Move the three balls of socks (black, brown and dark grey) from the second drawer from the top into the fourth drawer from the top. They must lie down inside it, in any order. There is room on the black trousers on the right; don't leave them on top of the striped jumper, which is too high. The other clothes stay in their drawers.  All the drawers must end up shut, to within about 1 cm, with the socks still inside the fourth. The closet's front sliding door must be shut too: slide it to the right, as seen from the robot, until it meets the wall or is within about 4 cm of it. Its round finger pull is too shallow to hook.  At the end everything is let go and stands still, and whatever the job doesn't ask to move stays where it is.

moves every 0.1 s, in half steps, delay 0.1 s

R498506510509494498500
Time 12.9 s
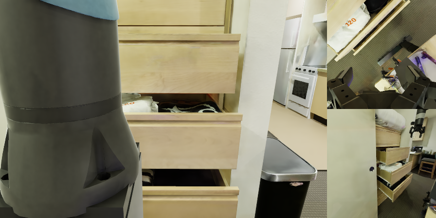C517 R472465389501600500574500433085

R496512520516486494500
R491524538533472489500
R487536555548460484500
R482546570561448481500
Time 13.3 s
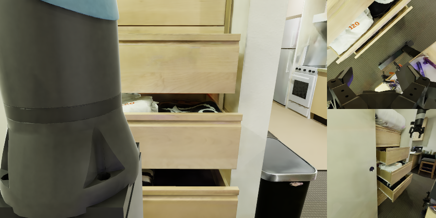C517 R472466391503600507577502437085

R478552581571440477500
R475556586577434475500
R472558589580432472500
R471558588580432472500
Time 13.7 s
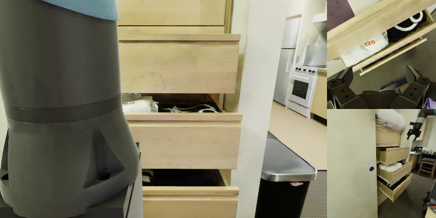C517 R470472403506591540592511462085

R471556588580432472500
R473552578574436474500
R475548571569442476500
R480540556555452480500
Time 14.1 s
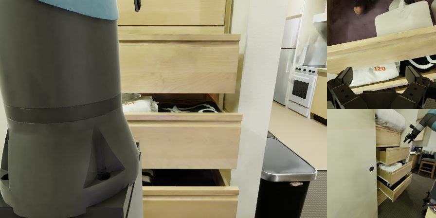C517 R467479414500573569599508492085

R482534543543462483500
R487524525528476489500
R491518514516486494500
R494512505509492498500
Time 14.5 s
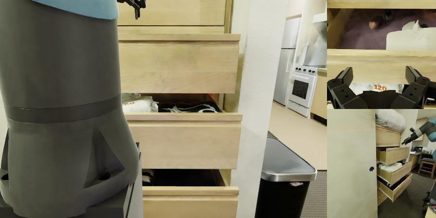C517 R465481419494560580600501507085

R497510500
R499508499
R499508499
R499506499
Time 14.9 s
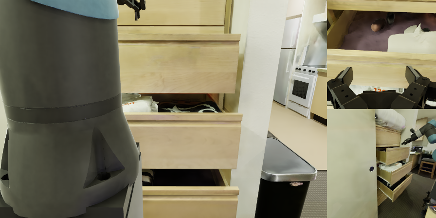C517 R465482419492558581600500509085

R499504499
hold
hold
hold
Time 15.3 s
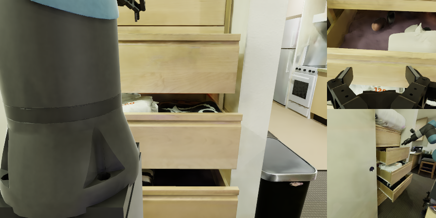C517 R464483419492559581600501509085

hold
R510518496497492503493
R520534493497484505493
R536568486494468511478
R552598480492456515478
R561624472495448518466
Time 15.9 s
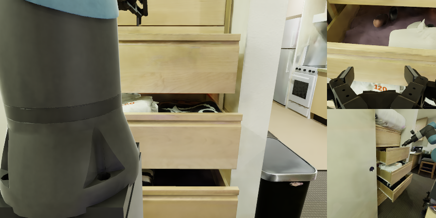C517 R467487418486560579599503516079

R567640467497446521469
R569656457503448521461
R569668452507452520468
R567680443513458518460
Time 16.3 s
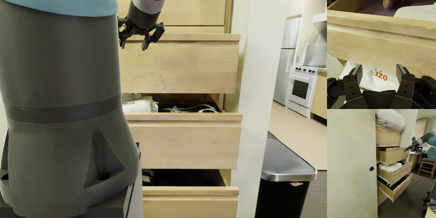C517 R476507414462560570591512540047

R564690437516462515468
R559696434519470512461
R552702432521474508469
R548706436524480506477
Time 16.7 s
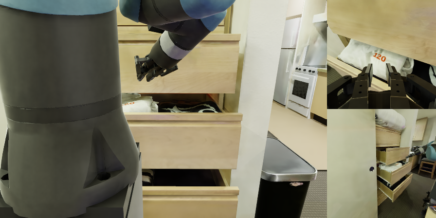C517 R483527408449555566584514553019

R544710442524486503485
R544716453525490501493
R543720464526492499500
R541720482526494499500
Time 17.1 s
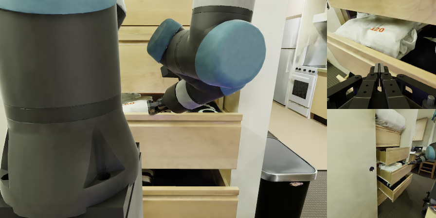C517 R489552401443547568580511560001

R538718498524496497500
R532690512521498497499
R526662523519500497499
R518612532513500496499
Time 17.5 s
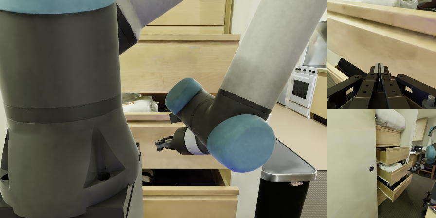C517 R493577400442540571578504562001

R512572540509500498499
R508540542
R505520541
R502510544
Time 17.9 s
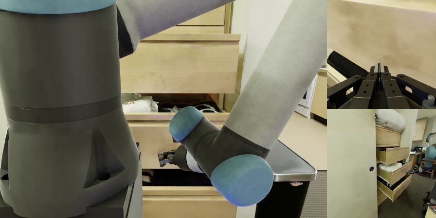C517 R495588404442538572578501562001

R500504545
R501502558
R500502572
R501502591
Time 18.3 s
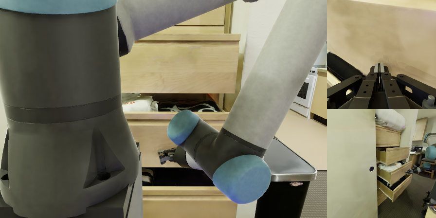C517 R495588409442538572578501562001

R501502609
R500502623
R499502635
R498500639
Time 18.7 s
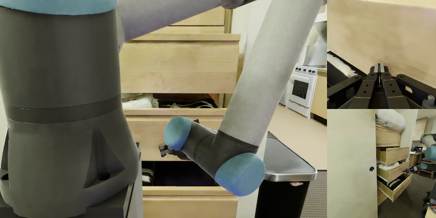C517 R495589421442538572578501562001

R498500642
R496498643
R496498643
R496498643
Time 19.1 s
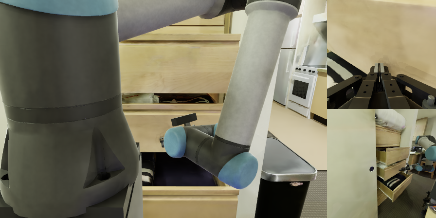C517 R496589438442538572578501562001

R496500643
R497500644
R497500644
R496500643
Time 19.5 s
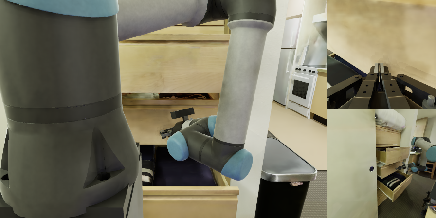C517 R496589455442538572578501562001

R498500642
R497500629
R498500617
R498502585
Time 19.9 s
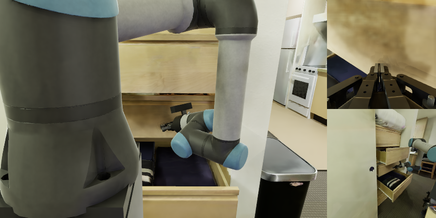C517 R496589471442538572578501562001

R497502556
R497502532
R498502515
R498502507
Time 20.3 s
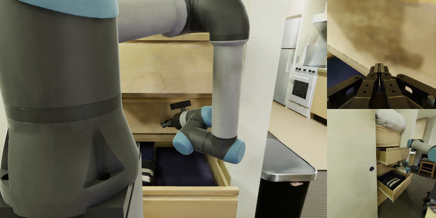C517 R496588479442538572578500562001

R497502503
R499502501
R497502500
hold
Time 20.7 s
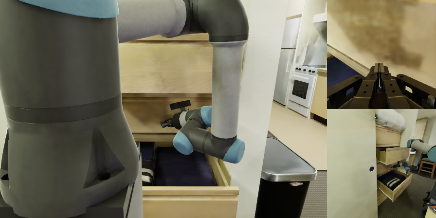C517 R495589480442538572578500562001

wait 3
R497496479500504503499
R493492456500508506499
R484482410498518510499
R476472371498524515499
R468454338493530517499
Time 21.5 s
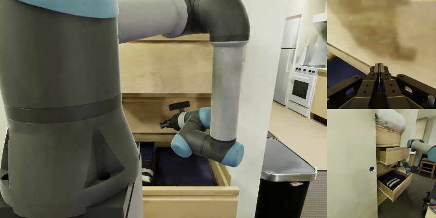C517 R494588475444537574580502560001

R462440317492534518499
R460418311484534515499
R458398312478534512499
R457372326470532505499
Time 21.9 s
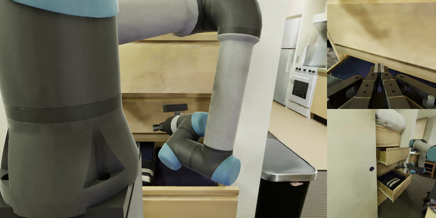C517 R489583454452536580587510548001

R455354339463530501499
R454334359455528495516
R453322373449524491516
R452312392450522489530
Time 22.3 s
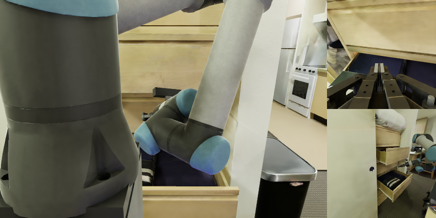C517 R484564433462550578593518533001

R449306406448520487530
R446306425451520484536
R443306439454518485528
R440302454458518483534
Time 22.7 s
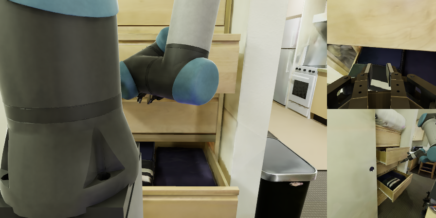C517 R479543424471566570596519523028

R437296465460520482527
R435292481464520481534
R433286490466520480528
R430290509467518478533
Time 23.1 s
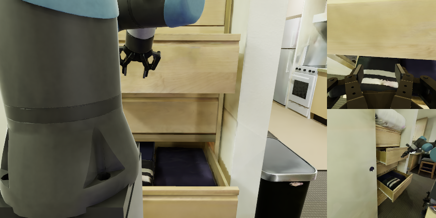C517 R471517420482580557598514511058

R428294524470518478527
R428318545474516480519
R430340563476514482513
R433378581478510485506
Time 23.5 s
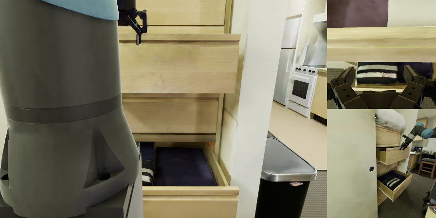C517 R463495424493588547600507503085

R435410595481506488500
R439450603482504492500
R442482606483502493500
R446520596485500495500
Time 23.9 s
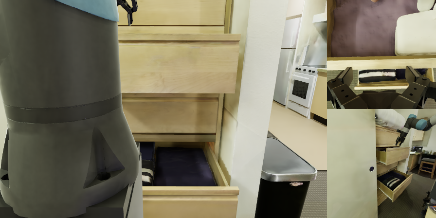C517 R456485436498592540600502500085

R448548586486500496500
R458568564490498498500
R466580546492498500500
R476574524
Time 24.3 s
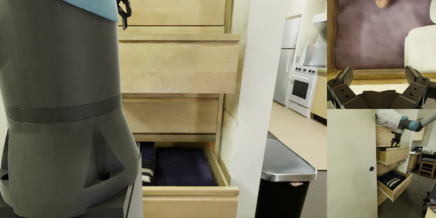C517 R451490445499594535600501500085

R485566508
R492546491
R495530480
R499516472
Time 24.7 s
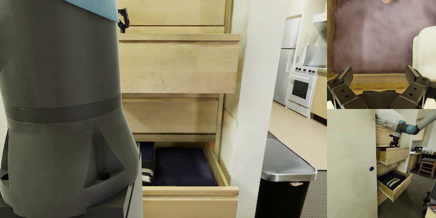C517 R448498446499594534600501500085

R499508466
R500502457
R500498449
R501498435
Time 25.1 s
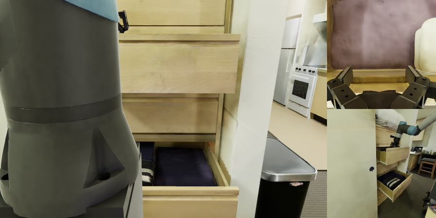C517 R448500443499594533600501500085

R500498419
R501498402
R501498390
R501498384
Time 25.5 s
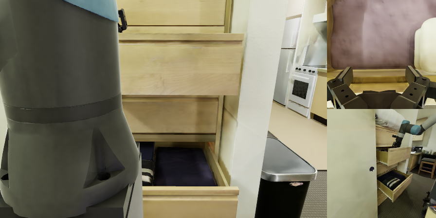C517 R448499435499594534600501500085

R501498381
R500498395
R501500408
R501500435
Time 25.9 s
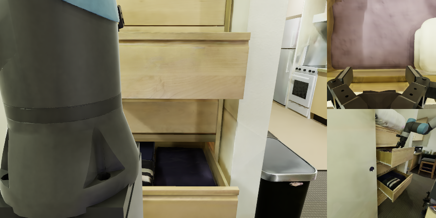C517 R448499420499594534600501500085

R500500457
R501500475
R501500486
R500500492
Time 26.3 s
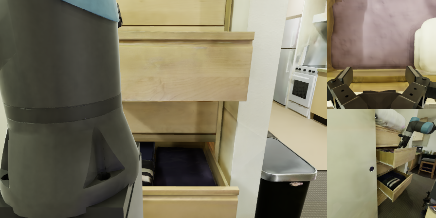C517 R448499415499594534600501500085

R500500494
R500500494
hold
hold
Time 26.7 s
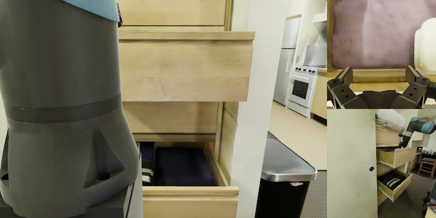C517 R448499415499594534600501500085

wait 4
R501486513501502499500
R502472523501504499500
R505466563501520499500
R507466598503534497500
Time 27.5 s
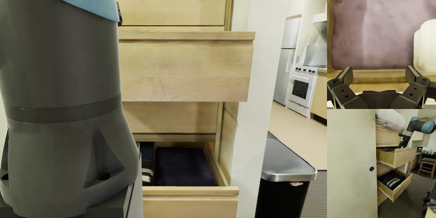C517 R448498415500594534600500500085

R513478647506558497500
R516490686507576496500
R519502711510588496500
R520510724510594496500
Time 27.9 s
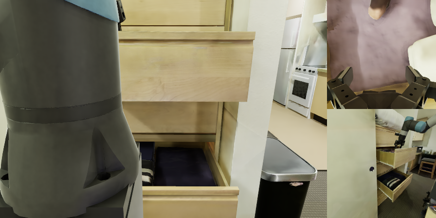C517 R450495430508594534598499479085

R517512696510584496500
R512512666509572498500
R508510614506548497500
R503508572504530499500
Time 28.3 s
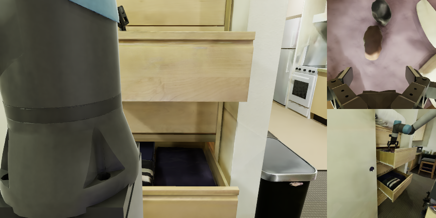C517 R453496454521592532584499446085

R501506540501516499500
R497504521501508499500
R497502511
R497500508
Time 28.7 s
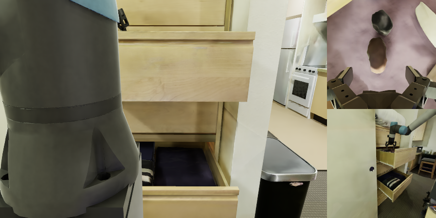C517 R453497460525592531579500438085

R497500505
hold
hold
hold
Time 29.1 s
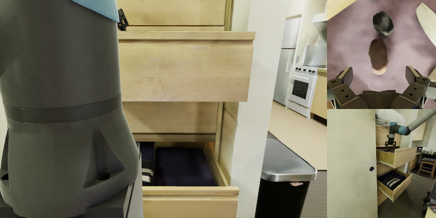C517 R453497461525592531578499438085

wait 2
R507518507501496501500
R513536515503494500500
R520558525504490499500
R525572531506488500500
R526578533504490499500
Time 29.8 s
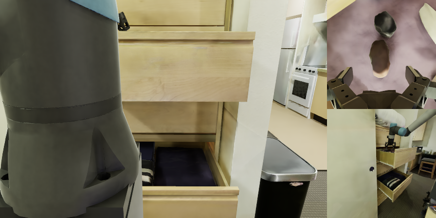C517 R454500463525591533580500440085

R525580531503494500500
R524574527
R520568522
R516550515500500500460
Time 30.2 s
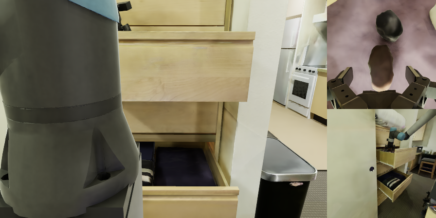C517 R456509467524591535582501442085

R511532509500500500460
R507518502500500500460
R504508499
R503504497500500500460
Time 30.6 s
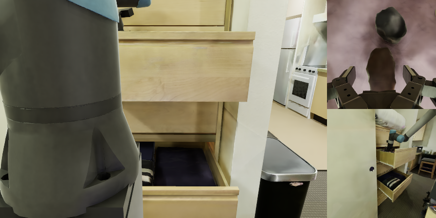C517 R458513469524590535582501442069

R502502496500500500460
R503502497500500500460
R503502497500500500460
R503502497500500500460
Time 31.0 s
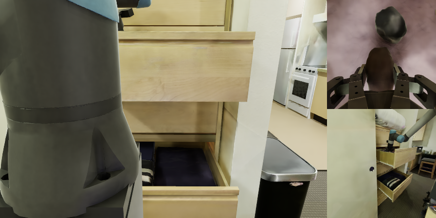C517 R458513469524590536582501442038

R503502497500500500465
R503502497500500500465
R503502497500500500465
hold
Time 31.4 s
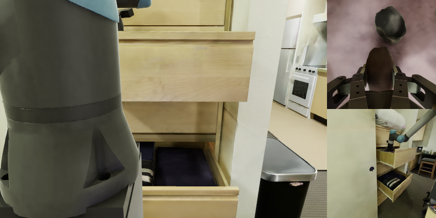C517 R458513468524590536582501443035

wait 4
R496482496
R495464491
R501440462501494501490
R505418437504488502490
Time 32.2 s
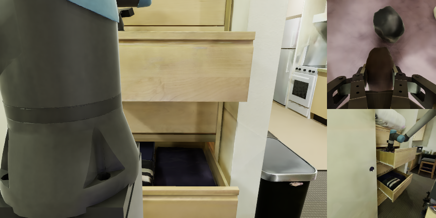C517 R458512467524590535582501443035

R517396399507478502490
R529380370510472502490
R540376346514466504490
R549376330515460502490
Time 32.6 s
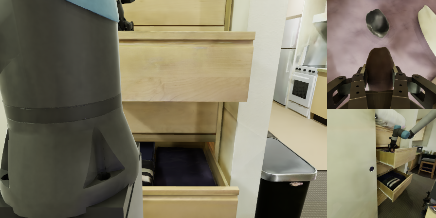C517 R460501457520590539586503449035

R558386319518458502490
R566396313520454504490
R573412309521452503490
R578426305522450504490
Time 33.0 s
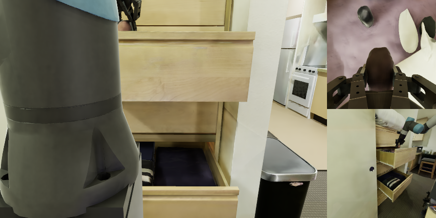C517 R467487435511587547593507465035

R580448313524450503490
R580468322524450503490
R576490341524452500490
R573508360524456500490
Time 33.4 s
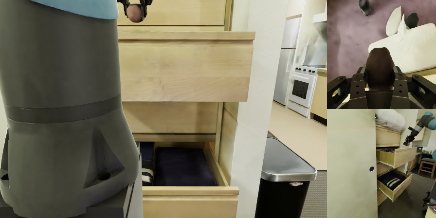C517 R478480412498583555598511486035

R569528379524460500490
R568542396524462500490
R567560413524464500490
R568576423523464498490
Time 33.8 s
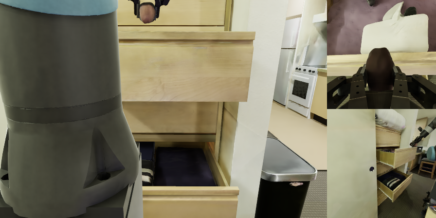C517 R488484394486578561599512507035

R572604436524464497490
R577628445524462497490
R579656459526462496490
R580678469526462496490
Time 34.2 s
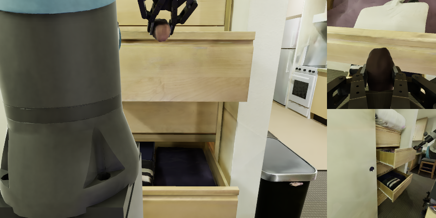C517 R497497387477572565597510524035

R577694485524462494490
R574706496522464494490
R569712511520466493490
R565716522517468492490
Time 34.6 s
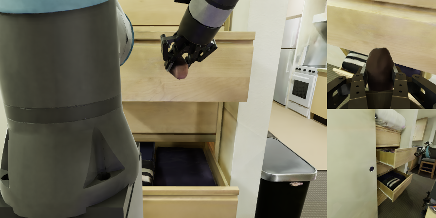C517 R506517385469567568593506538035

R562718533515468490490
R557720543512470489490
R555720553511470488490
R555720561508472488490
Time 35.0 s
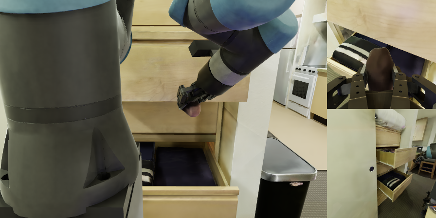C517 R514542388462563567587500549035

R554718570504472486490
R555718577499472484490
R555714585492470483490
R554714591487470482490
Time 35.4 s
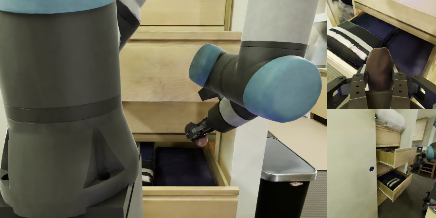C517 R521568396458564564580494559035

R554710597479468479490
R554708602470468476490
R555708604461466471490
R555706604451464466490
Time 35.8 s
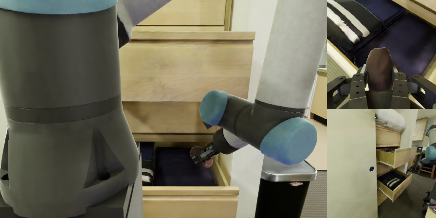C517 R528593407456573553571493570035

R555702595438462461490
R554698588430462455490
R546670569436468458490
R537642553443474463490
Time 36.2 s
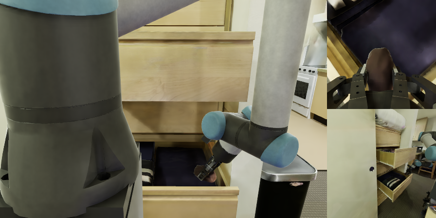C517 R534617418462588527559501581035

R525610537460482474490
R514586522475488484490
R506560513486494491490
R501540507493496495490
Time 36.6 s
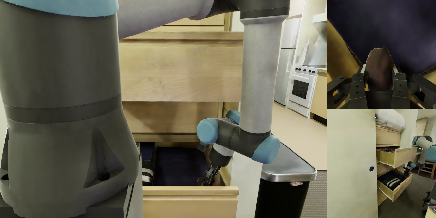C517 R538632423472596506552510585035

R498524504497498497524
R498514504499500499524
R498508504500500500524
R500506503500500500524
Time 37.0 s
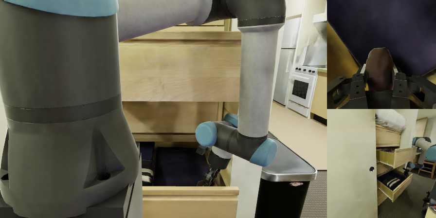C517 R538635423473596504552511585035

R500504503500500500524
R499502501500500500510
hold
hold
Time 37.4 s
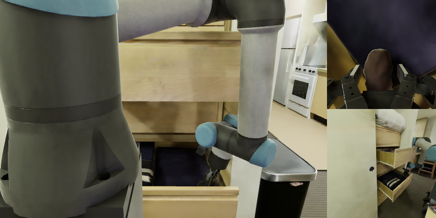C517 R538635423473596504552511585059

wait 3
R506476500
R510454499
R512424489512506511500
R512400481524514521500
R507368459545526535500
R501342441560536546500
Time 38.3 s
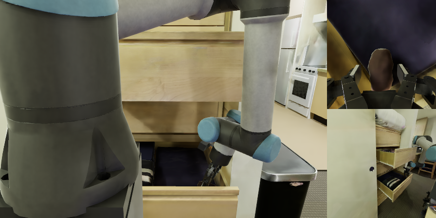C517 R539629422469595508553510584059

R490318423565542546500
R482302411567546545500
R474292408559546536500
R469288405552546528500
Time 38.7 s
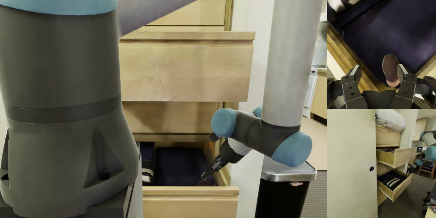C517 R537609414455582536565502576059

R463284410541542519500
R458284414535540515500
R454282421526538511500
R450282426521536508500
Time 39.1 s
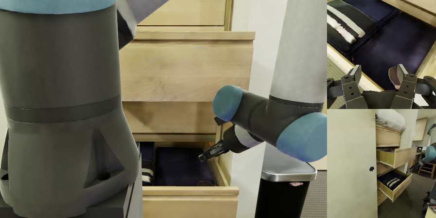C517 R533584402456568559578496563059

R447280432515534505500
R445280439511532503500
R441280448506532500506
R439280455504530499506
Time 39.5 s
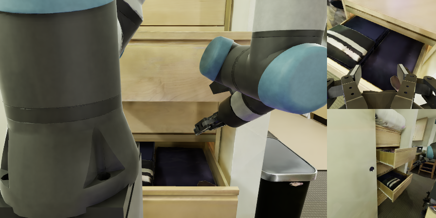C517 R527557394463562569586495550059

R434282465500530497509
R431282473499530499509
R427284485497530497508
R422286494495530497505
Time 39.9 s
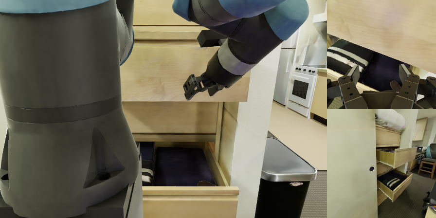C517 R519526389474562574592494538066

R416290511492530497506
R411294526490530495500
R412316546489528497505
R414336560489526497500
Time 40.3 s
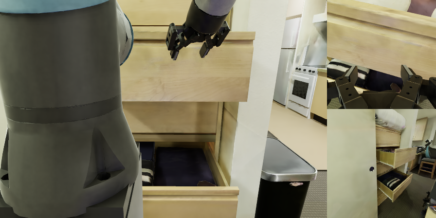C517 R511505390483565574596494528070

R416366580489524497505
R419390599487522498500
R419420626489520499505
R418440648489518499505
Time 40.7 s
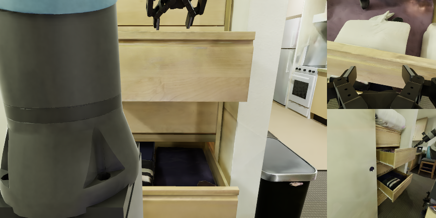C517 R501488399490569571598494519074

R416468674487516501505
R413490693487516501500
R413514706486514502500
R414530713486514502500
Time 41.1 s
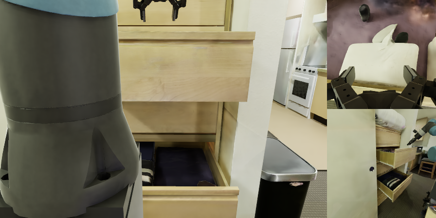C517 R491483421495575567599496512079

R416544715487512504500
R417554716487512504500
R420560711487510504500
R423564705487510504500
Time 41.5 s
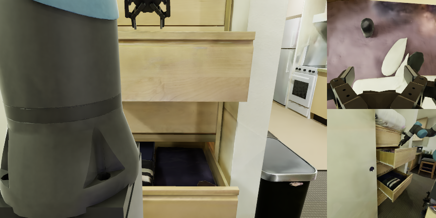C517 R482488444497578563600498507080

R435556673489508502500
R446548644490506501500
R463532597494504500500
R478520560
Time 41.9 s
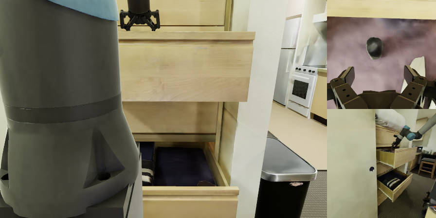C517 R474495465498581559600499504080

R488510532
R495504515
R498502507
hold
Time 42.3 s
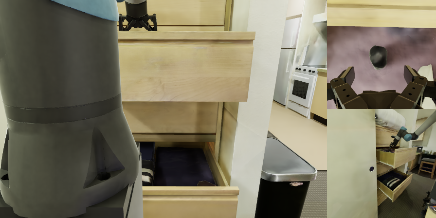C517 R472497471499582558600499503080

hold
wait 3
R501514510500502503500
R499530523
R498548537
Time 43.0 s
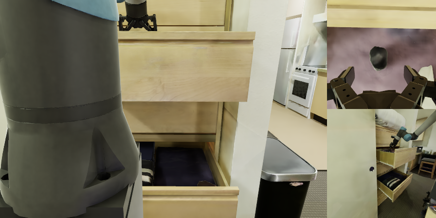C517 R472497471499582558600499503080

R496562549501504504500
R496566552
R496566552
R496560547
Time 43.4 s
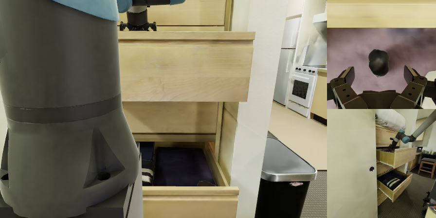C517 R472504476498582558600501502080

R498556542
R497540530500500500460
R499524520500500500460
R498512510500500500460
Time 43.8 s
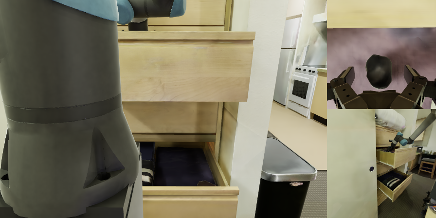C517 R471510481498582558600501501080

R500502503
R499498501501500499460
R500498500501500499460
R500498500501500499460
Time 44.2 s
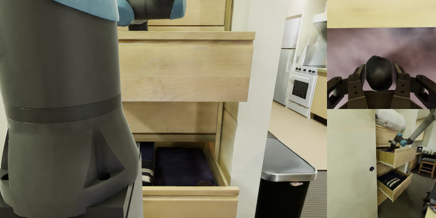C517 R471511482498582558600501501042

R500498500500500500460
R500500500500500500464
R500500500500500500469
R500500500500500500469
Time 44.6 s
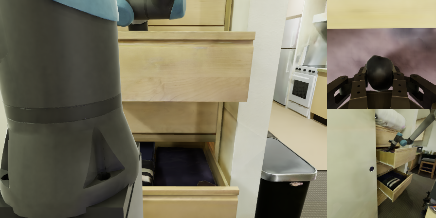C517 R472511482498582558600501501031

R499482493500500500469
R499466487
R505442455503496500490
R510424427506494500490
R519406386507488499490
R525394357508484500490
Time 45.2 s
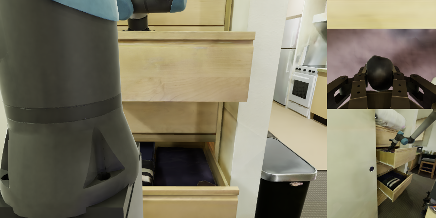C517 R472506478498581558600501502031

R531390333510480499490
R535390316510478499490
R537398307511478498490
R538404300513476499490
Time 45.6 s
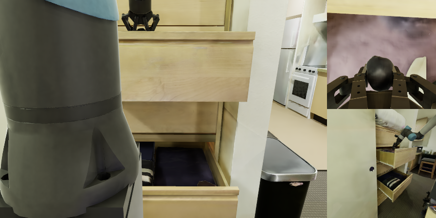C517 R476491456493579561599501511031

R539416294513474499490
R540424293514472498490
R540440293514472498490
R541454294517470498490
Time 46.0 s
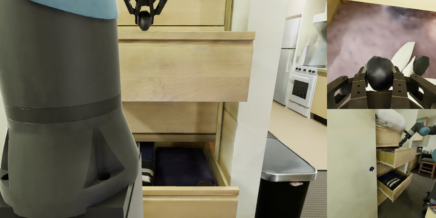C517 R481482434487576564598500521031

R541474308517472498490
R540492322517472498490
R539516345517472498490
R539534361517472498490
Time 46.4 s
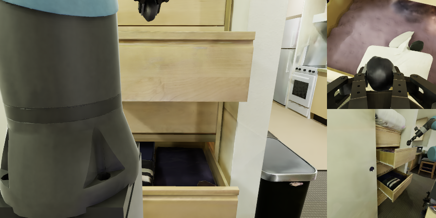C517 R487478408478572566594497534031

R538558383517474498490
R537574400517474498490
R539610420517472498490
R542640433519470497490
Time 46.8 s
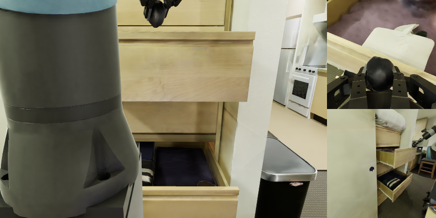C517 R492485394471568567589494545031

R545672452517470495490
R544694466517468495490
R543708483514470495490
R540716494513470494490
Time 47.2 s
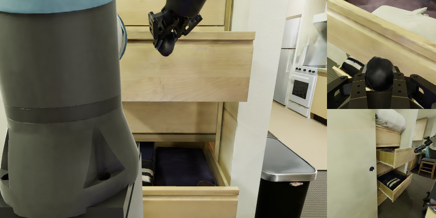C517 R497503389465565568583489554031

R536718508510472494490
R533720516509474492490
R530722527506474492490
R526722533505476490490
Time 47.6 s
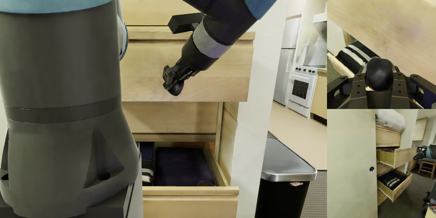C517 R504532389458562566575483564031

R526724541502476490490
R526724547501476489490
R527722554496476487490
R526722560494476484490
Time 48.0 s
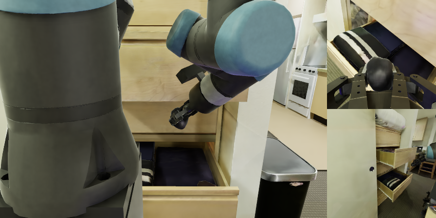C517 R507555394454564562568480570031

R526720568488476484490
R526718574484476482490
R526714584477474480490
R527710591472472477490
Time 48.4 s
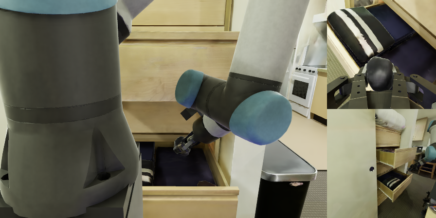C517 R511581401453569555559479578031

R528706598463470474490
R529704605456468469490
R529694605449468467490
R529686605444468464490
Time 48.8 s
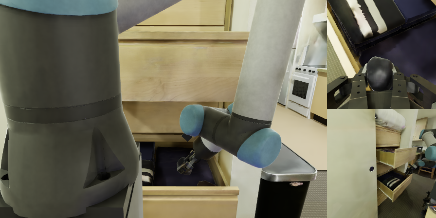C517 R514606413455581538547486587031

R525656588449474467490
R519628572459478472490
R513598547473486481490
R507578529484492488490
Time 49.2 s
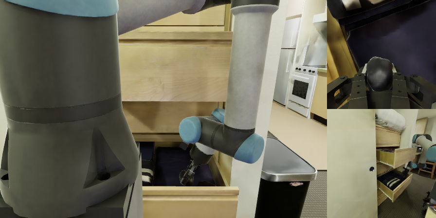C517 R517626423463592515535499594031

R502554514490496495490
R500536506495498497490
R499522501497498500524
R497512500497500500524
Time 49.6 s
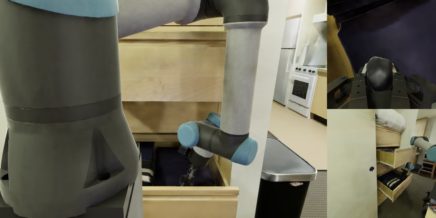C517 R518633426466594509533503594031

R499506499500500500524
R499504499500500500524
R499504499500500500524
R500502500500500500509
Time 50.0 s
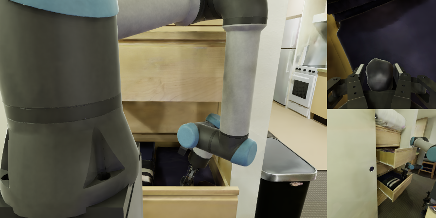C517 R518634426466594508533503594050

hold
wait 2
R507476499
R511454498
R515428487509508508500
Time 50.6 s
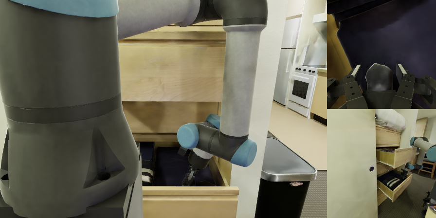C517 R518634426466594508533503594055

R517408474519516515500
R516376448538532528500
R513350427552544537500
R509326408556552539500
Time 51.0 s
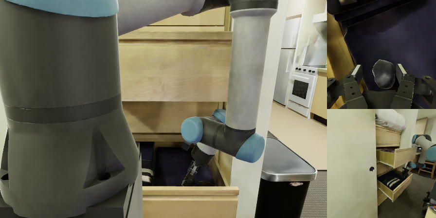C517 R519624423461591517538499592055

R506308398555558537500
R503296395545558529500
R502288397535558525500
R498284402524554518500
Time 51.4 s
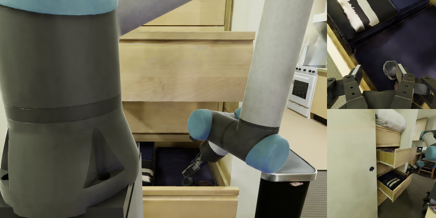C517 R520603411455577545559488580055

R497280409515552514500
R493278417506550510500
R492278424501548507500
R488276433494546505506
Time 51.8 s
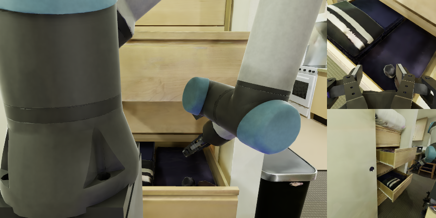C517 R520577400462570560576487564055

R486276440488546505506
R484274450484544503509
R483274457480544505509
R481274466476544503509
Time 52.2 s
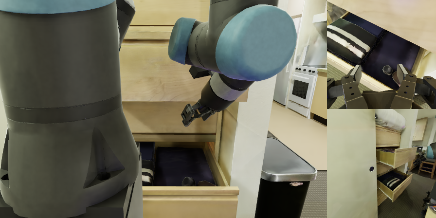C517 R519549392472572563587491549060

R479274473474546501506
R477274486470548500507
R475272496467548500506
R474278515465548499506
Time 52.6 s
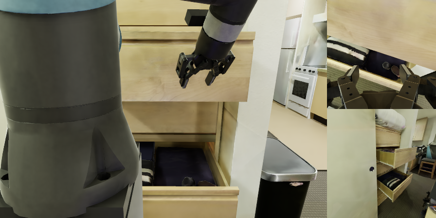C517 R518522389482579559595497532066

R471284531465550499505
R473312554465548499506
R475336571465546499500
R476372596465544499505
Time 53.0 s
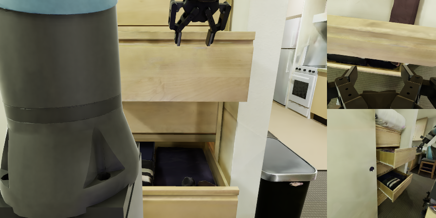C517 R515498393493587548599501513071

R478402616465542499500
R477440649463542501500
R477470676462542502500
R477500697461540505500
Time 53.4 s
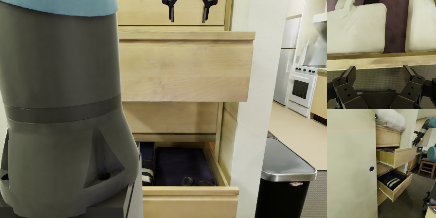C517 R513485406500594535600502495076

R478524713461540505500
R476540714464536505500
R478552713464536505500
R481550680470530503500
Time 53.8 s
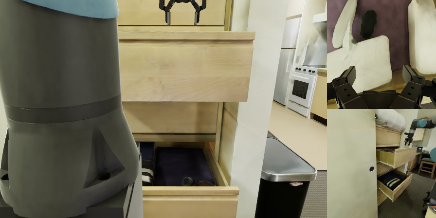C517 R511487433502599517597502476076

R483546649476524503500
R487532600483516502500
R492520560490510501500
R494512532494504500500
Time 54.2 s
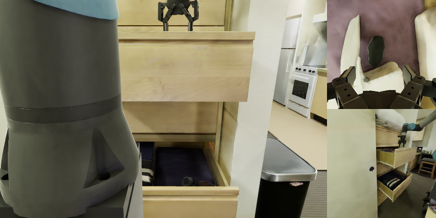C517 R509492449502600508595501467076

R496506514
R498502507
hold
hold
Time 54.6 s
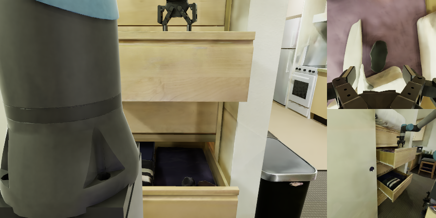C517 R509493452502600506594500466076

hold
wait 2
R504504502500512506495
R511508506500524508495
R516516512496540514486
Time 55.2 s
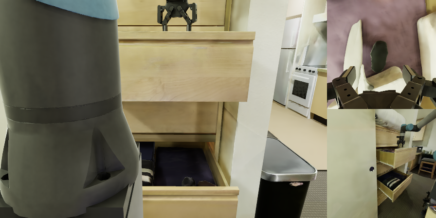C517 R509493452502600506594500465076

R523524520495554518486
R524540521495558518487
R523554523496558520489
R516570518496544514494
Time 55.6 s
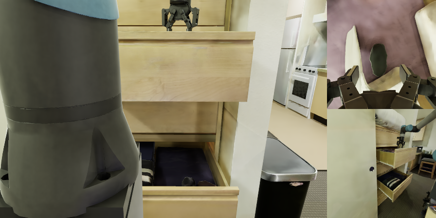C517 R511496454496600505585505448064

R509582513498530510500
R504586510500518506500
R500586506500510503500
R497580503
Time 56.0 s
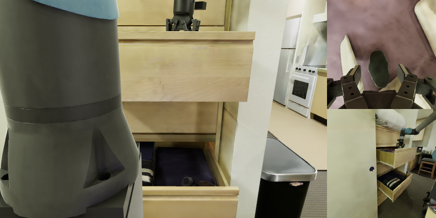C517 R512504456493600504576509436060

R496572501
R497552500499500501460
R497534500499500501460
R499518499499500501460
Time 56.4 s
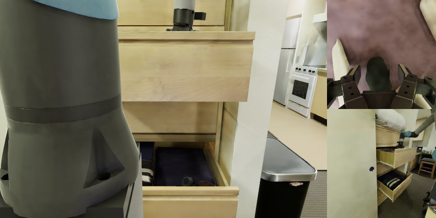C517 R512512456492600504575509435060

R499508499
R499504499500500500460
R499502499500500500462
R499502499500500500469
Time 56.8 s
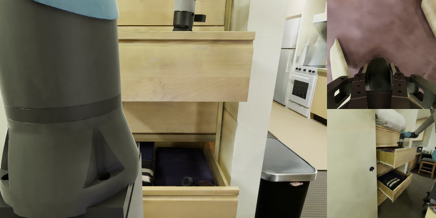C517 R512514456492600504575509435031

R499502499500500500469
R499502499500500500469
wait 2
R504482499
R511464501
R518426502504498502490
R527390506508496500490
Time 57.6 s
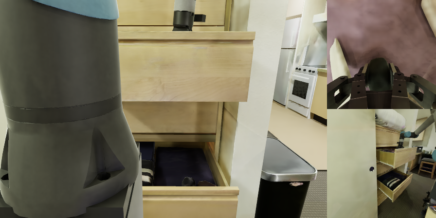C517 R512513456492600504575509435031

R527364494517492501490
R527346482524486500490
R520348453531482499490
R515354430534476499490
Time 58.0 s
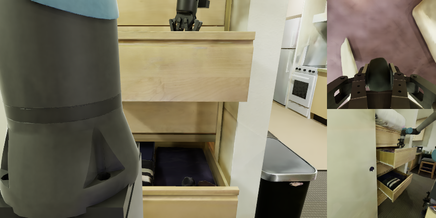C517 R514499456491599509577512438031

R509370390538470498490
R504384357543466497490
R500406326547460496490
R497424304548458494490
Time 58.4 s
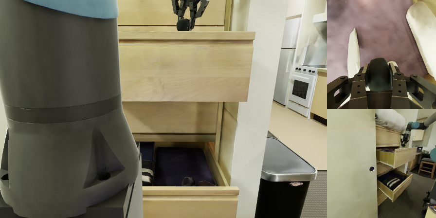C517 R516484444489597522584521449031

R492452293550454493490
R488476288551452492490
R486506301553452490490
R484530314552452489490
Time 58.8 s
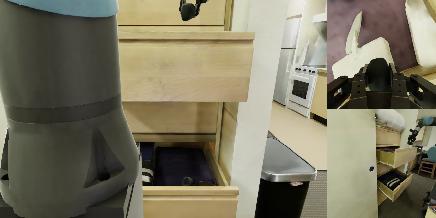C517 R515477416484590541592528474031

R481558340550454490490
R481580362547456490490
R481612388547456490490
R480638408549456489490
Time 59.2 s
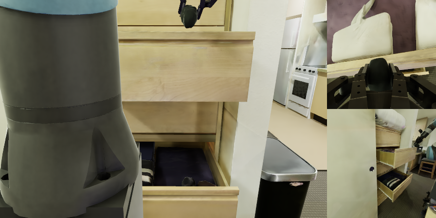C517 R513483398478582553596528496031

R478666434549456489490
R477686453547456487490
R476702473545456487490
R475710490543456485490
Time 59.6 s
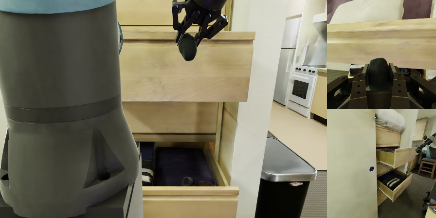C517 R511502389470572563596522519031

R473714506539458487490
R472716517536460486490
R470716529532460485490
R468718536529462485490
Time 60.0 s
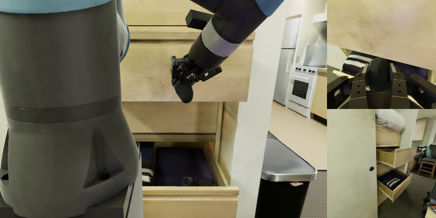C517 R508528389462562568591512539031

R466718546524462484490
R467718553521462484490
R467716562515460481490
R468716569511460479490
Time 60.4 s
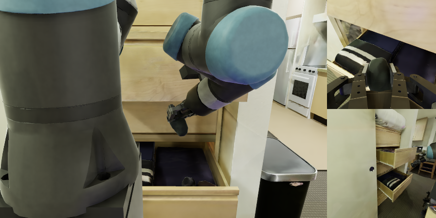C517 R505554395455558568584502554031

R469716579503458476490
R468714585496456474490
R469712592485454471490
R470710596475452466490
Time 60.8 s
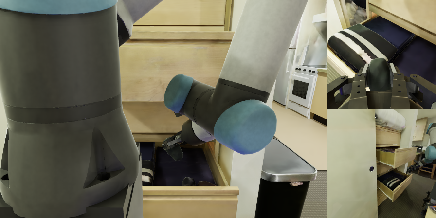C517 R501580403449561560573494568031

R473710599463450458490
R476710599452446452490
R482700591442446447490
R487692581435448442490
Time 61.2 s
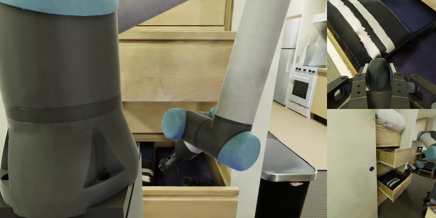C517 R498605414449576539556495583030

R493660565442456450490
R497630551451466458490
R500600533468476470490
R500578521481486482490
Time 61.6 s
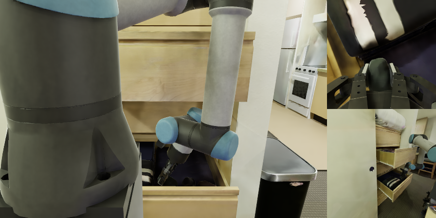C517 R496626422462592509539507592030

R502554511491492490490
R501536507496496496490
R501520504497498497525
R503510503499500499525
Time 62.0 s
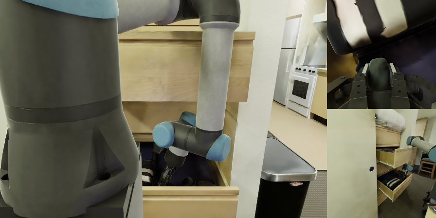C517 R496633424467594502535510593030

R501506501500500500525
R501504501500500500525
R501502501500500500524
R501502501500500500509
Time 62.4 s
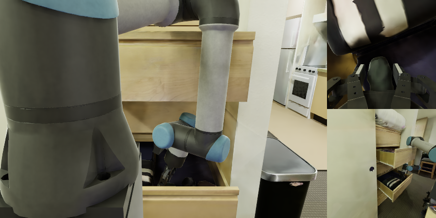C517 R496634424468595502535510593050

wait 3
R507478499
R513456499
R516430491509506510500
R519410486519510521500
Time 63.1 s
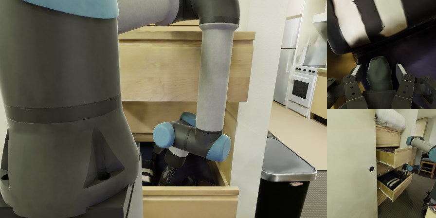C517 R496633424467594502535510593055

R515388468533520537500
R511372455547528552500
R504346435555536558500
R499326421560540562500
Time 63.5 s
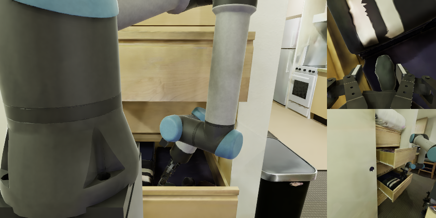C517 R498619419452586517542505591055

R497308412558542556500
R493296408553542547500
R490290410543538539493
R488286414535536533493
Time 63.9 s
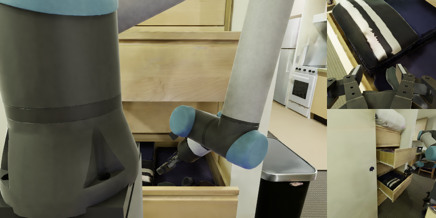C517 R497597408439566544556496583055

R485282423527532527483
R481280428521530524483
R479278438516526521477
R478278445512524519480
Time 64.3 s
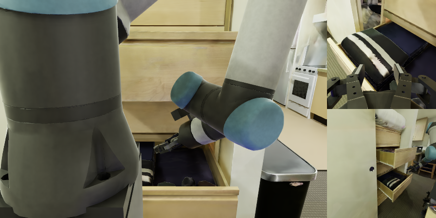C517 R495571399439553559567495574042

R474276453508524517475
R473276460505524514480
R469276471504526513475
R467276481502528509480
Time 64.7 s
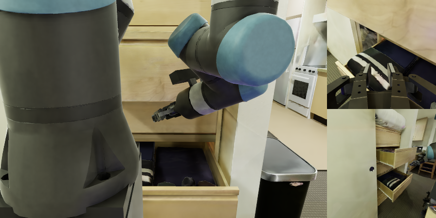C517 R494547394441548565573498568025

R462284496501530507478
R460292512501534504482
R460330525501532501488
R466364533501528501492
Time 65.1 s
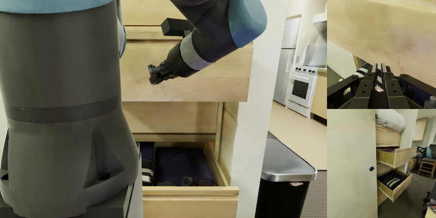C517 R490521393448545572581500558006

R474410534501520501500
R482446534500512500500
R488472529500506500500
R493486528
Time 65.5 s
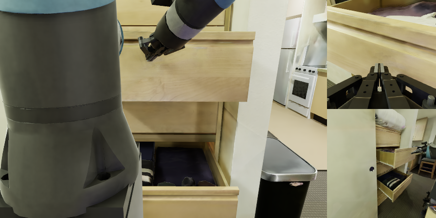C517 R487508397455545577586501550001

R496494525
R496498522
R497500521
R497500521
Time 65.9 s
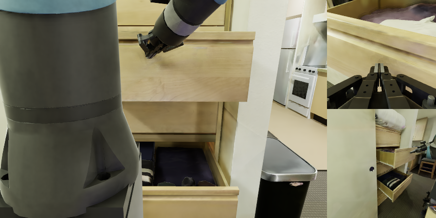C517 R487506400455545577587501550001

R497500521
R497500524
R497500527
R497500532
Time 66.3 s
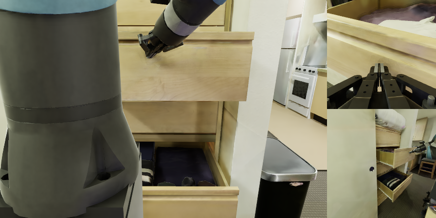C517 R487506403455545577587501550001

R496500538
R498500542
R497500548
R497500554
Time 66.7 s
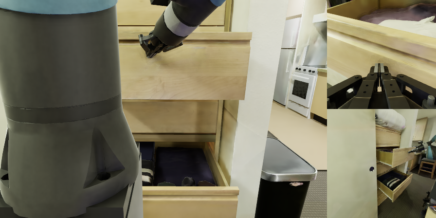C517 R487507407455545577587501550001

R498498564
R499498571
R498498585
R497498596
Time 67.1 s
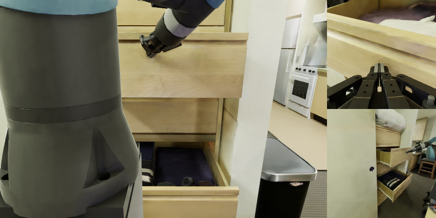C517 R487507414455546577587501550001

R496498616
R498498633
R496498648
R497498658
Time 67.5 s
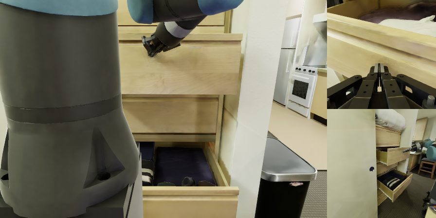C517 R487507427455546577587501550001

R496498667
R496498670
R497498671
R497498671
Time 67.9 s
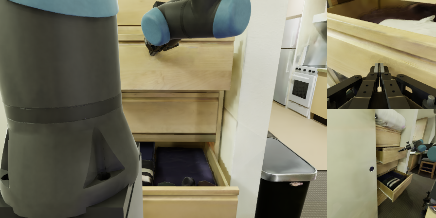C517 R486507446455546577587501550001

R497498671
R497498671
R497498650
R497498632
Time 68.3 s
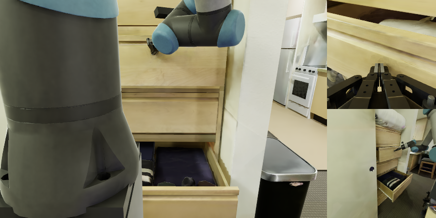C517 R486507467455546577587501550001

R496498592
R498498558
R498498531
R498498515
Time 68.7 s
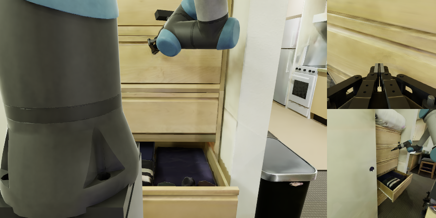C517 R486507479455545577587501550001

R498498507
hold
hold
hold
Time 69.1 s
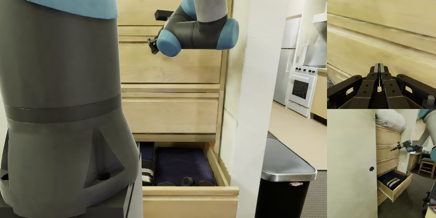C517 R486507481455545577587501550001

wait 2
R500506479
R501512459
R500540422
R499562391503498500499
R499592364503496500499
R499614348503494500499
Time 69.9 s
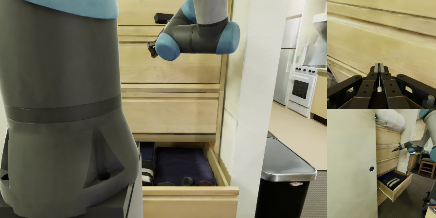C517 R486512471455545577586501550001

R498634341501494501499
R497646337501494501499
R495654338503494503499
R495658341503494503499
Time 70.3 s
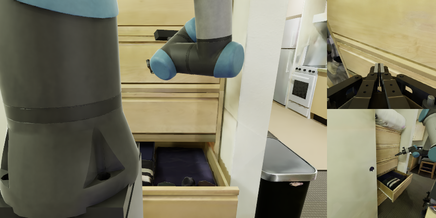C517 R486527455453545576585501552001

R495662344503494503499
R493664345503494503499
R493666348503492503499
R492668349504492502499
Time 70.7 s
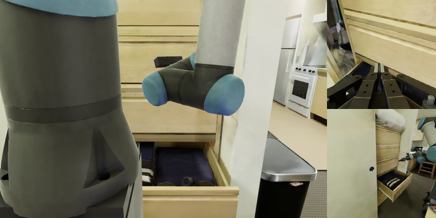C517 R486547436451544575584501555001

R491668352503492503499
R491670355503494503499
R490672356503494503499
R490674359503494503499
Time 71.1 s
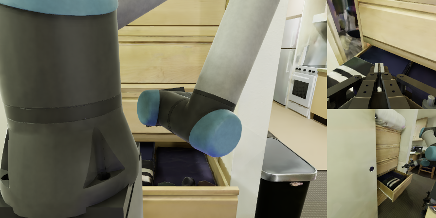C517 R486568418448543574582500557001

R488676363503492503499
R489680368503492503499
R490686378503492503499
R489690386504492502499
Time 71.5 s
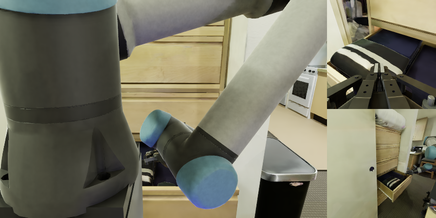C517 R485590402446543572580501560001

R490688410504492502499
R490684431504494502499
R489666464504494502499
R492650491503496503499
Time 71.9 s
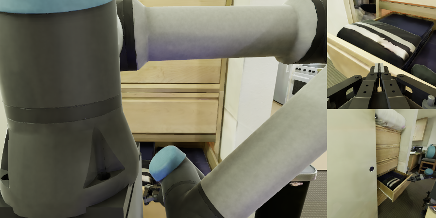C517 R484613390443541571578500562001

R495610512
R497578527
R498546534
R498524537
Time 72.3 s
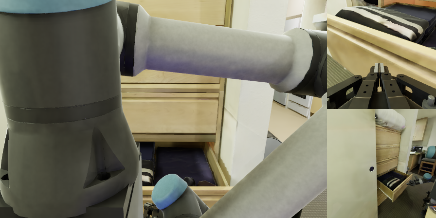C517 R484628390442540570577500564001

R499510538
R499504538
R500500548
R500500557
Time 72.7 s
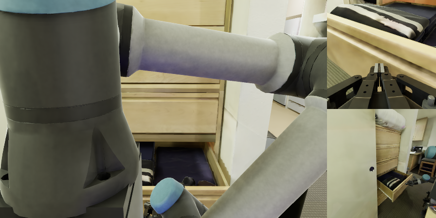C517 R483630395441540570577501564001

R500498575
R502498592
R502496611
R503496623
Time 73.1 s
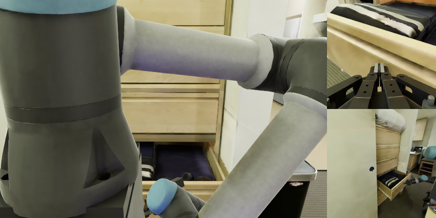C517 R483630404441540570577501564001

R504494633
R503494639
R500494642
R500494642
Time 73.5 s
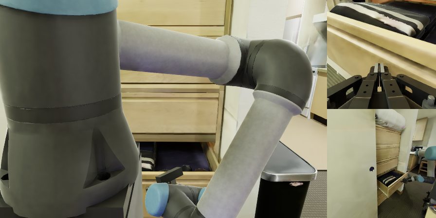C517 R483631418441541570577501564001

R499494643
R499494643
R498494642
R498494642
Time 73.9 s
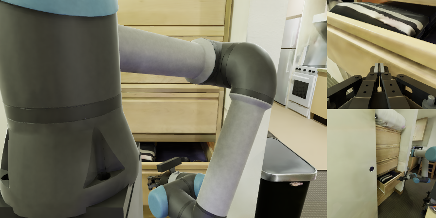C517 R483630434441541570577501564001

R499494640
R499494640
R499496640
R499496640
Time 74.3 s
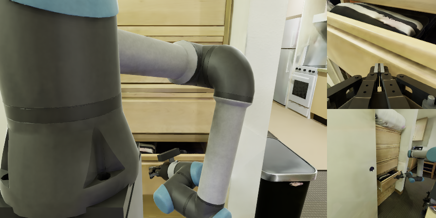C517 R483630451441540570577501564001

R499496640
R499496640
R500498629
R499498616
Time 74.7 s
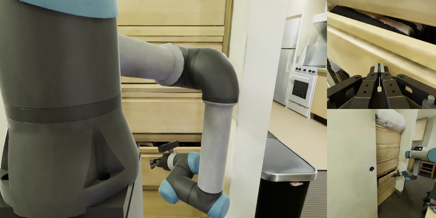C517 R483630468441540570577501564001

R498498582
R498500552
R500500527
R499502511
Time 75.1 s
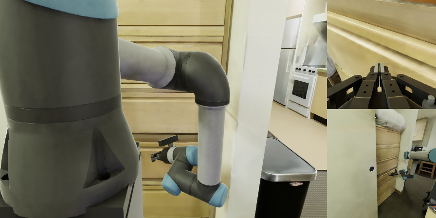C517 R483630479442540571577500564001

R500502506
hold
hold
hold
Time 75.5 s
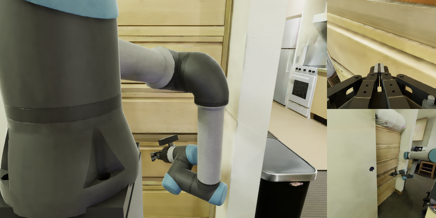C517 R483630480442540571577501564001

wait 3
R494498484501496499499
R486498469
R450490450497486494499
R421480439495478488499
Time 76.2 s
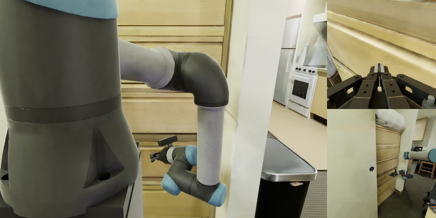C517 R482630479441540570576501564001

R376468433494464481499
R340458431491454475499
R314452436490448474519
R297450437489444472519
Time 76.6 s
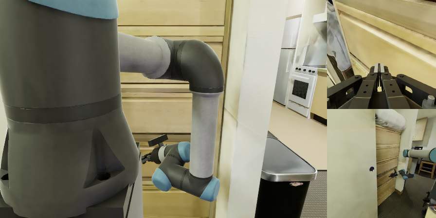C517 R469628471435546561568499574001

R288448443487442471538
R283448447489440470538
R282450451489440470540
R280450452489438470538
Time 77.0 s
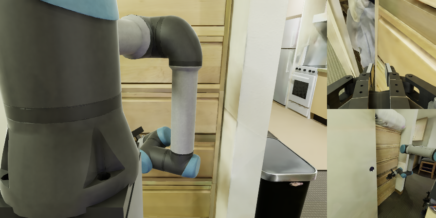C517 R443623464429557541548496588024

R279452453489440470538
R279454456489440470527
R280462458487444471522
R281468459489446472513
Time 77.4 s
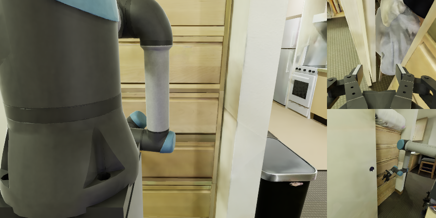C517 R417619458429568520524497597058

R305480468491454478500
R327492477494464481500
R366504488498476489485
R397512496499486493485
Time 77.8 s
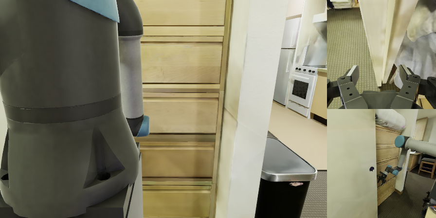C517 R393617453434575502504501600066

R433510500502492496475
R460510501501496499475
R479506500501498499479
R489502502500500500486
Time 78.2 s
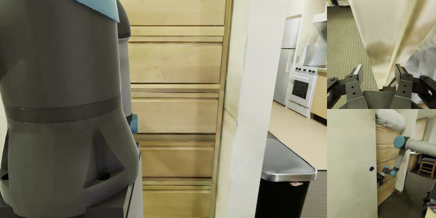C517 R383619452436577499500501600048

R494500503500500500488
R497500503500500500493
R500498503500500500491
R501498501500500500493
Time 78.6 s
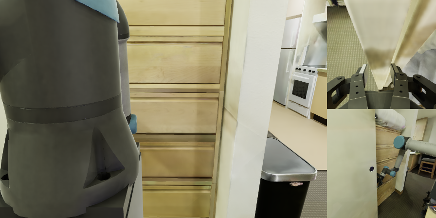C517 R382619452436577499500501600036

R500500500500500500492
R500500500500500500493
R516500499500500500491
R528500499500500500491
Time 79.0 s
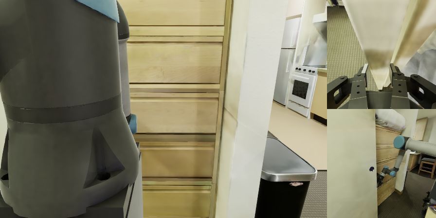C517 R382619453436577499500501600032

R558498499500500500484
R585498499500500500484
R622498498500500500478
R652498499500500500478
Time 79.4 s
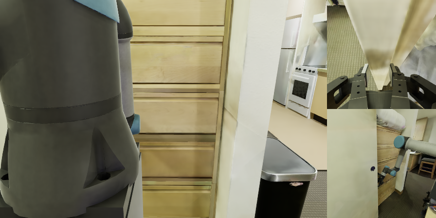C517 R387619453435576499499500600032

R676498499500500500471
R691498498500500500471
R701498497499500499468
R707498498
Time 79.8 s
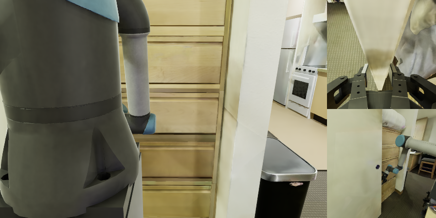C517 R406619453435576499499500600032

R708498499
R710498498
R710498498
R710498498
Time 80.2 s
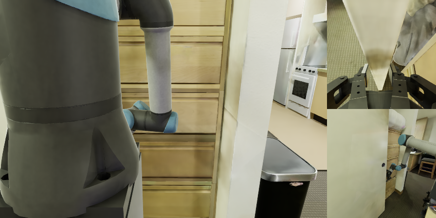C517 R430619453435576499499501600032

R710500498
R710500498
R710500498
R711500496
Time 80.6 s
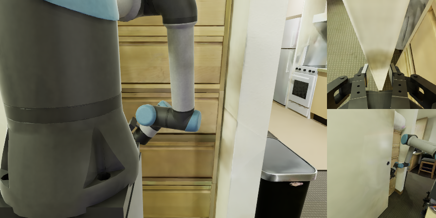C517 R457619453435576499499501600032

R713500498
R713500498
R710500498
R707500498
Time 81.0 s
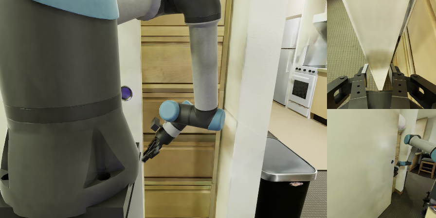C517 R481619453435576499499501600032

R689500498
R671500500
R637500501
R609500499
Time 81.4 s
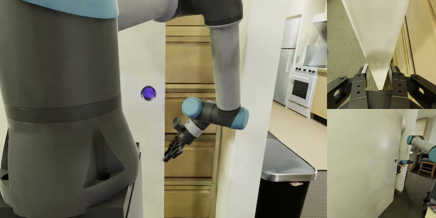C517 R503619454435576499499501600032

R574500499
R547500498
R527500500
R516502499
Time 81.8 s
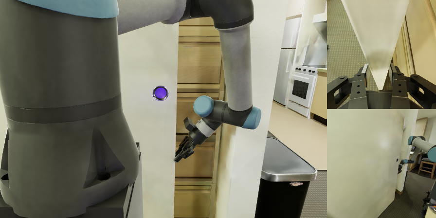C517 R510619454436576499499501600032

R510502499
R504502499
hold
hold
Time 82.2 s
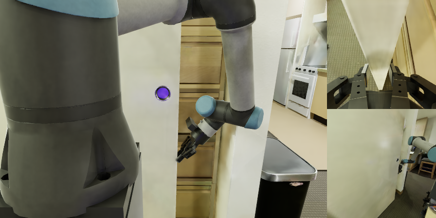C517 R512619454436576499499501600032

hold
R496500498
R496500498
R496500498
R496502498
R496502498
R496500498
R494500500500500500536
R492500500500500500536
R495502497506512500540
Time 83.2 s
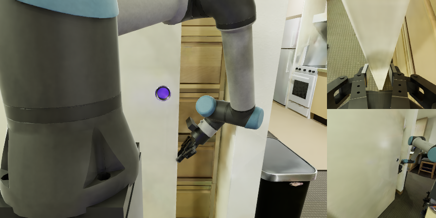C517 R512619454436576499499501600032

R499504496508524500540
R499508490518550502540
R501508489527572506528
R498506483533588510515
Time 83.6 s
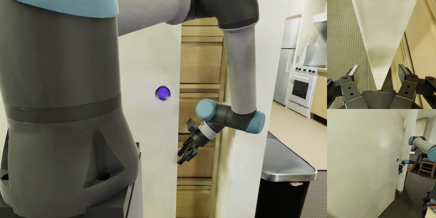C517 R513620453436576508509497600067

R494504478537598515505
R489502472539600519500
R485502468538598522500
R481500463537592523491
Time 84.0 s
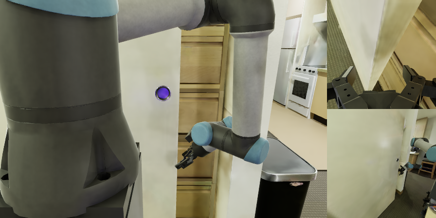C517 R514622451445569547552483584076

R478498463537588523491
R475498463537582523473
R471496464537580523473
R468498464537578523460
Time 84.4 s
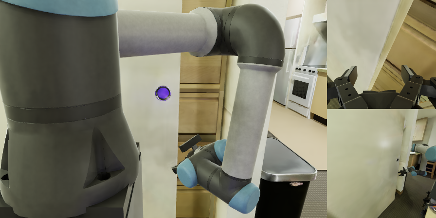C517 R514623448460557572577479560069

R465498467538578525464
R461498468540582526460
R458498468542586526464
R453496472547592528460
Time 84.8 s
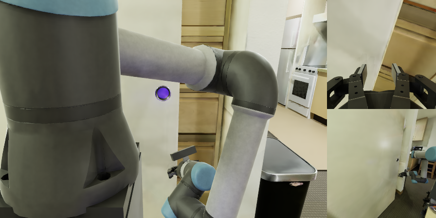C517 R512624444484543589594480527036

R449494476551598530469
R448486484551592527475
R448480493550586525484
R456472505540566521493
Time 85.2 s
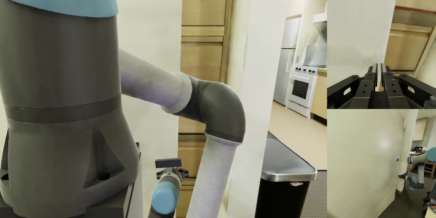C517 R508625442518527595598488485004

R462470512530550516500
R471474513521530511500
R477482510512516508500
R483488508507508505499
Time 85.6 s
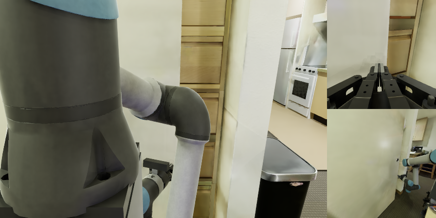C517 R504622443540515590592499460001

R487490504
R490492504
R490492504
R491492502
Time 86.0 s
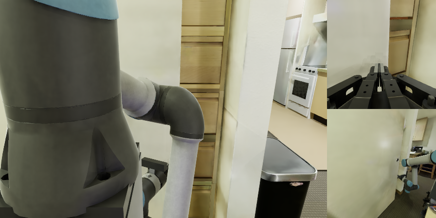C517 R503622443542515590591500458001

R493492504
R496494501
hold
hold
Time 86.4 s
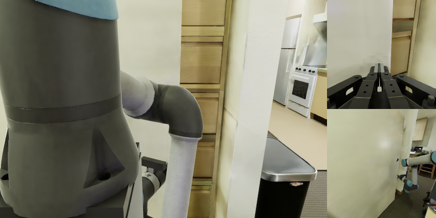C517 R502621444541514590591501459001

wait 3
R503500506
R504498510500498497499
R504496513
R503492516
R502492514
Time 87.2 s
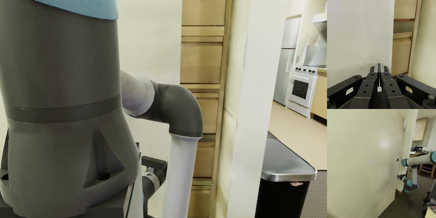C517 R502621444540514590591500459001

R502492514
R501494513
R499494511
R499496511
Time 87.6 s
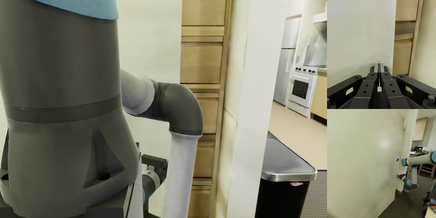C517 R502620446540514591591500460001

R499496511
R500496508
R498498507
R498498507
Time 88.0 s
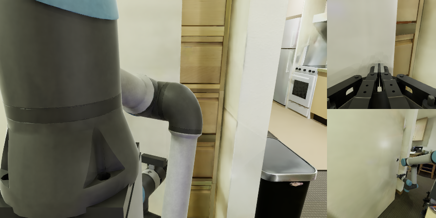C517 R502619446540514590591500459001

R498498507
R498498507
R498498507
R498498507
R498498507
R498498507
R498498507
R498498507
R498498507
R498498507
R501496510
R501494513
R504494513
R506494513
R513494512
R519492512501500501499
R529492512
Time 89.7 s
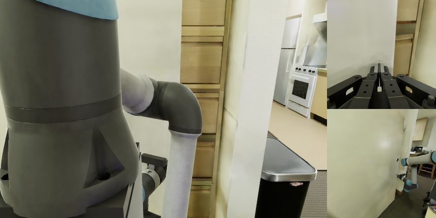C517 R503619446540514590591500459001

R538492512
R546492513500502500499
R556492512
R566492511501504499499
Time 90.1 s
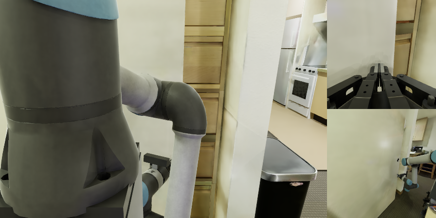C517 R506619446541515590591500459001

R574492511
R583492512
R586492512501504499499
R589492512
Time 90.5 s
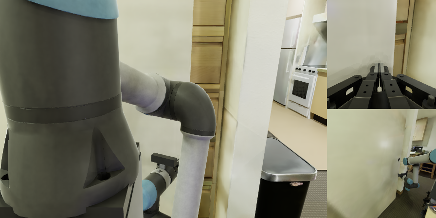C517 R513619446542515590591500458001

R590492511501504499499
R590492511
R590492511501504499499
R590492511
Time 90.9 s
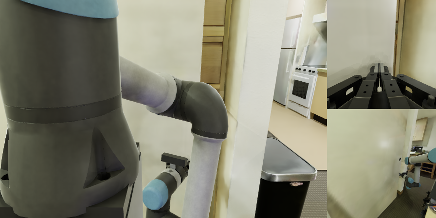C517 R523619446543515589590500456001

R590492511501504499499
R590492511
R589492512501504499499
R589492512
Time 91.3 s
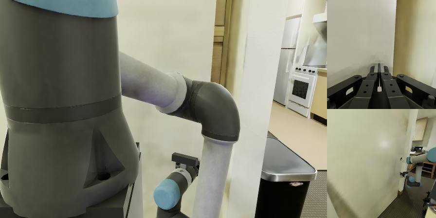C517 R533619446545515588589500455001

R589492512501504499499
R589492512
R589492512501504499499
R583492512
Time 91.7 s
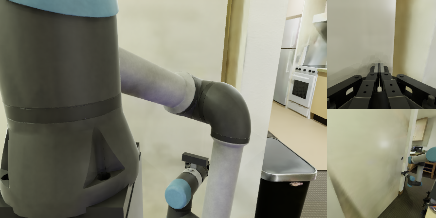C517 R543619447546514587588500453001

R579492510
R569492511501502499499
R559492512
R545492511
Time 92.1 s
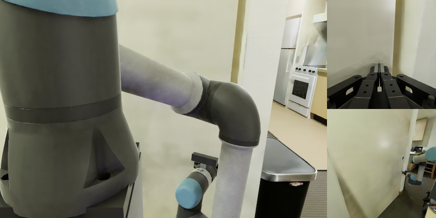C517 R552619447548514587588500452001

R535492512
R524496494
R515500478
R504492462494500503499
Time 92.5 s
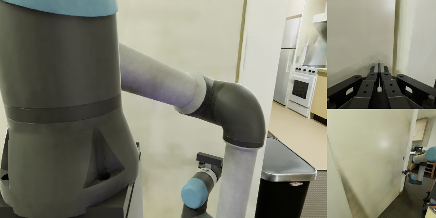C517 R556619446548514586587501451001

R494484449488500505499
R480462432477500513540
R468442422465498518540
R465438424463498519540
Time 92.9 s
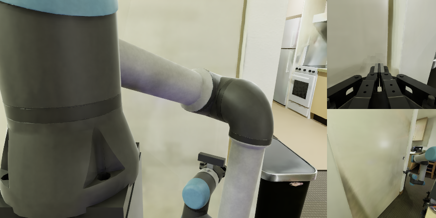C517 R555617441548519586587500451001

R464438430465498518540
R474454450475498514540
R482470468484500509540
R491484481491500505540
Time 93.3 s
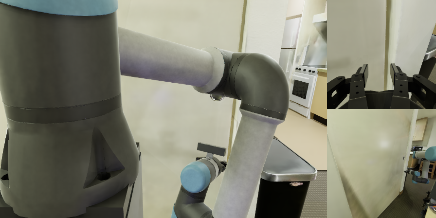C517 R551610433545534582588500452039

R498492491496500504540
R499498496499500501540
R501500499499500501529
R501502499500500500515
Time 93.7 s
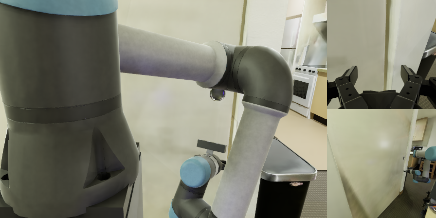C517 R551609431544537582588500452079

R500502500500500500506
hold
hold
hold
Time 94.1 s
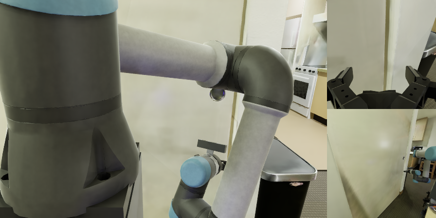C517 R551609431544537582588500452085

hold
hold
hold
hold
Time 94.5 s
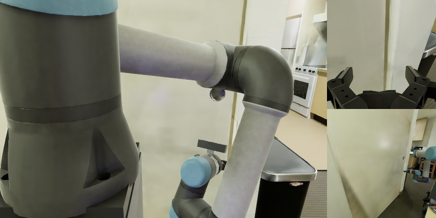C517 R551609431544537582588500452085

hold
hold
hold
hold
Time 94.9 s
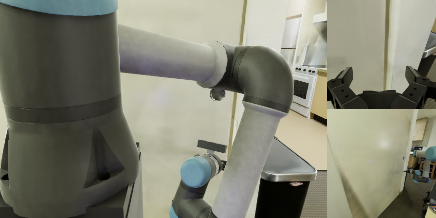C517 R551609431544537582588500452085

hold
hold
hold
hold
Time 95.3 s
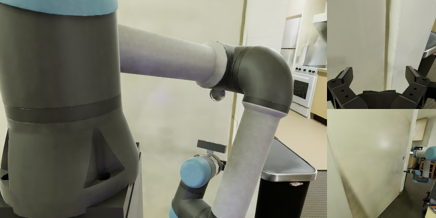C517 R551609431544537582588500452085

done
